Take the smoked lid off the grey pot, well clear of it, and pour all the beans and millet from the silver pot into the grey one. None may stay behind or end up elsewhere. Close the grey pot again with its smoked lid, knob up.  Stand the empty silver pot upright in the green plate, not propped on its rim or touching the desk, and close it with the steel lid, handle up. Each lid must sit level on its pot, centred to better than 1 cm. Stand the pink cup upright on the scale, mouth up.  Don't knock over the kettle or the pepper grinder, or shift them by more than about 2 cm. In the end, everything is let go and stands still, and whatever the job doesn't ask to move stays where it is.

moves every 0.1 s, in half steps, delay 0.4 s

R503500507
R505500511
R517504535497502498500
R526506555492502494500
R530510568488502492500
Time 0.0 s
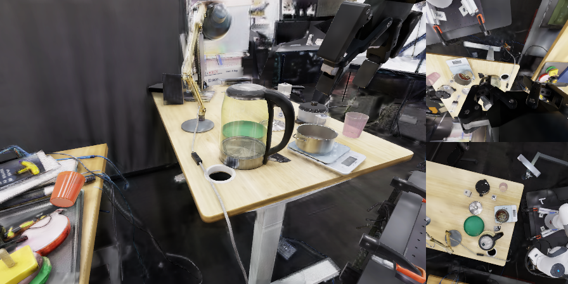C529 R546526328486597520413497452088e661439264

R525512564488504492500
R526514563490504493500
R529514562490502493500
R527514564491502496500
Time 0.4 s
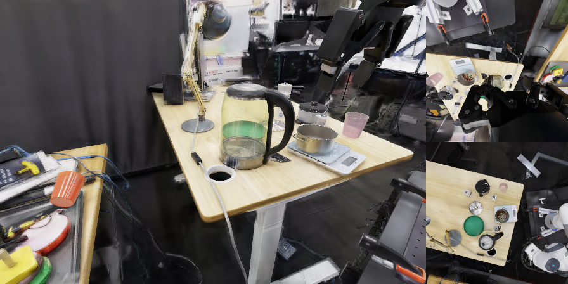C529 R551528337489598515412497453088e658437265

R526514563492502494500
R529516562493502496500
R529516562493502496500
R527516564492502497500
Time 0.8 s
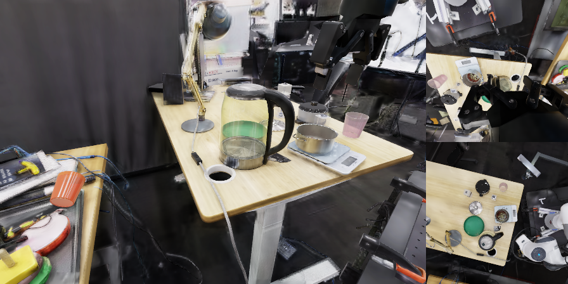C529 R557531350494600508410498456088e650432272

R526516565493502496500
R526516565493502496500
R527514564495502497500
R527514564495500497500
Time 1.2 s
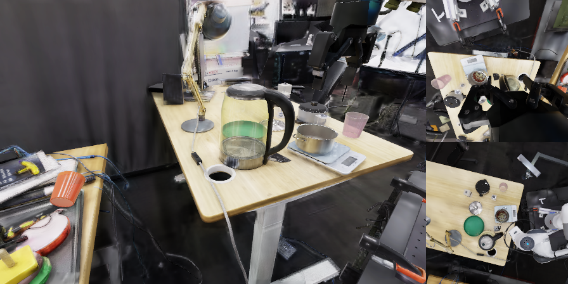C529 R562534361497600503409498458088e644429278

R527514564495500497500
R526516565495502497500
R526514565494502498500
R527514564
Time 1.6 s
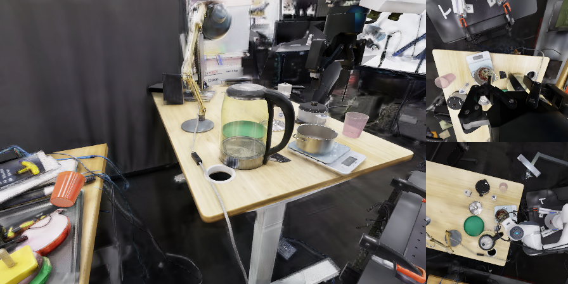C529 R568538374499600498409499459088e637426288

R527514564495500497500
R527514564
R526514565495502497500
R529514565
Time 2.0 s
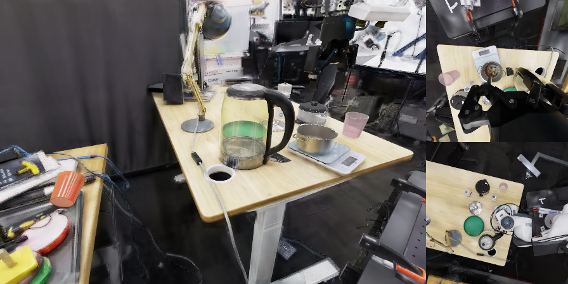C529 R574541387501600494408498461088e632425298

R529514565495500497500
R526514565495500497500
R526514565494502498500
R528516566494502498500
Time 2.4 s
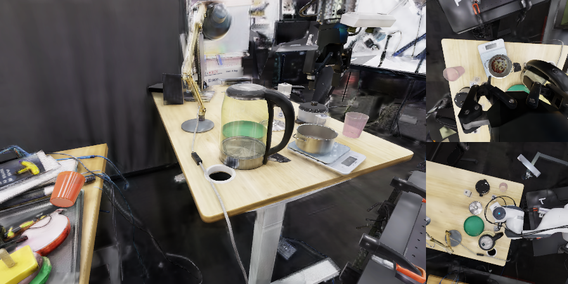C529 R581545402502600491408499462088e626426311

R527516564
R525514564497500498500
R526514563497500498500
R527514564494502498500
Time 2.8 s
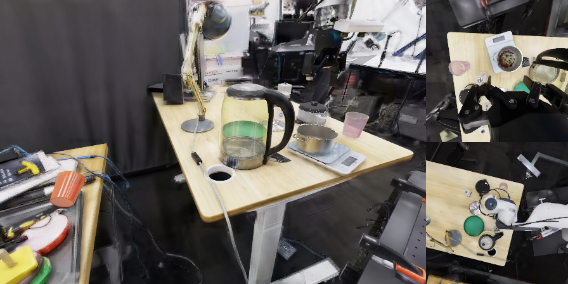C529 R587548416504599488407499463088e622429322

R526516565494502498500
R526516565
R525516564497500498500
R526518563494502498500
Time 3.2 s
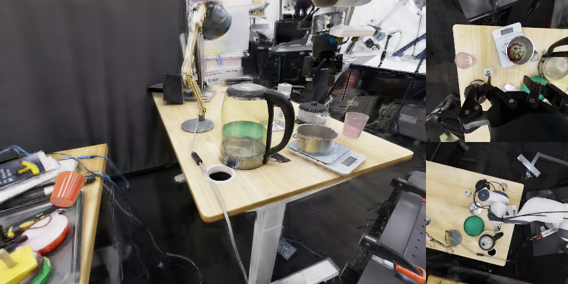C529 R593552429505599485407500464088e619434334

R525518564494502498500
R525518567494500498500
R525518564
R525520564494502498500
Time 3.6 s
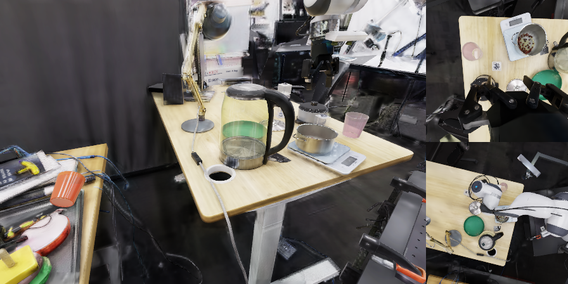C529 R598556442507598482406500465088e617442346

R526522563494502498500
R526524563494502498500
R522524558
R515514536
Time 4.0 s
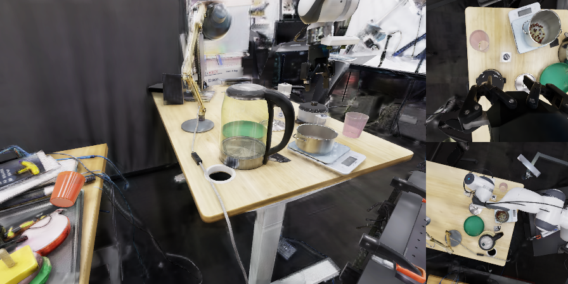C529 R604560455508597479406500466088e616452358

R511514527
R509514523
R510516521
R507520512
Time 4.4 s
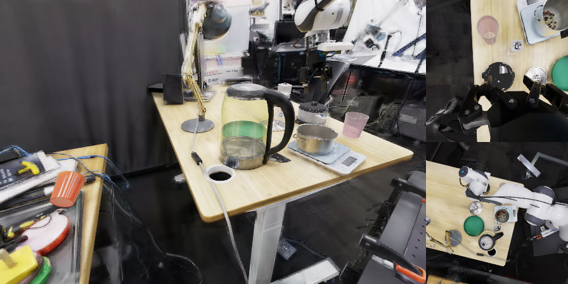C529 R608565465508597476406500467088e617463367

R502516504
R501518503
R502518504
R502514504
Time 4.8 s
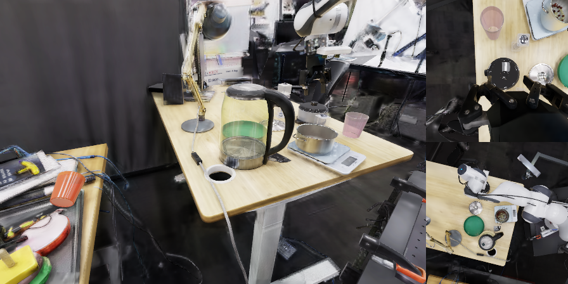C529 R610569469508597476406500467088e617469370

R502512504
R502514504
R502514504
R501506503
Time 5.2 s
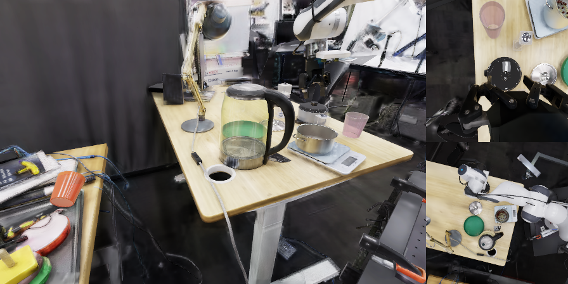C529 R610572469508597476406500466088e617471371

hold
hold
hold
hold
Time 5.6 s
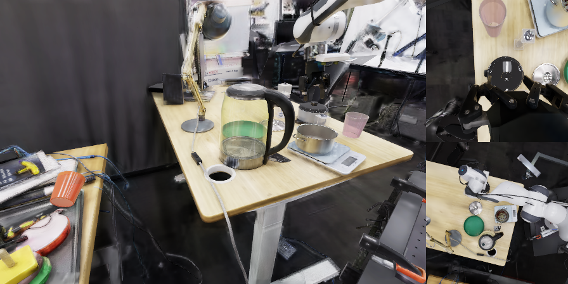C529 R611574469509597476406500466088e618472372

R500506500498500499460
R499514494498500499460
R499514497498500499460
R500508500501500498460
R502500501501500498460
R500498500500500500460
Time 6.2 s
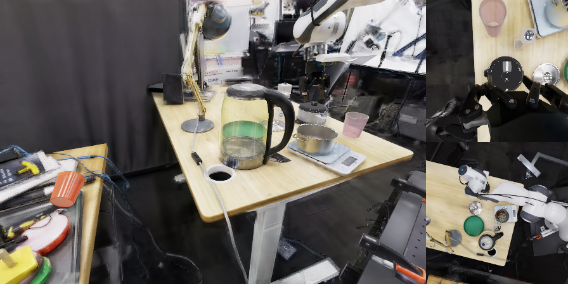C529 R611576469508596475406499466076e618472372

R501482498500500500460
R501464498500500500462
R506438480500500500470
R512428460500500500470
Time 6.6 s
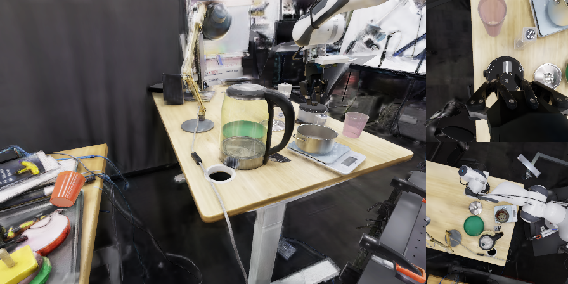C529 R610577469509596475406500466038e617472372

R514442442500500500470
R511462436
R510484435
R509486432
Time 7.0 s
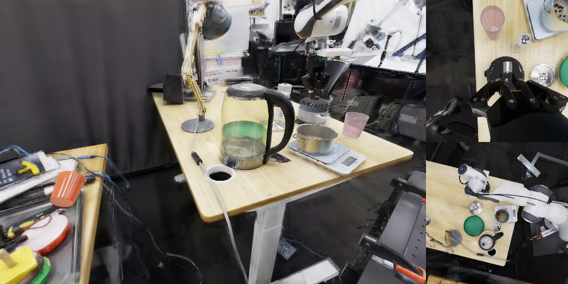C529 R611565466508597475406499467029e618466368

R510486430
R510492427
R509498429
R509502429
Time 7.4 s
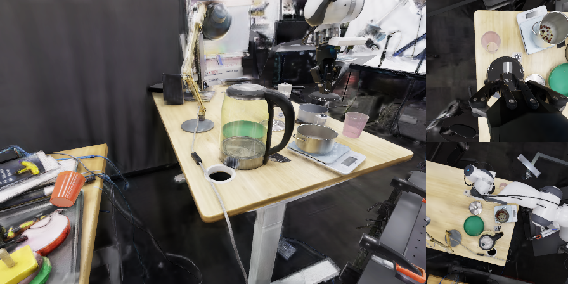C529 R613560454508596475406499466029e619452359

R509504429
R509506429
R509508429
R507510431
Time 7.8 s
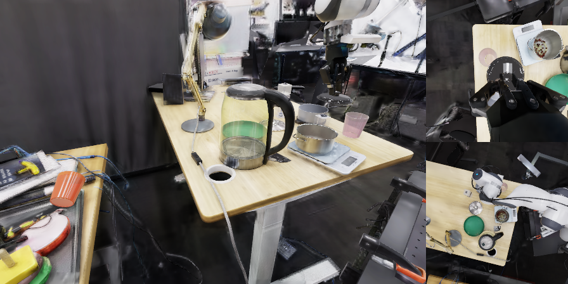C529 R615558437508596475406499466029e621441346

R509514432
R511518433
R514520432
R515522433
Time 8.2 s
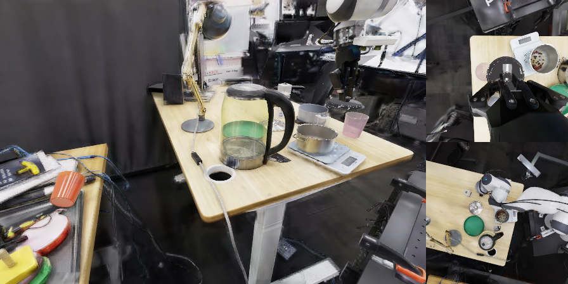C529 R616559423508596475406499466029e624434336

R519528438
R521532442
R530540451
R535544458
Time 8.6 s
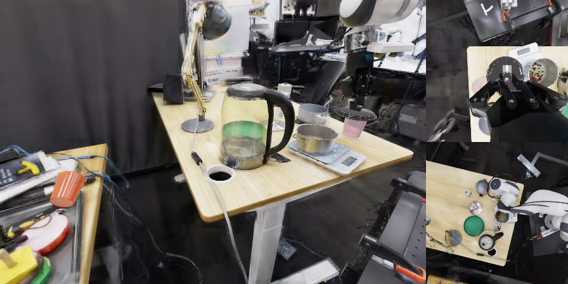C529 R618563410508596475406499466029e626431329

R544550481
R546554499
R541552518
R531544523
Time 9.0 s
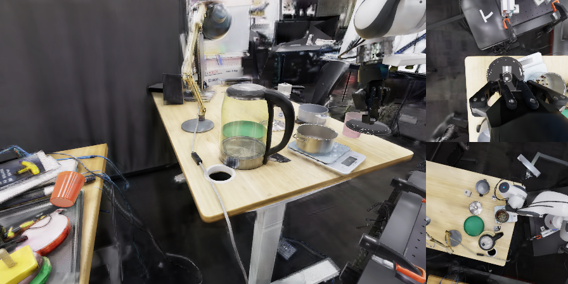C529 R624571398508596475406499467029e628429326

R515522517
R509518511
R508520510
R506520509
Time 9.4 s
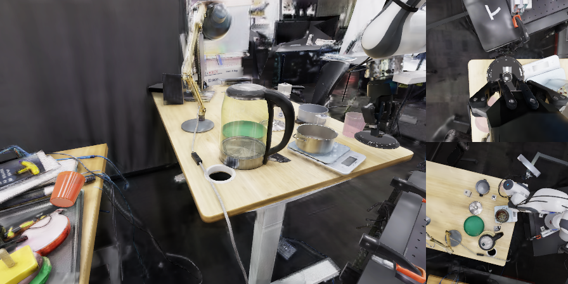C529 R633582399508597475406500466029e628432331

R504518508
R502512504
R502510504
R502512504
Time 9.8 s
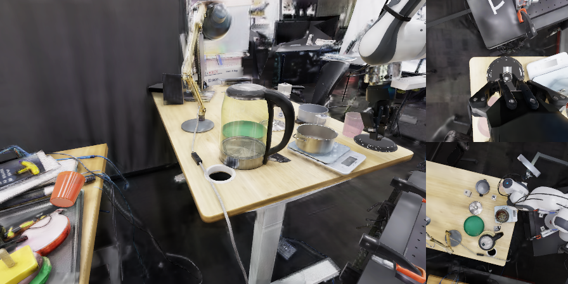C529 R634586401508597475406500466029e627434336

R501514503
R500514500
R500516500
R499514502
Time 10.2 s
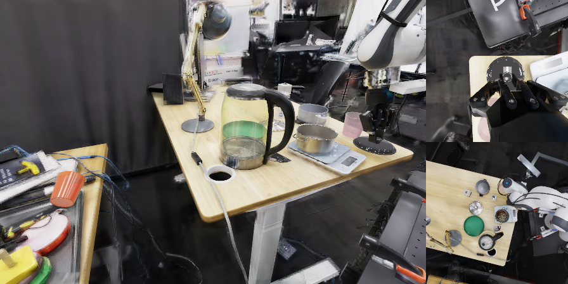C529 R635587401508597475406500466029e627435339

R501514503
R501508503
hold
hold
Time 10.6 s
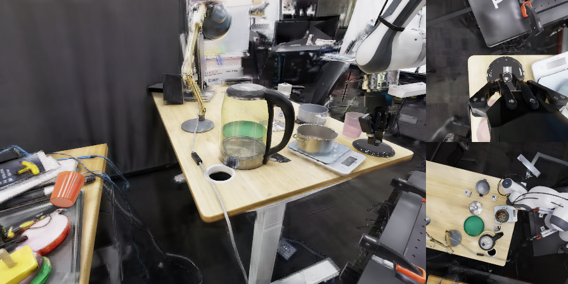C529 R635590401508597475406500466029e626436340

hold
R500500500500500500519
R500500500500500500519
R500494500500500500519
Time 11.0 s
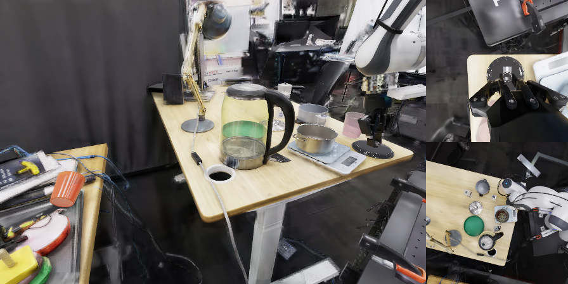C529 R635591402508597475406500466029e626437341

R499486502500500500513
R492460502497506498500
R484436502492514497500
R463438497486524496500
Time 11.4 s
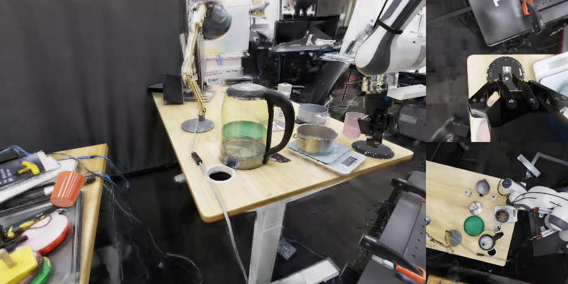C529 R635591402508597475406500466044e626436340

R452456490483532496500
R438476485482532495500
R435478486483532496500
R434478483484532499500
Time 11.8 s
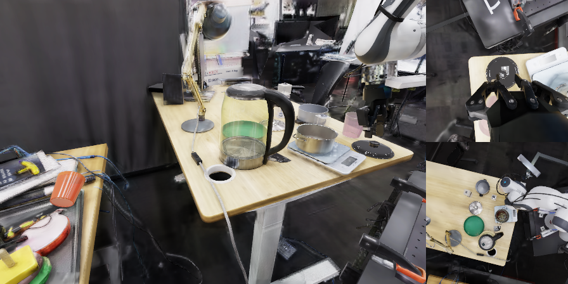C529 R632582402507596471403499474048e626435337

R436480481483530501500
R436482481482532502500
R432482484482534502500
R441484485482534502500
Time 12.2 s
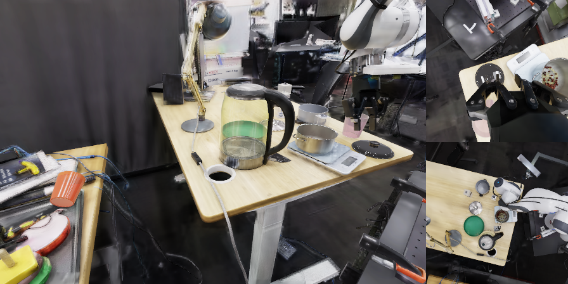C529 R617575398499590457400500501048e624435337

R452486485483532503500
R473492494491520503500
R479492496491518503500
R474492492488524504500
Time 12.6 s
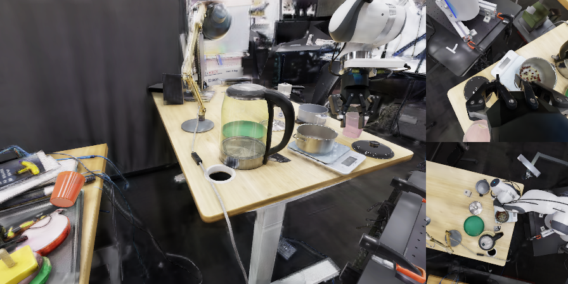C529 R603571394486584448403500526048e623436339

R481494497491518503500
R487500498491518503500
R482498495488524504500
R486504496488524507500
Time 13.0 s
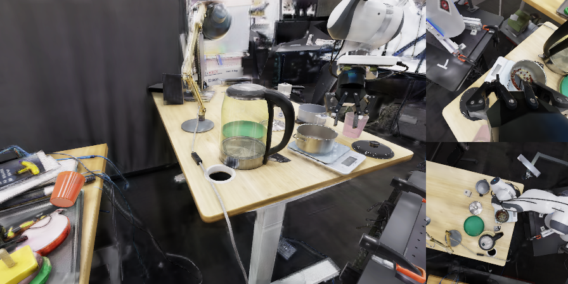C529 R598570393476580445408500540048e623436340

R492510497491520506500
R493510496494516506500
R493510496496508502500
R496512495
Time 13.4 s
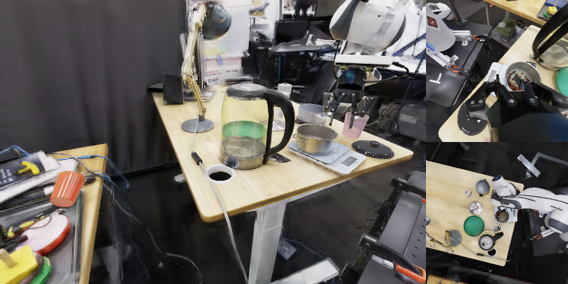C529 R594569392462573444417500556048e623438342

R495512497
R497510498
hold
hold
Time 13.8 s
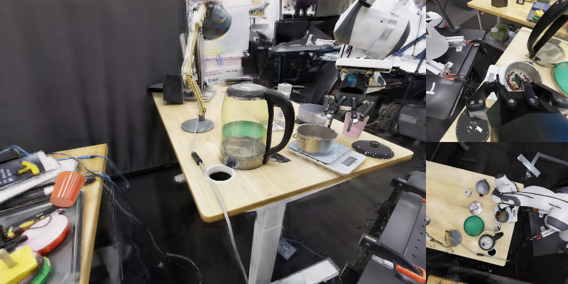C529 R593571391456571444421500562048e624439344

hold
R499510494500502500495
R497520491500502500495
R495526489
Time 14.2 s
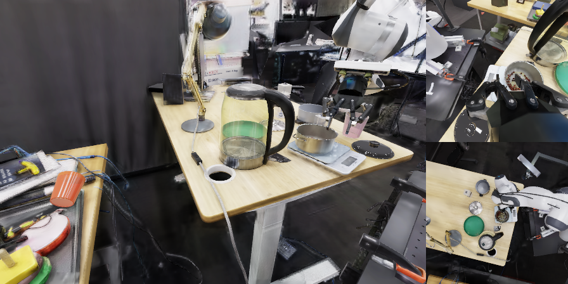C529 R592572391456571444421500562048e624439344

R494522494
R495516497
R498514496
R496514495
R495514497
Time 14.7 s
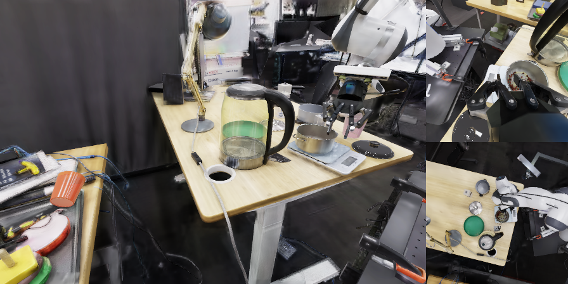C529 R592576390456571445422500562043e623440345

R495514497
R497510498
R501504498
hold
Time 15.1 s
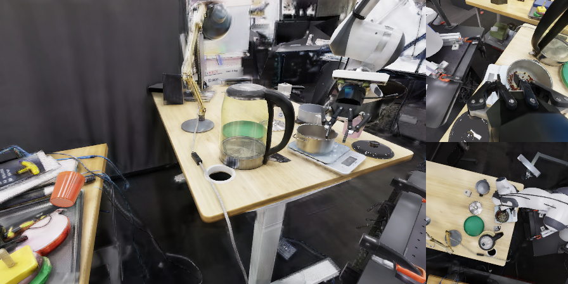C529 R591579389456571445422500562043e623441346

hold
hold
R500500500500500500460
R500498500500500500460
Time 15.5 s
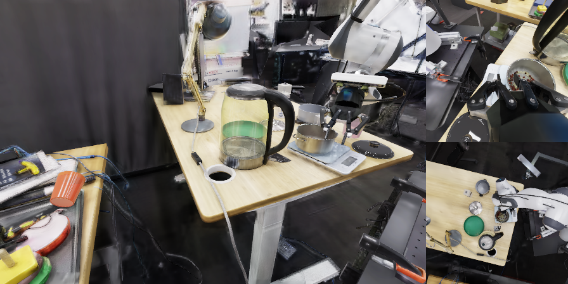C529 R590580388456571445422500562043e622441347

R500498500500500500460
R500498500500500500468
R501494498500500500478
R501490498500500500487
R503462507500500500491
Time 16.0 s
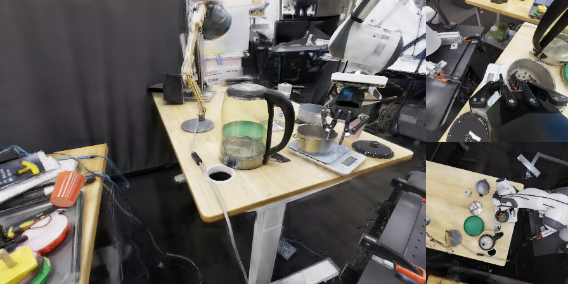C529 R590580388456571445422500562026e622441347

R507440514498500499491
R520424539502500497491
R532428557504500493491
R532444560508502488491
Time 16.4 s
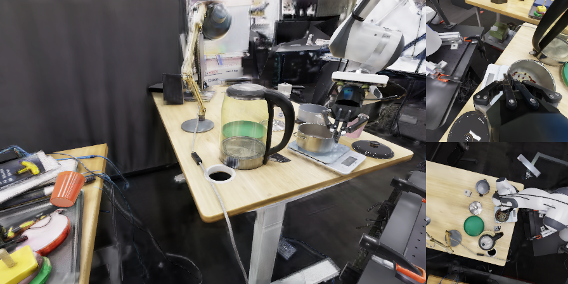C529 R591578389456571445422500562009e623440345

R526456551512502486491
R523466549515504484491
R525466553514504483491
R532470557514504483491
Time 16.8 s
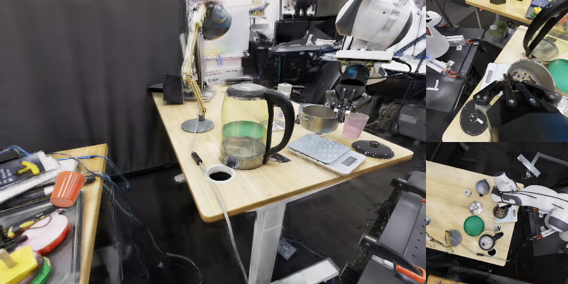C529 R596563399459575448423501563009e625436340

R531472559514504483491
R531478559515504481491
R531480559514504478491
R533486563517504478491
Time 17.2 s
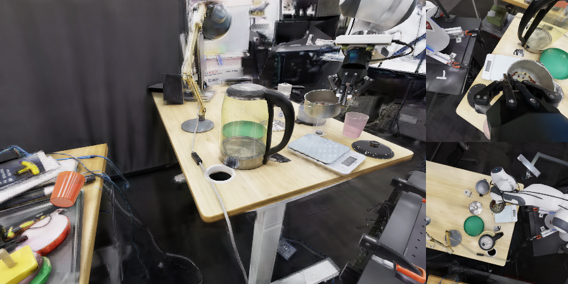C529 R602557411467584458425503566009e626435337

R533490563517504478491
R535496564515504477491
R534500565515504477491
R534502568517506475491
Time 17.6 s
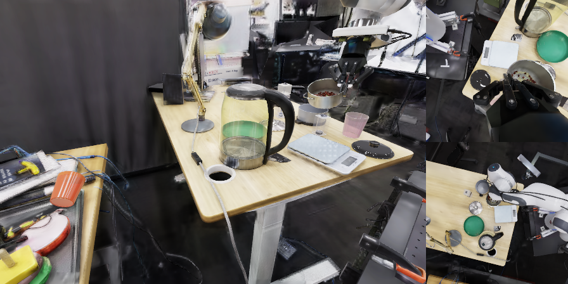C529 R609552423479593470427506568009e625435337

R534504565517506475491
R534504565515504477491
R534506565515504477491
R535506566515504477491
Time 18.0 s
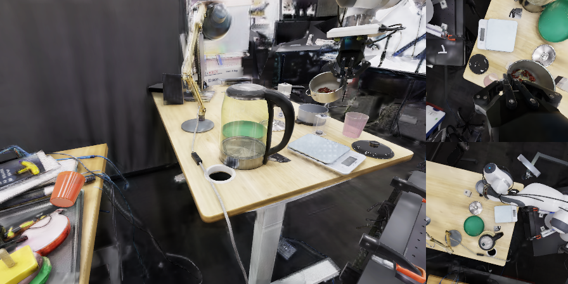C529 R616552435492598480430509571009e624436339

R534506565514504476491
R529508562513506477491
R524510554512504479491
R514506533508502488491
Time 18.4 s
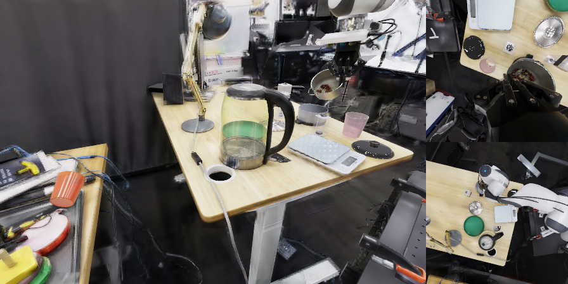C529 R624553450511599493435512575009e621439344

R511504524504502493491
R513504523503502495491
R510506521
R503510517
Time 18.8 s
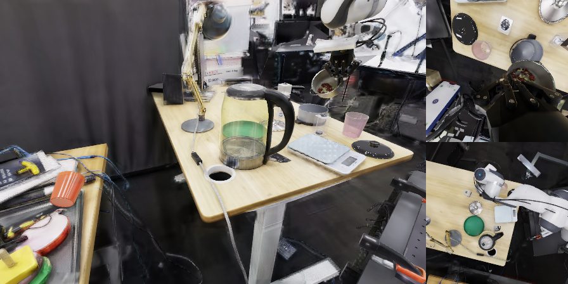C529 R629555460524597500439515578009e618444349

R504506515
R504504512
R503510509
R501510510
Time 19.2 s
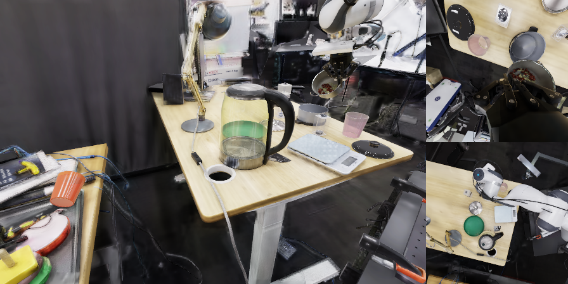C529 R631556463526596501440515579009e617446351

R501510510
R499512509
R498512506
R498512506
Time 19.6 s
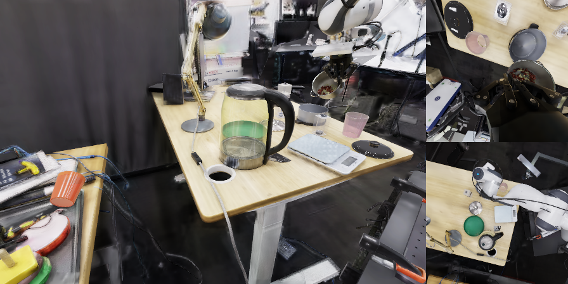C529 R632558465526596501440515579009e617447353

R498506506
R497500505
R498498503
hold
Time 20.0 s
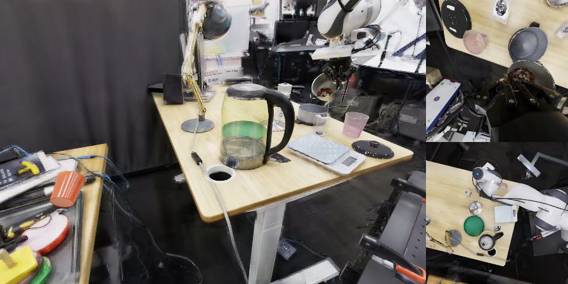C529 R633560465526596501440515579009e617448354

hold
hold
hold
hold
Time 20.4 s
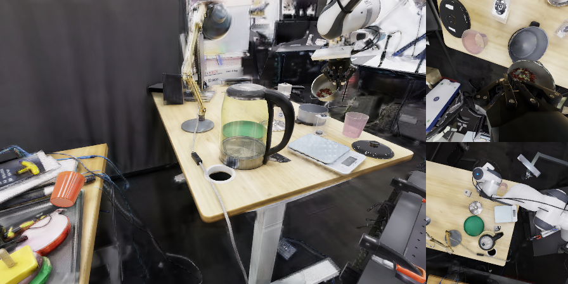C529 R632560466526597501440515579009e615448354

hold
R494502498509500487491
R491502496518500473491
R482506488523498465491
R484504485520500466491
R495502489522500467491
R491506492521500468491
R486512488521500468491
R485510490522500467491
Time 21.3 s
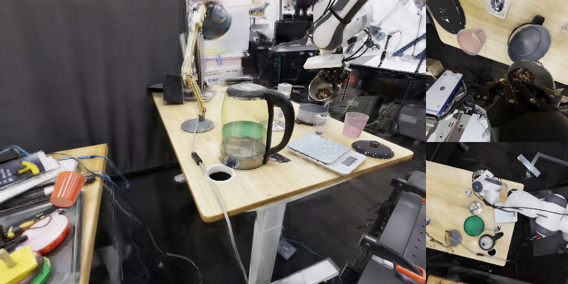C529 R629561465546588514443517580009e608448351

R488502492520500470491
R489496491518500473491
R494490494514500478491
R493494493514500478491
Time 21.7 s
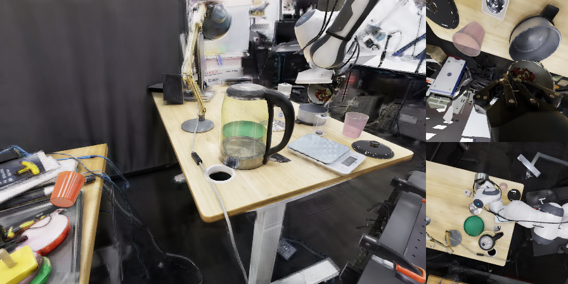C529 R626563463565572526447518583009e598451347

R493498493513500480491
R490498493514500478491
R490496493513500480491
R492496494514500478491
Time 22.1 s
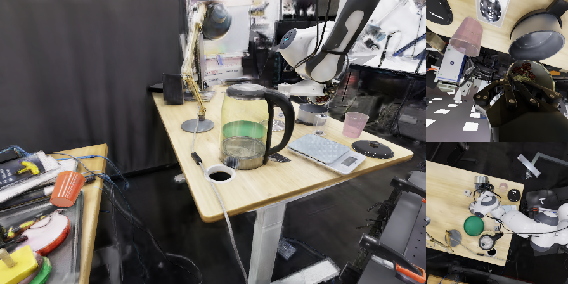C529 R624562461576557532450518585009e588455344

R491498496513498480491
R491498496514498478491
R495496497509500489491
R500496500
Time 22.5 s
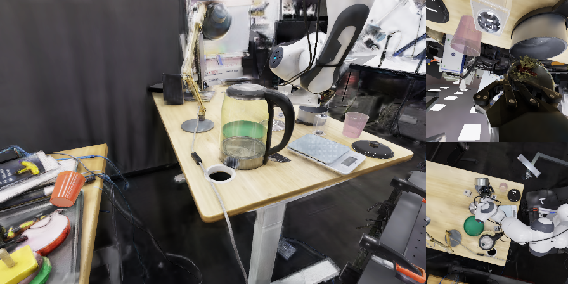C529 R622563459583541537453517587009e580461342

R503494502
R503496502
hold
hold
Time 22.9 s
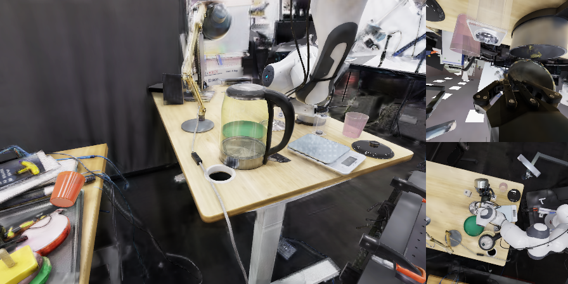C529 R620563459586531540454516588009e575466341

hold
hold
hold
hold
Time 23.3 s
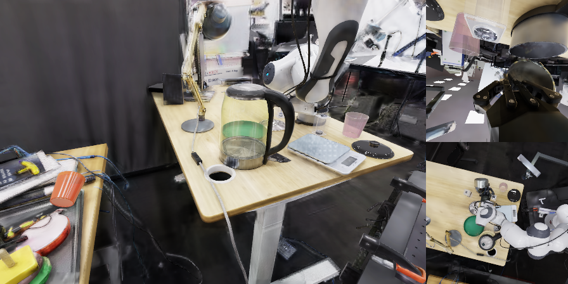C529 R620562459586532539454516587009e576465341

R501498498
R500496500
R489478488494498513491
R480460475489494524491
R472460460482494534491
R469478456480494534491
R458500458480494534491
R453502459481494533491
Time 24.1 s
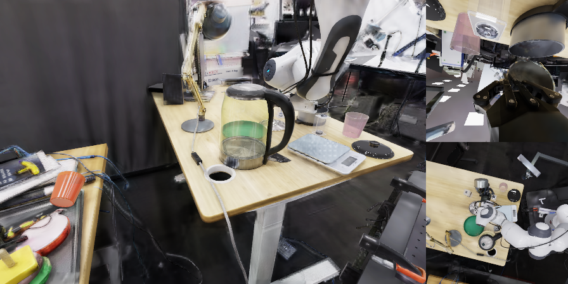C529 R618558457582540540451515586009e580459338

R448504459478492533491
R446508462478492533491
R442514469478494533491
R441516473478494533491
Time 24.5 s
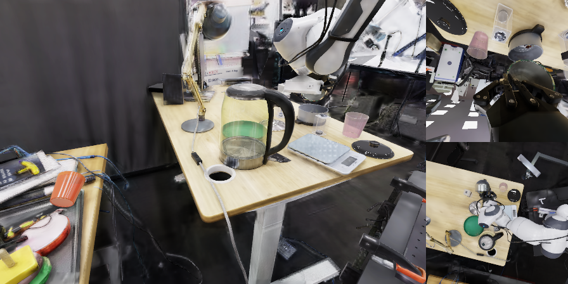C529 R611555449569562537444513582009e592444333

R437518480476494532491
R437518482476494532491
R435518490476494532491
R432518494476492532491
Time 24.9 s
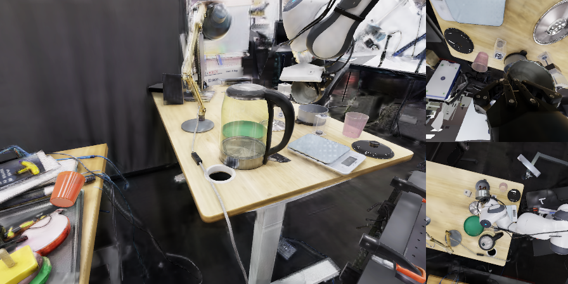C529 R597558441547584527436511576009e602437330

R433520499475492531491
R433522499473492530491
R431520502473494530491
R431518502473494530491
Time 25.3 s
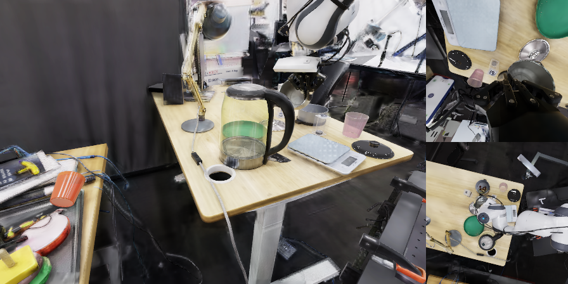C529 R584561437525596514431508571009e605438333

R430518501471492529491
R430518501471492529491
R431518500471494529491
R433516496471494529491
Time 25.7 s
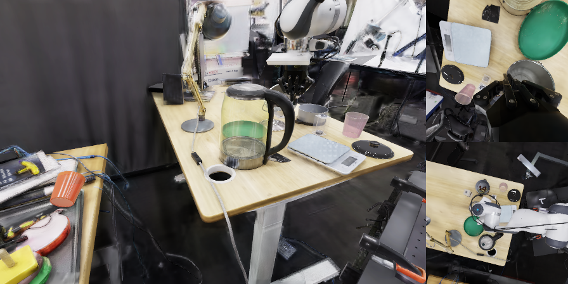C529 R571566436504600495426506567009e604442340

R435516493471492529491
R436516491471492529491
R442518490470494528491
R447518489468494527491
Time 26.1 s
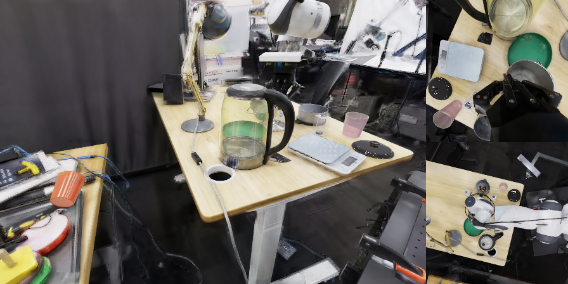C529 R557570434485595474422504562009e603451351

R454524489469494525491
R461528491472494525491
R474518495482496517491
R484516502492498509491
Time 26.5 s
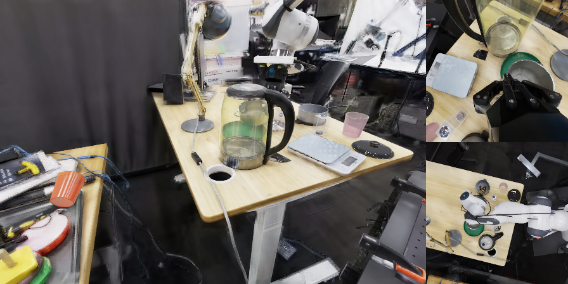C529 R545574430470583453418502557009e604463362

R488514499
R489512498
R496516502
R497512505
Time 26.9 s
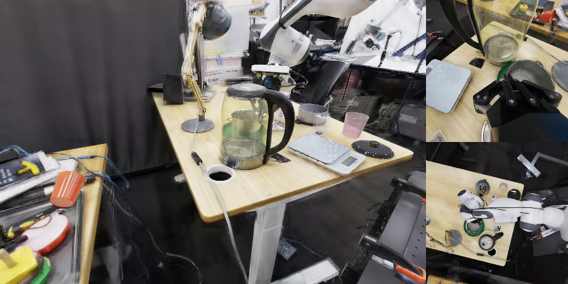C529 R540579429463572441416501554009e605475369

R497514505
R495516504
R495510504
R495508504
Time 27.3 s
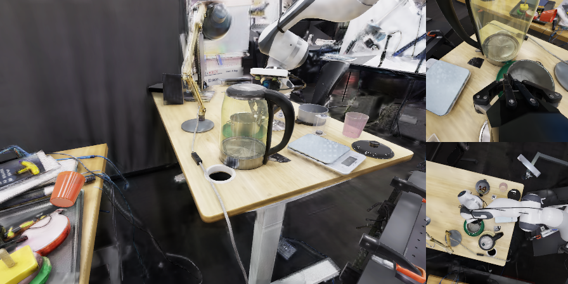C529 R540582428463571441416501554009e604477370

R495510504
R496512502
R496510502
R496508502
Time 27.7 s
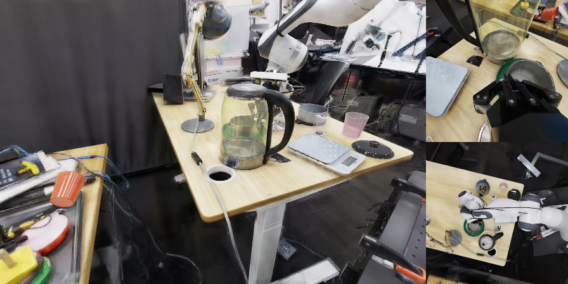C529 R540585428463571441416501554009e604479371

R496506502
R496506502
R496506502
R496506502
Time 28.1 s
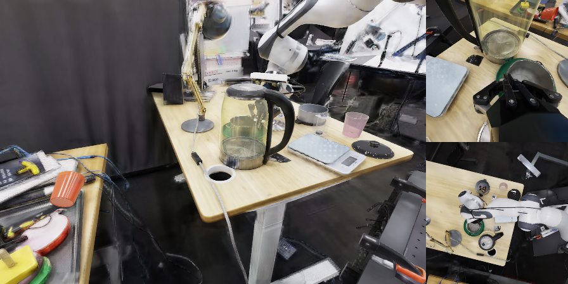C529 R539586428462571441416501554009e604480371

R496506502
R498506503
R498502503499500502540
R498500503499500502540
R499500502499500502540
R499494502499500502540
R499484504500500500540
R503478507500502500540
R510452514500500500540
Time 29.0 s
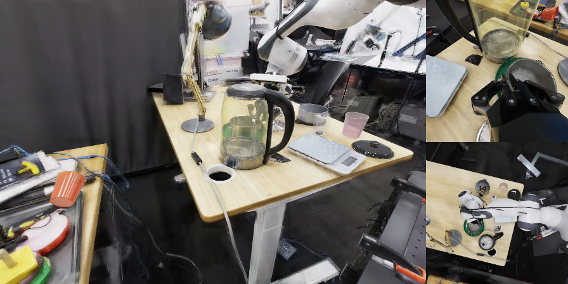C529 R539587428462571440416501554028e604480371

R518434519499500502533
R539436514499500502524
R557456501499500502515
R568480488500500500506
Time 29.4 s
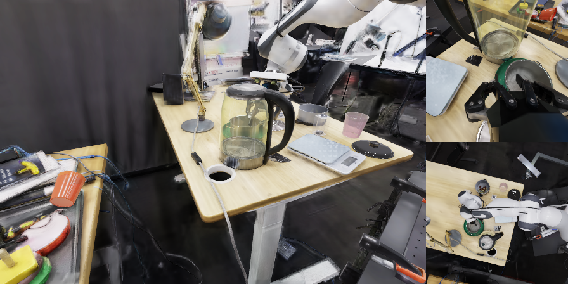C529 R540583430462571441416501554064e605478371

R567486482
R565490478
R565496478501498503500
R568500478504490501500
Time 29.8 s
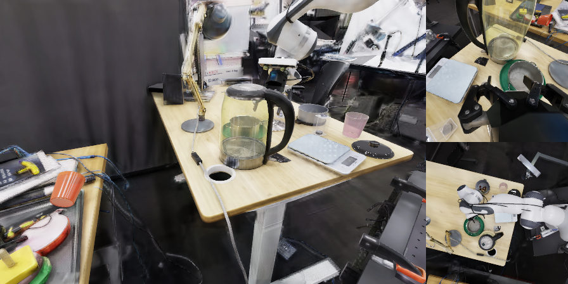C529 R550573431462571440416501555088e609472369

R567502475507482497500
R562502471511474495500
R562504471513470494500
R568508470515470496500
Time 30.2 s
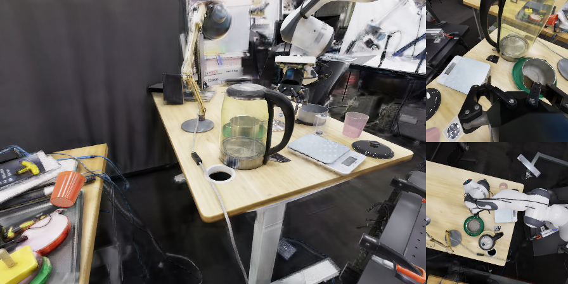C529 R565572427464571440415500552088e613464366

R566506469515468496500
R566506469515466496500
R563506470516466498500
R566506469516466498500
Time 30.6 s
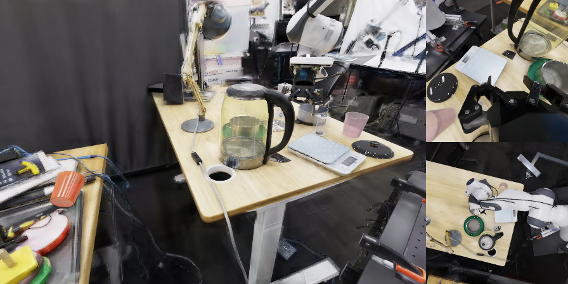C529 R578574421480578440406500533088e615458362

R570504470517466499500
R566502472516466501500
R565502474515468503500
R570502477513470502500
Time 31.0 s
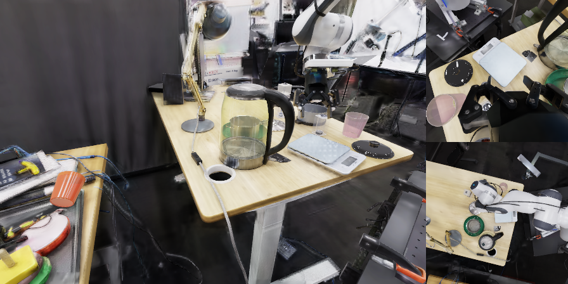C529 R593575415496584446400500508088e616449355

R570502477513472502500
R568502478514472504500
R568504478514472504500
R569508479513472506500
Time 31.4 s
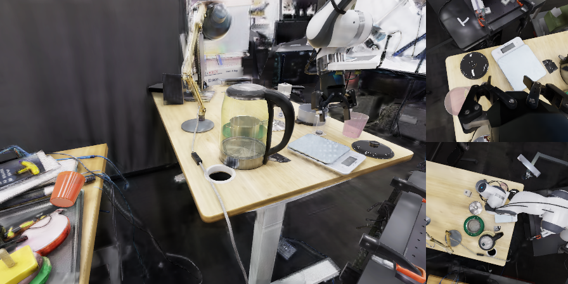C529 R607576410508590456401500483088e619441346

R568510480513470506500
R562516483513472506500
R552516484511476505500
R528512490505484503500
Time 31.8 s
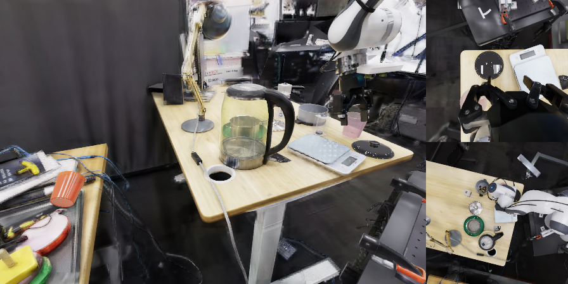C529 R621577406513594467407500462088e623436339

R521510494503490502500
R517514497503492502500
R515514496
R509514497
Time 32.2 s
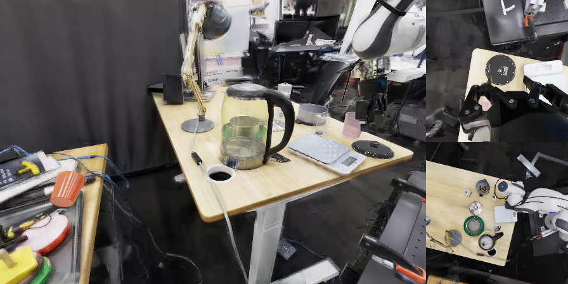C529 R631580403515596476415500448088e627433334

R503512502
R503516499
R503516499
R503512499
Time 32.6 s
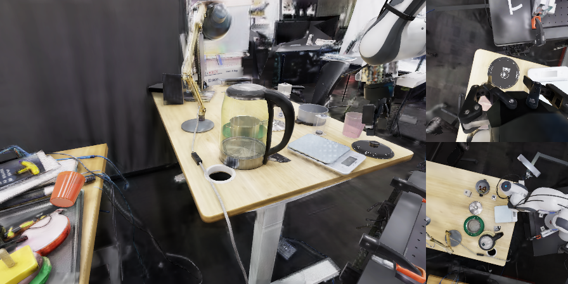C529 R634583402515596478417500444088e627433335

R503512499
R503514499
R503512499
R502506501
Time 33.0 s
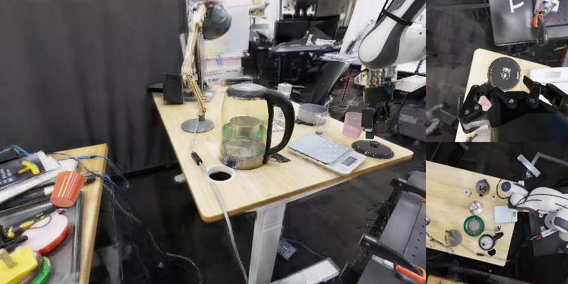C529 R635586402515596478417500444088e627434337

hold
hold
hold
R500512500499498502460
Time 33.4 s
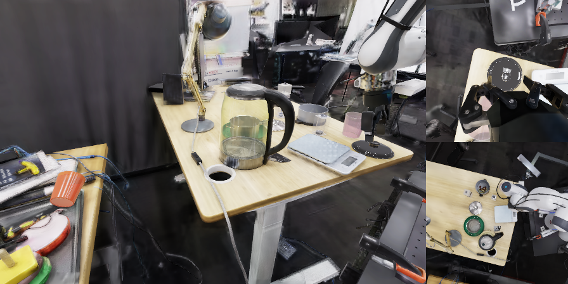C529 R635588401515596478417500444088e627435338

R500524500499498502460
R499524502500500500460
R498512503502500501460
R499498502502500501460
R498496499500500500460
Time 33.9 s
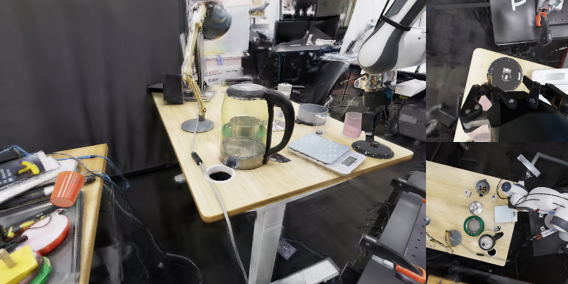C529 R635589401515596478418500443081e627435339

R499486497500500500460
R499472497500500500462
R487446491500502500470
R474430485498500499470
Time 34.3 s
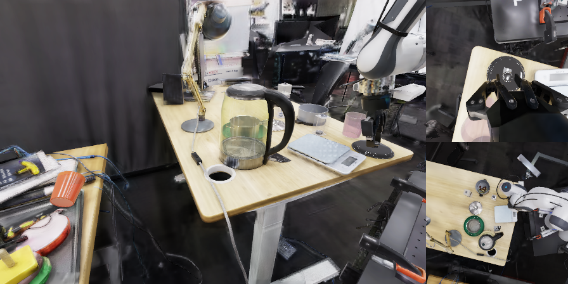C529 R635592402515597479418500443042e626436340

R448426480498500499470
R432432479
R434446495
R444454509
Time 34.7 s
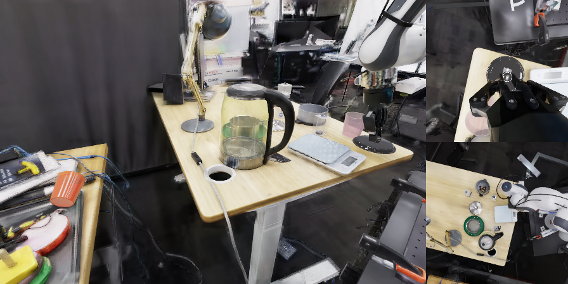C529 R632582401514597479418500443029e627433334

R459462533
R466464545
R476470558
R482474563
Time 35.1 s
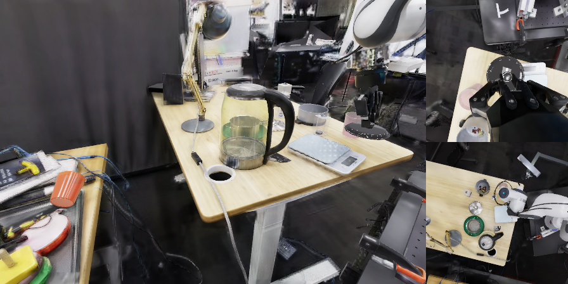C529 R619570400515597479418500443029e626429325

R490478565
R493478565
R496482567
R496484567
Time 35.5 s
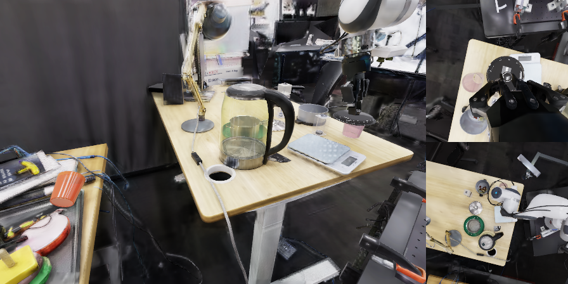C529 R613563411515597479418500443029e625431328

R497488570
R499486571
R497488570
R497490570
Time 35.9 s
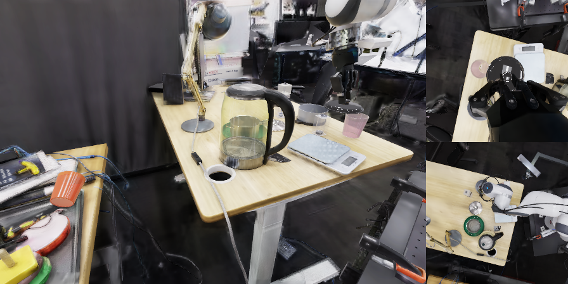C529 R612559425515597479418500443029e622435337

R495494569
R497494570
R494496570
R493498572
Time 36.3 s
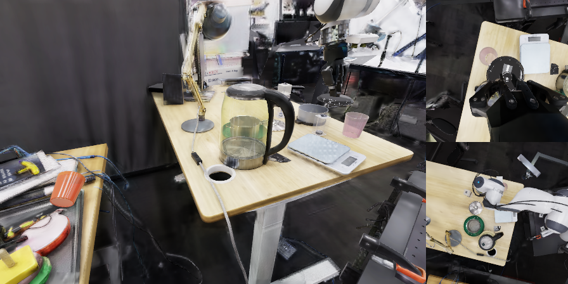C529 R612557440515597479418500443029e621441347

R491504571
R490506570
R489510564
R489510553
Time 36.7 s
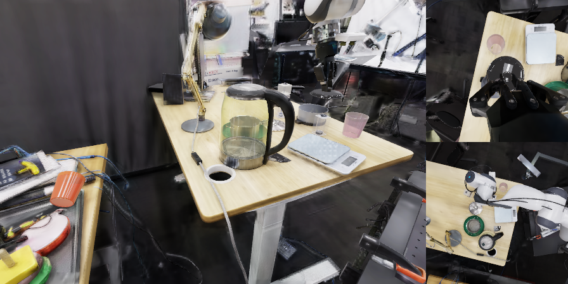C529 R611557455515597479418500443029e619451357

R493508532
R493506522
R493508522
R495508516
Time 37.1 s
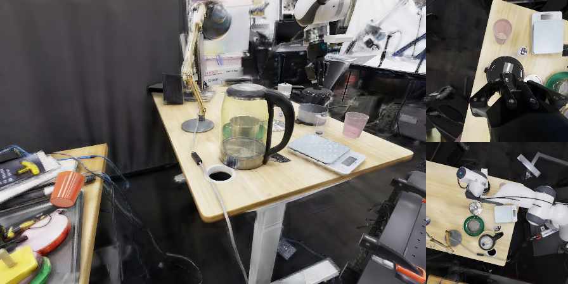C529 R609559467515597479418500443029e618462366

R497510512
R496506509
R495510511
R497514508
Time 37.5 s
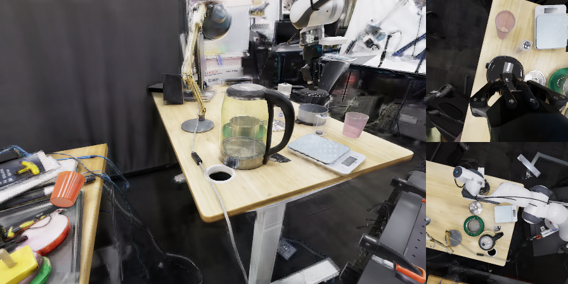C529 R608562472515596478418500443029e617470371

R497510505
R498506503
R498510503
R499514502
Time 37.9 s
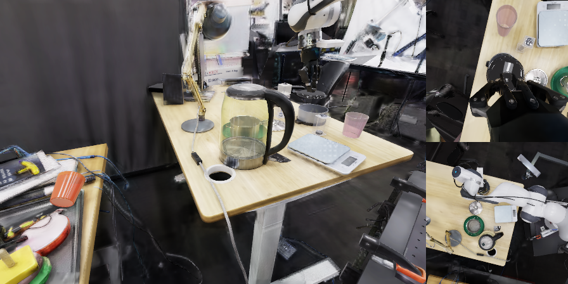C529 R607564474515596478418500443029e617474373

R499506502
hold
hold
hold
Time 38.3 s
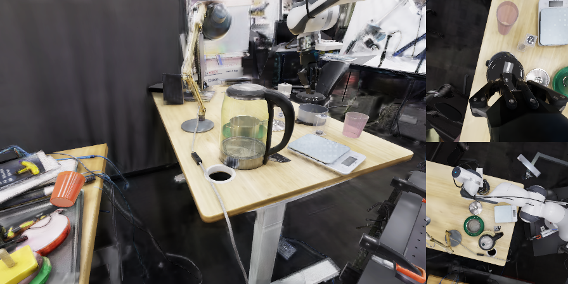C529 R607566474515596478418500443029e617476373

hold
hold
hold
hold
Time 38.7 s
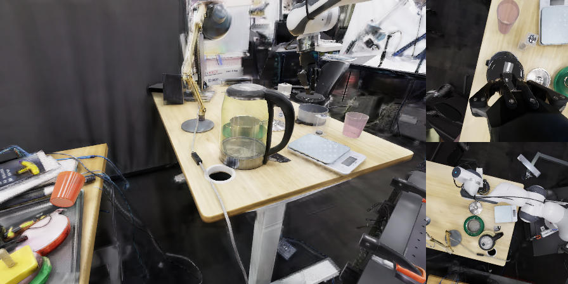C529 R607566474515596478418500443029e617475373

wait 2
R507514486
R515526474
R518530473
R514524483
R508520491
R506516494
R504514498
R503512499
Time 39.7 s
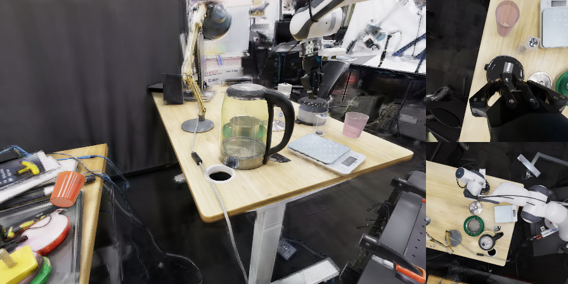C529 R609570470514596478417499444029e617471371

R502514501
R502516501
R501516503
R501512503
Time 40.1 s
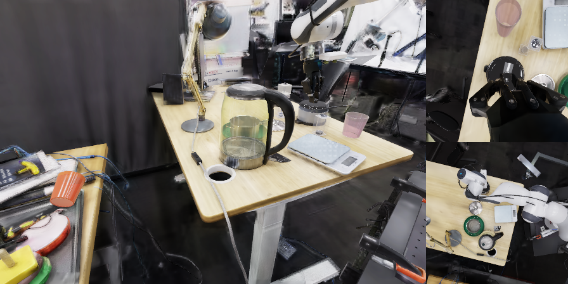C529 R610574469514596478417499444029e618471371

R501508503
R502504501
R502504501
R502504501
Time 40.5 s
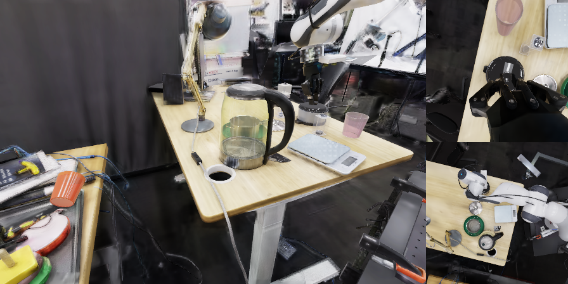C529 R610576469514596478418499443029e618471371

R502504501
R502504501
R502502501
hold
R502500501500500500540
R502500501500500500540
R501494503500500500540
R499486502500500500540
R504458493500500500540
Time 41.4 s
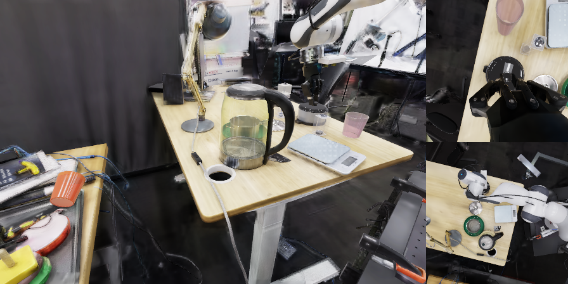C529 R610576469515596478418500443029e617472371

R512434482500500500534
R526446460500500500525
R536478442500500500516
R539508434502492501506
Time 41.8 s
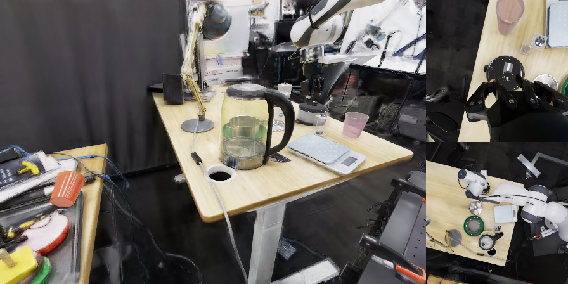C529 R611574469515597478418500443064e618469370

R535506437505486503500
R533500436509478508500
R533504436514468512500
R536506435514466514500
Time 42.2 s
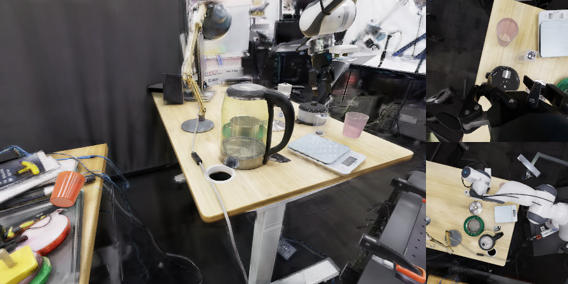C529 R616568461515597479418500443088e620458364

R533502436513468513500
R533498443508472513500
R526500453507478512500
R516502472504486508500
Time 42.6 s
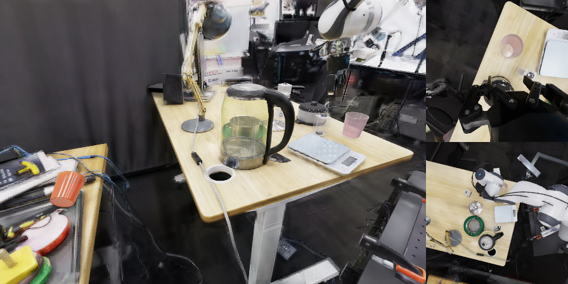C529 R623569448512599488431500428088e624445352

R510502481504488505500
R509502479504488505500
R508500484502494504500
R509500487502494504500
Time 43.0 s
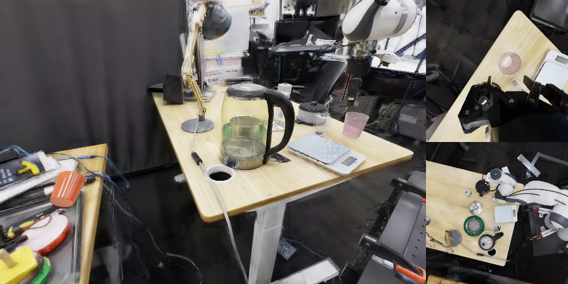C529 R631570437505600497446500416088e630437341

R504502491501492506500
R508506488501492506500
R509506489502494504500
R502504494
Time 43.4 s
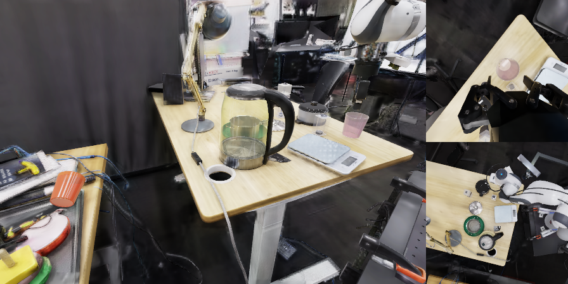C529 R632570434503600499452500412088e631435339

R499506494501498503500
R502508497
R503508499
R500506500
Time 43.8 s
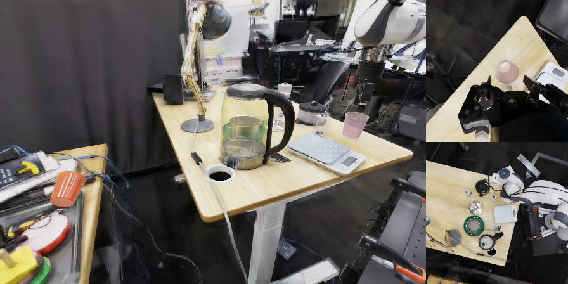C529 R634573432501600500456500410088e632435338

hold
R499496502
hold
hold
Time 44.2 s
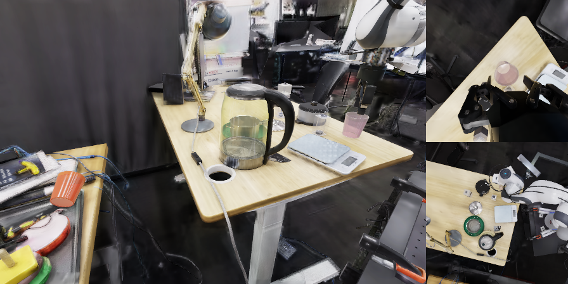C529 R634574431500600500457500410088e632435339

hold
hold
hold
hold
hold
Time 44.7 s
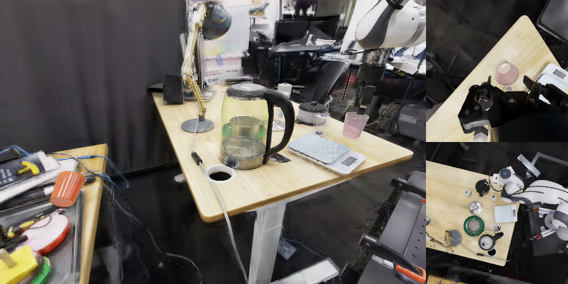C529 R634574431500600500457500410088e632435339

R498510499
R498520496
R499528497
R500526500
R501520503
R499516502
R501518503
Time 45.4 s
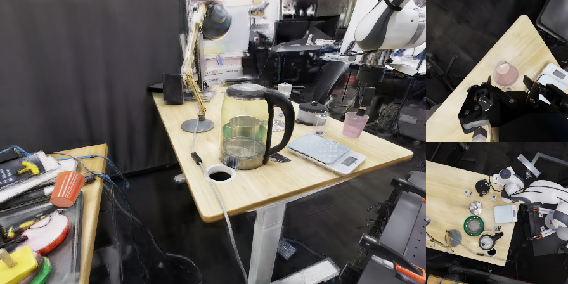C529 R634577430500600499457499410088e632436340

R501518503
R501518503
R499510502
R499504502
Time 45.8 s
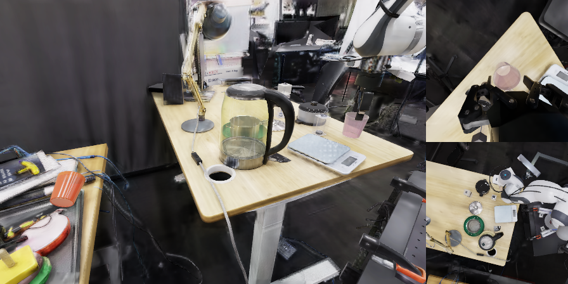C529 R634580430500600499457499410088e632437342

hold
hold
hold
R501502503500498500460
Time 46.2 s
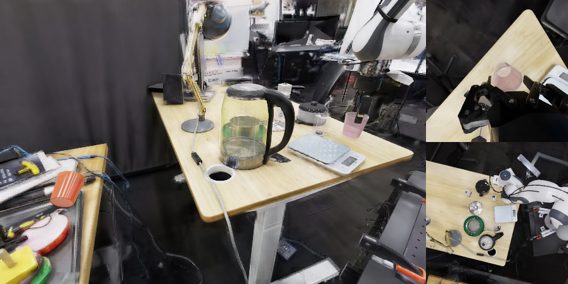C529 R634582430500600499457499410088e632438344

R501502503500498500460
R502500501500500500460
R500500500500500500460
R500494500500500500460
R500488500500500500460
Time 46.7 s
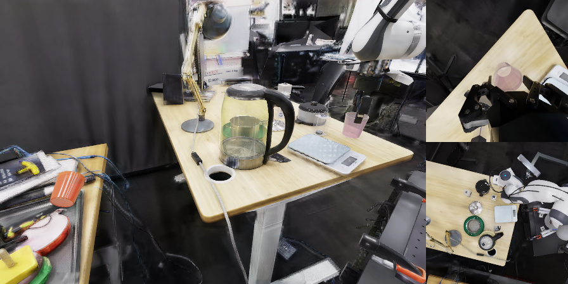C529 R634582431500600500457500410076e632438344

R491464489500500500460
R479444477
R463448459
R455468451
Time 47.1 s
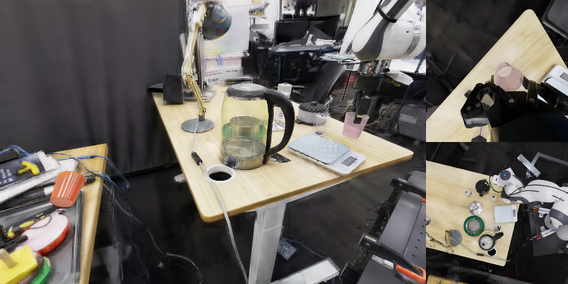C529 R634582431500600500457500410075e632437342

R451488451
R450488455
R445490456
R444492458
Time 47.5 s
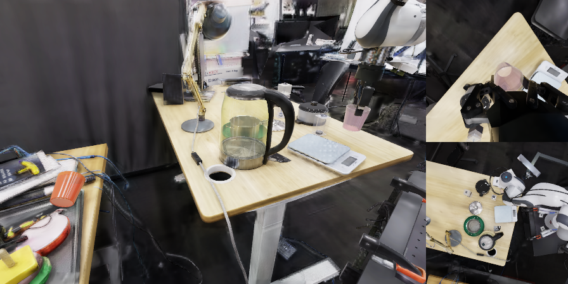C529 R627572424499600499457499410075e631432333

R442496464
R442494469
R438492471
R436490470
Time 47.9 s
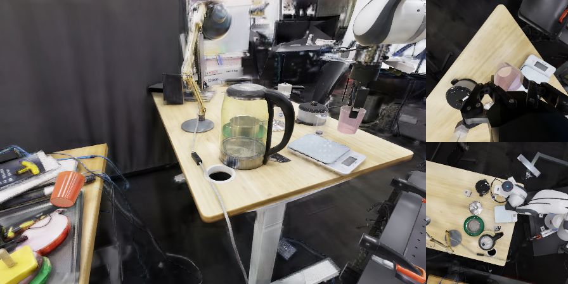C529 R617571416499600499457499410075e629430327

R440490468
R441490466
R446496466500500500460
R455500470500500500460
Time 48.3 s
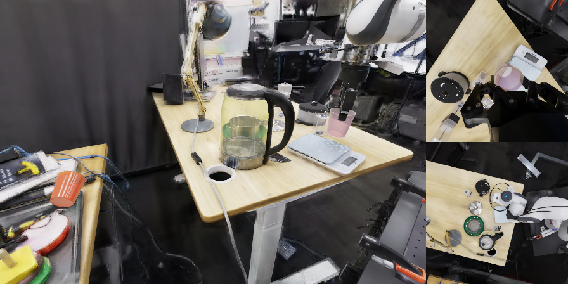C529 R602570409499600500457500410075e626428322

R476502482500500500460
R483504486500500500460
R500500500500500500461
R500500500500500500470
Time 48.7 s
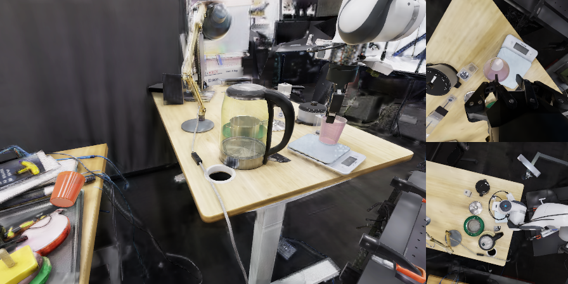C529 R591569403500600500457500410050e624428319

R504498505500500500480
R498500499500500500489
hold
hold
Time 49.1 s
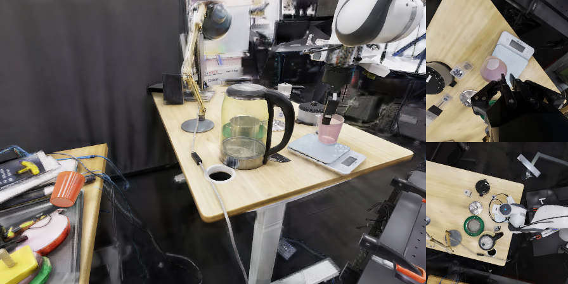C529 R589569402500600500457500410010e623428319

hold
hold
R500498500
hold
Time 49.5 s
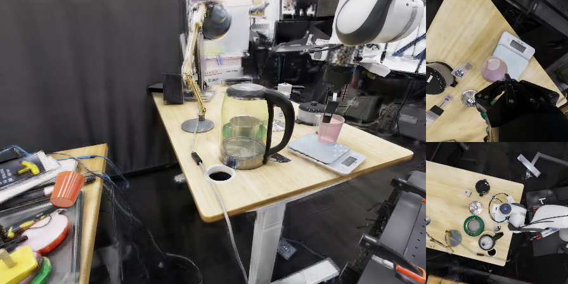C529 R588569401500600500457500410000e624428318

R500496500
R500494500
R500492500
R501486498
R501484498
R500488500
R500496500
hold
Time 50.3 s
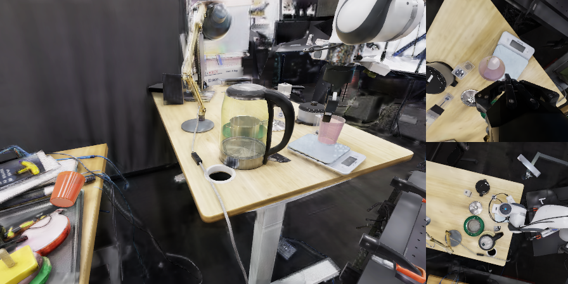C529 R588568401500600500457500410000e624428318

hold
R509498508500498500540
R519498515500498500540
R529498524498500499540
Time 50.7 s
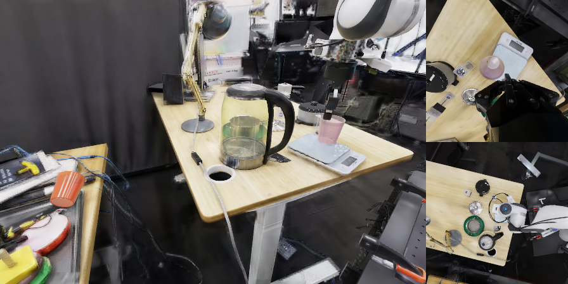C529 R588567401500600500457500410000e624427316

R534500528498500499540
R530502527500500500540
R526502522500500500540
R516506513501498498540
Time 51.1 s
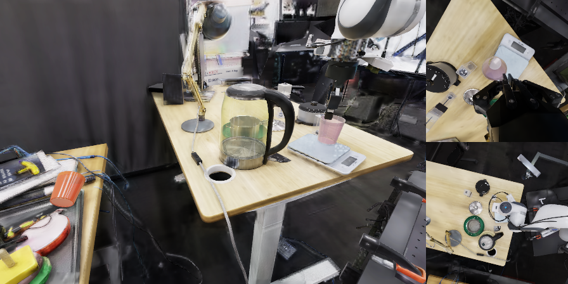C529 R592566404500600500457499410020e625427317

R508508510501498498540
R504512505500500500532
R502512504500500500523
R501514503500500500514
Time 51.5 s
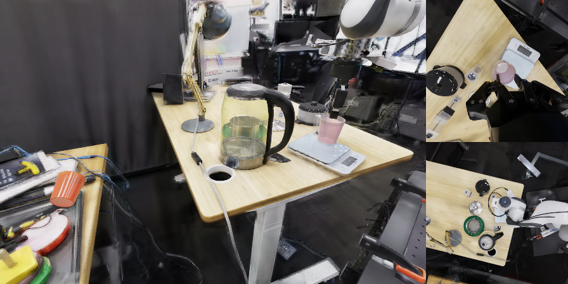C529 R597567408500600499457499410051e625428320

R501516503500500500505
R501518503
R501518503
R501516503
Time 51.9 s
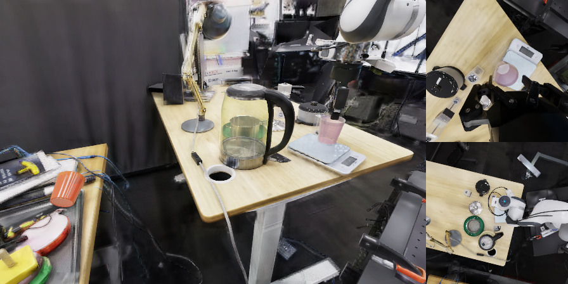C529 R597569408500600499457499410088e625429322

R502514501
R502514501
R502514501
R501512503
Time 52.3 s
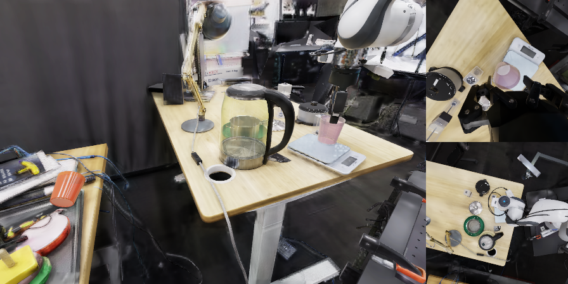C529 R597573408500600499457499410088e624429325

R501506503
hold
hold
hold
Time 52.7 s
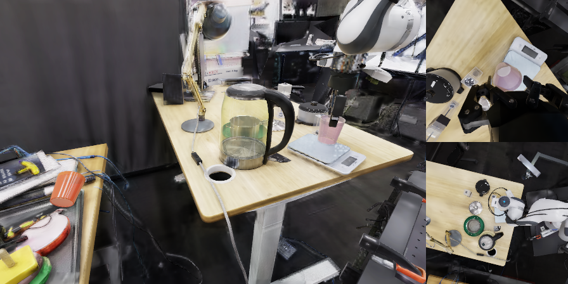C529 R597576408500600499457499410088e624430327

R502500501503500499460
R502500501503500499460
R501500498500500500460
R501498498500500500460
R489480491500500500460
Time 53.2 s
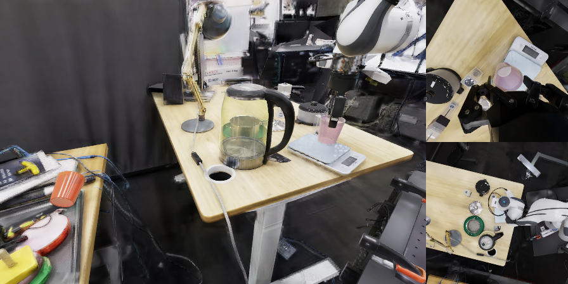C529 R597576409500600500457500410086e624430327

R479460481500500500460
R462468467500500500460
R460492466
R472512477
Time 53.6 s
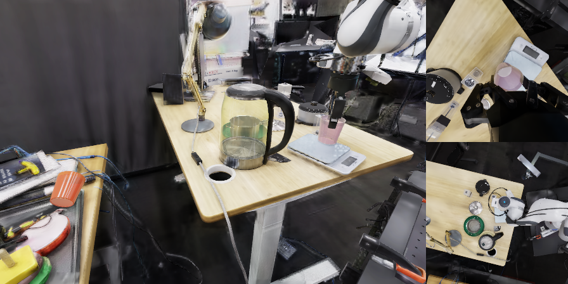C529 R597575409500600500457500410075e624430325

R480506487
R482498488
R483498486
R489502488
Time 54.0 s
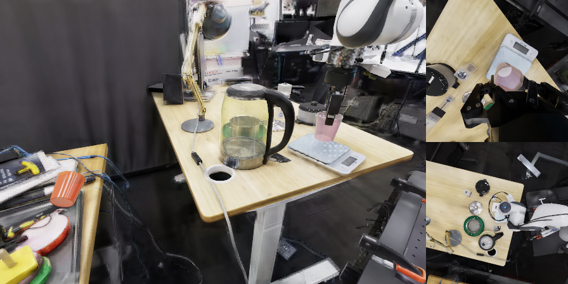C529 R590571403500600500458500409075e623428320

R492508490
R492514494
R494516498
R499514502
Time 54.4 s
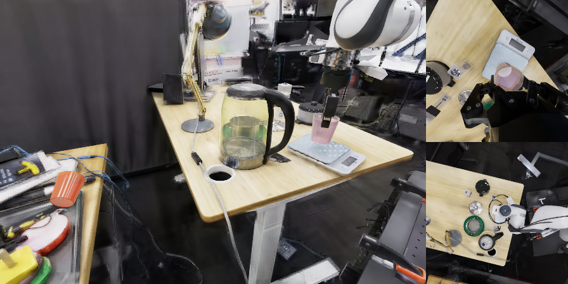C529 R587571400500600500458500409075e623428320

R499514502
R499514502
R500516500
R502508501
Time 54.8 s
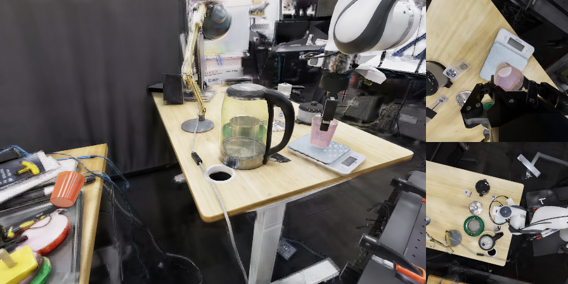C529 R586573399500600500457500410075e622429321

R501502503
hold
hold
hold
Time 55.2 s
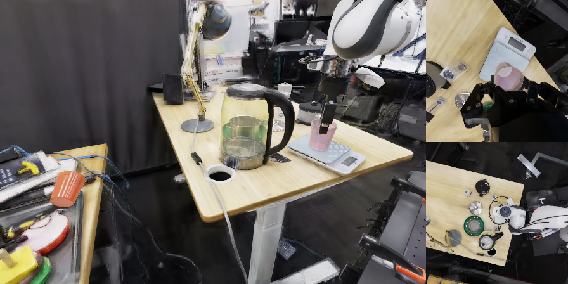C529 R586576399500600500457500410075e622429323

hold
R500500500500500500514
R500500500500500500514
R500500500500500500514
R500500500500500500509
R500486500
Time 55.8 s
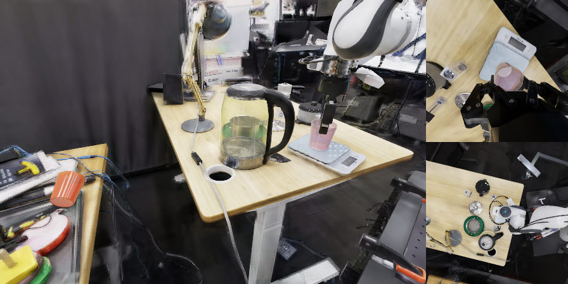C529 R586576399500600500457500410075e622429323

R500470500
R492442519
R484428539
R477460557
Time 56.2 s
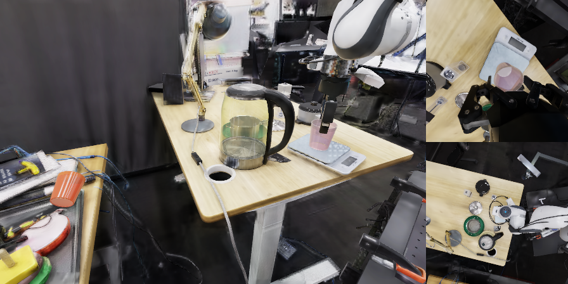C529 R586575400500600500457500410088e622429322

R477500559
R477528564
R475522567
R474514564
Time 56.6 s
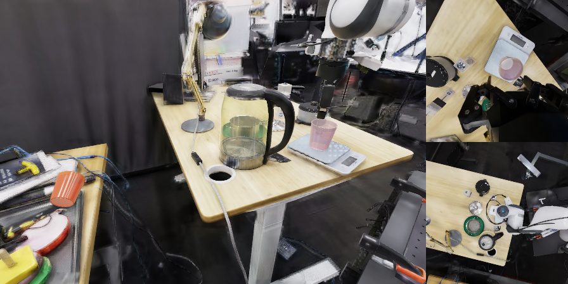C529 R583563407500600501457501410088e622429321

R473518559498498499500
R474522562
R474520562500496500500
R475516563
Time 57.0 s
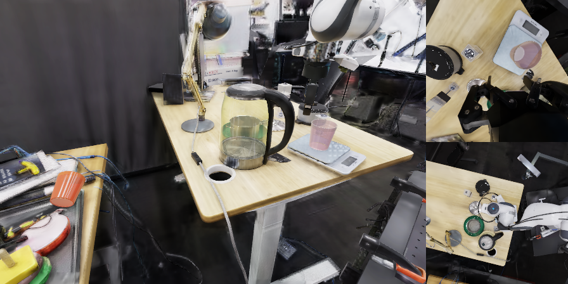C529 R578568419500600500457500410088e619433332

R474514562
R475516563
R477518564498498499500
R480520563
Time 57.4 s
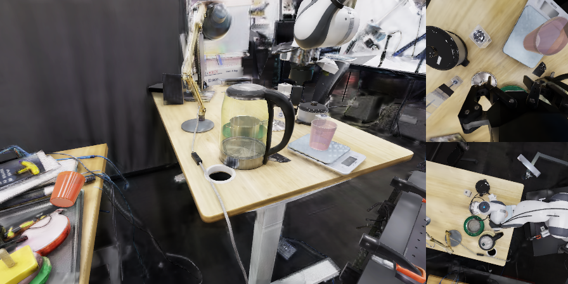C529 R573573432500600500459500409088e616440343

R480522563
R482528556
R485528545
R490516527
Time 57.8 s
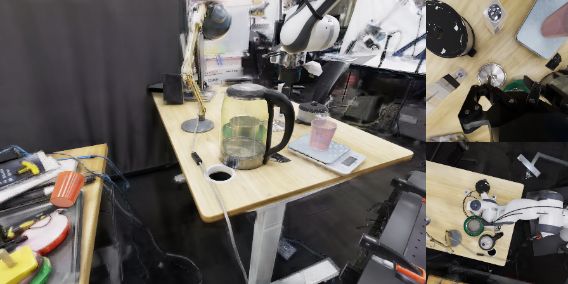C529 R568577447500600500460500408088e613450354

R493512517
R497514512
R496514509
R497514505
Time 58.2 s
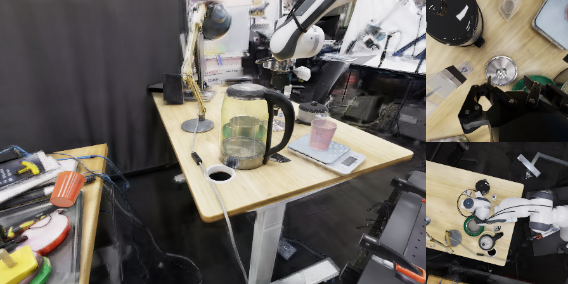C529 R565583456500600500460500408088e610459362

R498510503
R499508502
R499510502
R497508501
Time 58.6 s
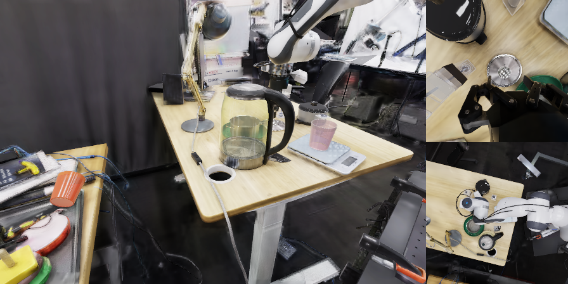C529 R564586458500600500460500408088e609462364

R497510501
R499512502
R499512502
R499508502
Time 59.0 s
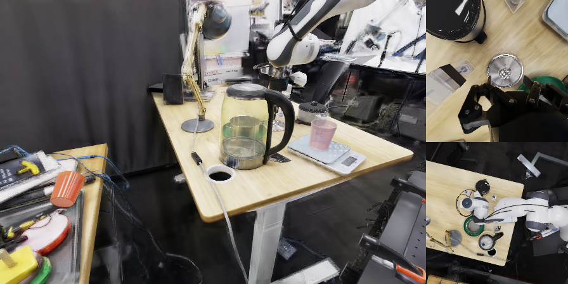C529 R564588458500600500460500408088e609464365

R499504502
hold
hold
hold
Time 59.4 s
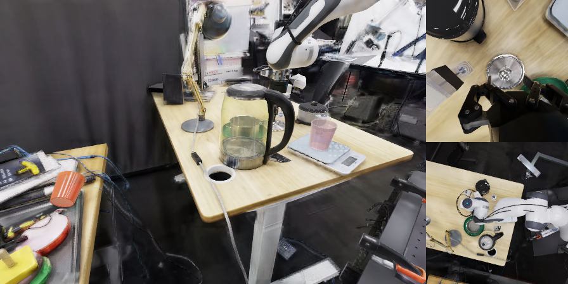C529 R564591458500600500460500408088e609465365

hold
hold
hold
hold
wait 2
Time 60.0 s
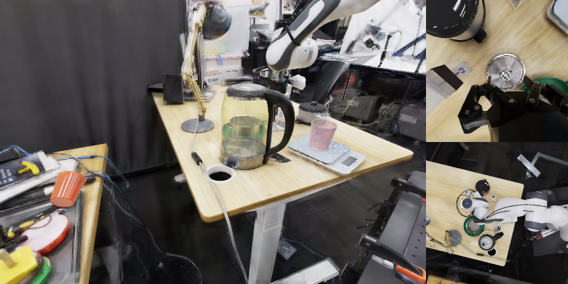C529 R564591458500600500460500408088e608465365

hold
R498512499500500500460
R498522499500500500460
R497522501500500500460
R498512503500500500460
R498500503500500500460
R499500502500500500460
R500502500500500500460
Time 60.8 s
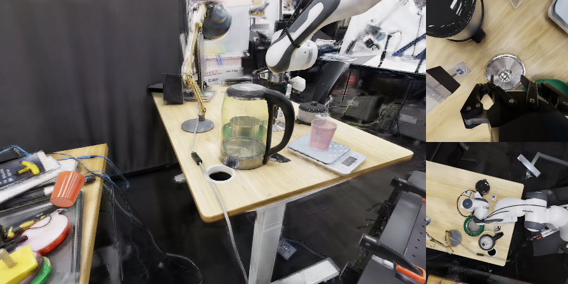C529 R564594458500600499460500408067e608466366

R500502500500500500462
R500502500500500500471
R500500500500500500481
R503490502502500501490
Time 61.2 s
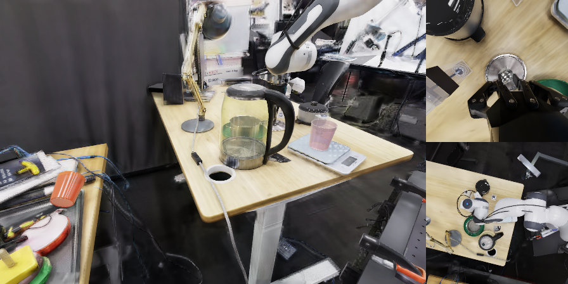C529 R564594458500600499460499408028e608467366

R505478503
R505448496502488501500
R500426486499476502500
R487420472501468503496
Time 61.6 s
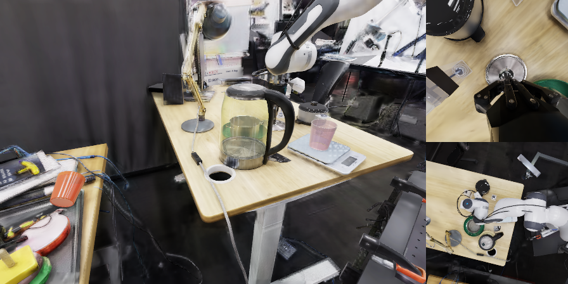C529 R564594458500600499460500408004e608466366

R479430467499462504496
R464450464499462504496
R456458469499464504496
R447470472501464503496
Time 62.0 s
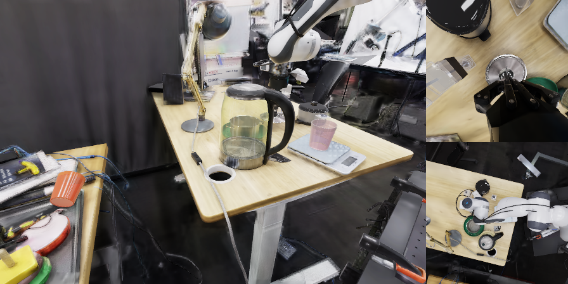C529 R563580457499600500475500403004e610459362

R442478471501464503496
R438486474499466504496
R437488475498468503496
R439492476499470502496
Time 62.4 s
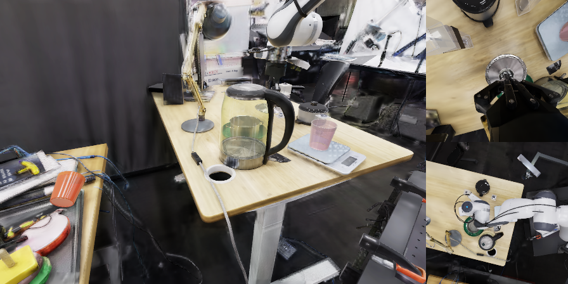C529 R555572451496600500500500400004e612454358

R436492477499470502496
R442492476498470503496
R454492479498474503496
R473496490499484502496
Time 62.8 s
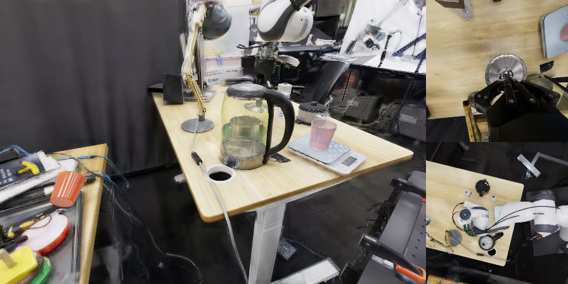C529 R540569444493600498529500404004e609454357

R481498490500486500496
R479496488500484500496
R482496491499490502496
R487498494499492502496
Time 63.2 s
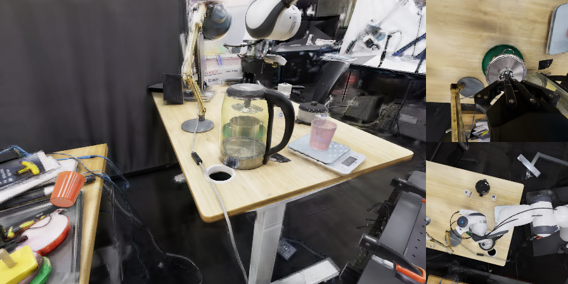C529 R530568439492600495546499411004e607455357

R489502495499490502496
R487504491500492500496
R488504492
R492504494
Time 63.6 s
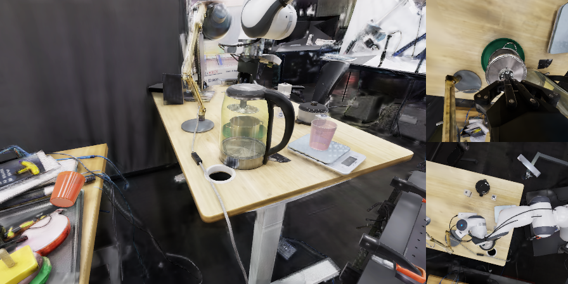C529 R527567437492599494554500416004e606456357

R495508497
R497514501
R497514501
R499506502
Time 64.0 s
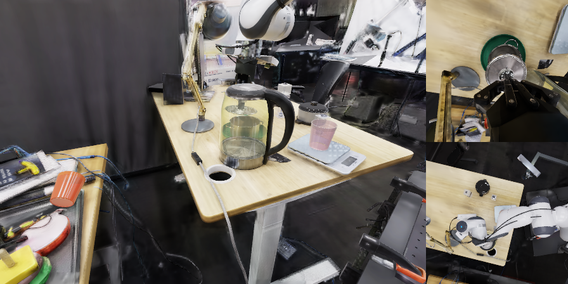C529 R525568435492599494557499418004e605457358

hold
hold
hold
hold
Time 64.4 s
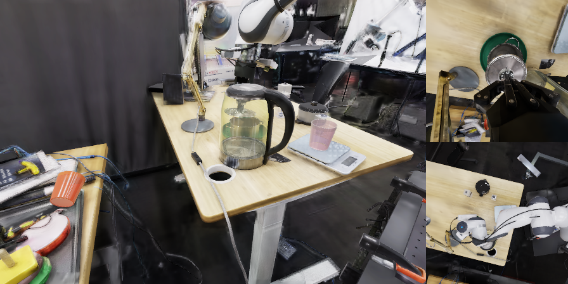C529 R524570435492599494557499418004e604458358

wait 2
R514516504
R526530508
R524530511
R511526509
R503522507
R501520506
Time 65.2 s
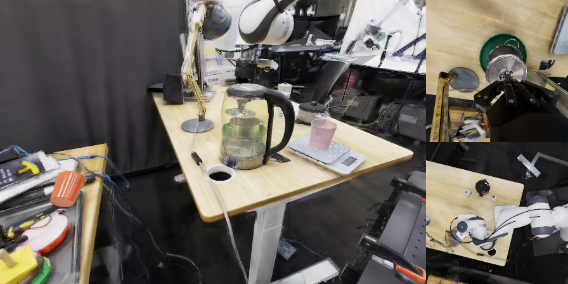C529 R527573436493600494556499417004e605458359

R501516506
R499510504
R501506503
R501504506
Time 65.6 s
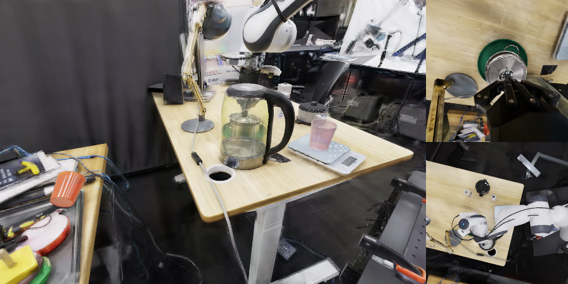C529 R529577437492600494556499417004e606459360

R506504506
R509504508
R507510507
R502516504
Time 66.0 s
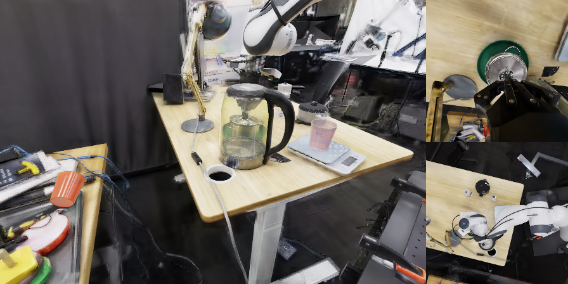C529 R529579437492600494556499417004e606460361

R501518503
R501512503
R501506503
R501506503
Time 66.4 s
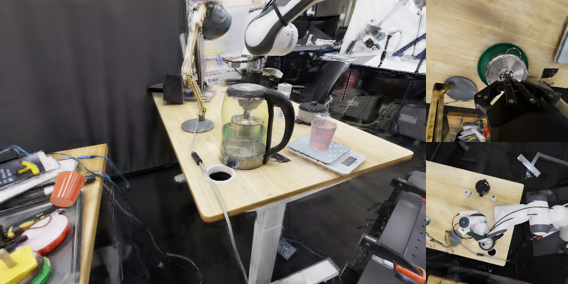C529 R531580438492600494556499417004e606460361

R501506503
R501506503
R501504503
R501504503
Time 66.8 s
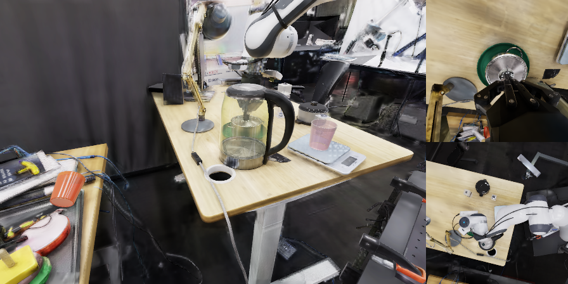C529 R531580438492600494556500417004e606461362

R501506503
R499502502499498502540
R499500502499498502540
R499500502499500502540
R497496498500500500540
R497476498500500500540
R501460498500500500540
R504430501499500502540
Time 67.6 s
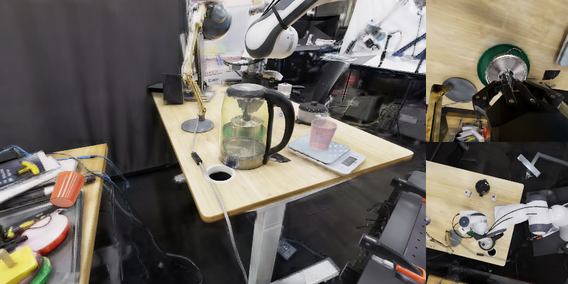C529 R531581439492599494557500418023e606461362

R504416498497500501538
R504422498497500501529
R499436497500500500520
R498470496499500502511
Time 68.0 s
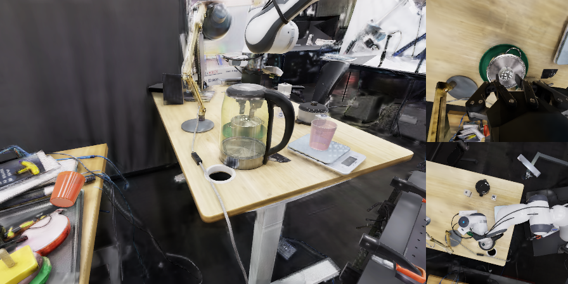C529 R531575439492600494557500418055e607459360

R501490496
hold
hold
R495498497
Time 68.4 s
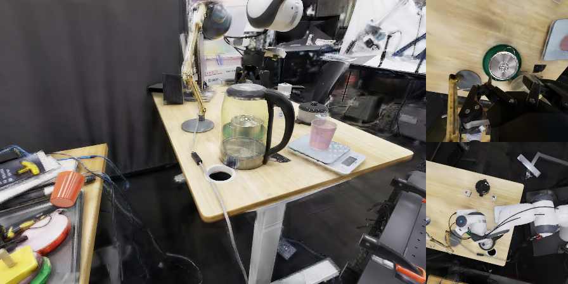C529 R532561440492599494557500418087e609454357

hold
hold
hold
hold
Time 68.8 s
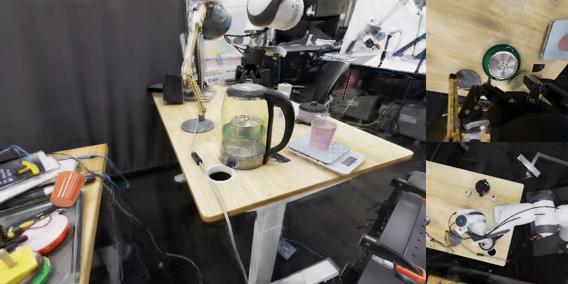C529 R532561439491599494557500418088e609453356

hold
hold
hold
hold
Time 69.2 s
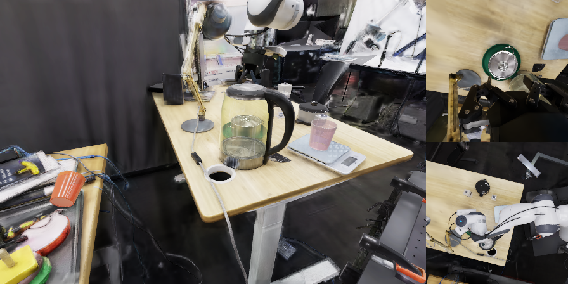C529 R532561439491599493557500418088e609453356

hold
hold
hold
hold
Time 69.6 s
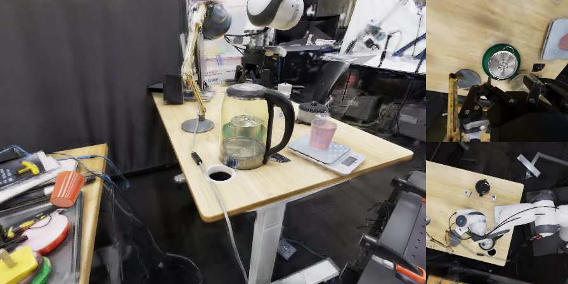C529 R532561439491599493557500418088e609453356

hold
hold
hold
hold
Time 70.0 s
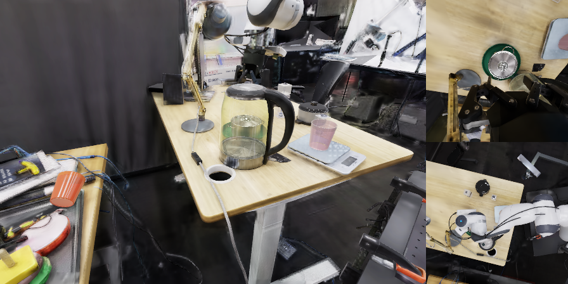C529 R532561439491599493557500418088e609453356

done
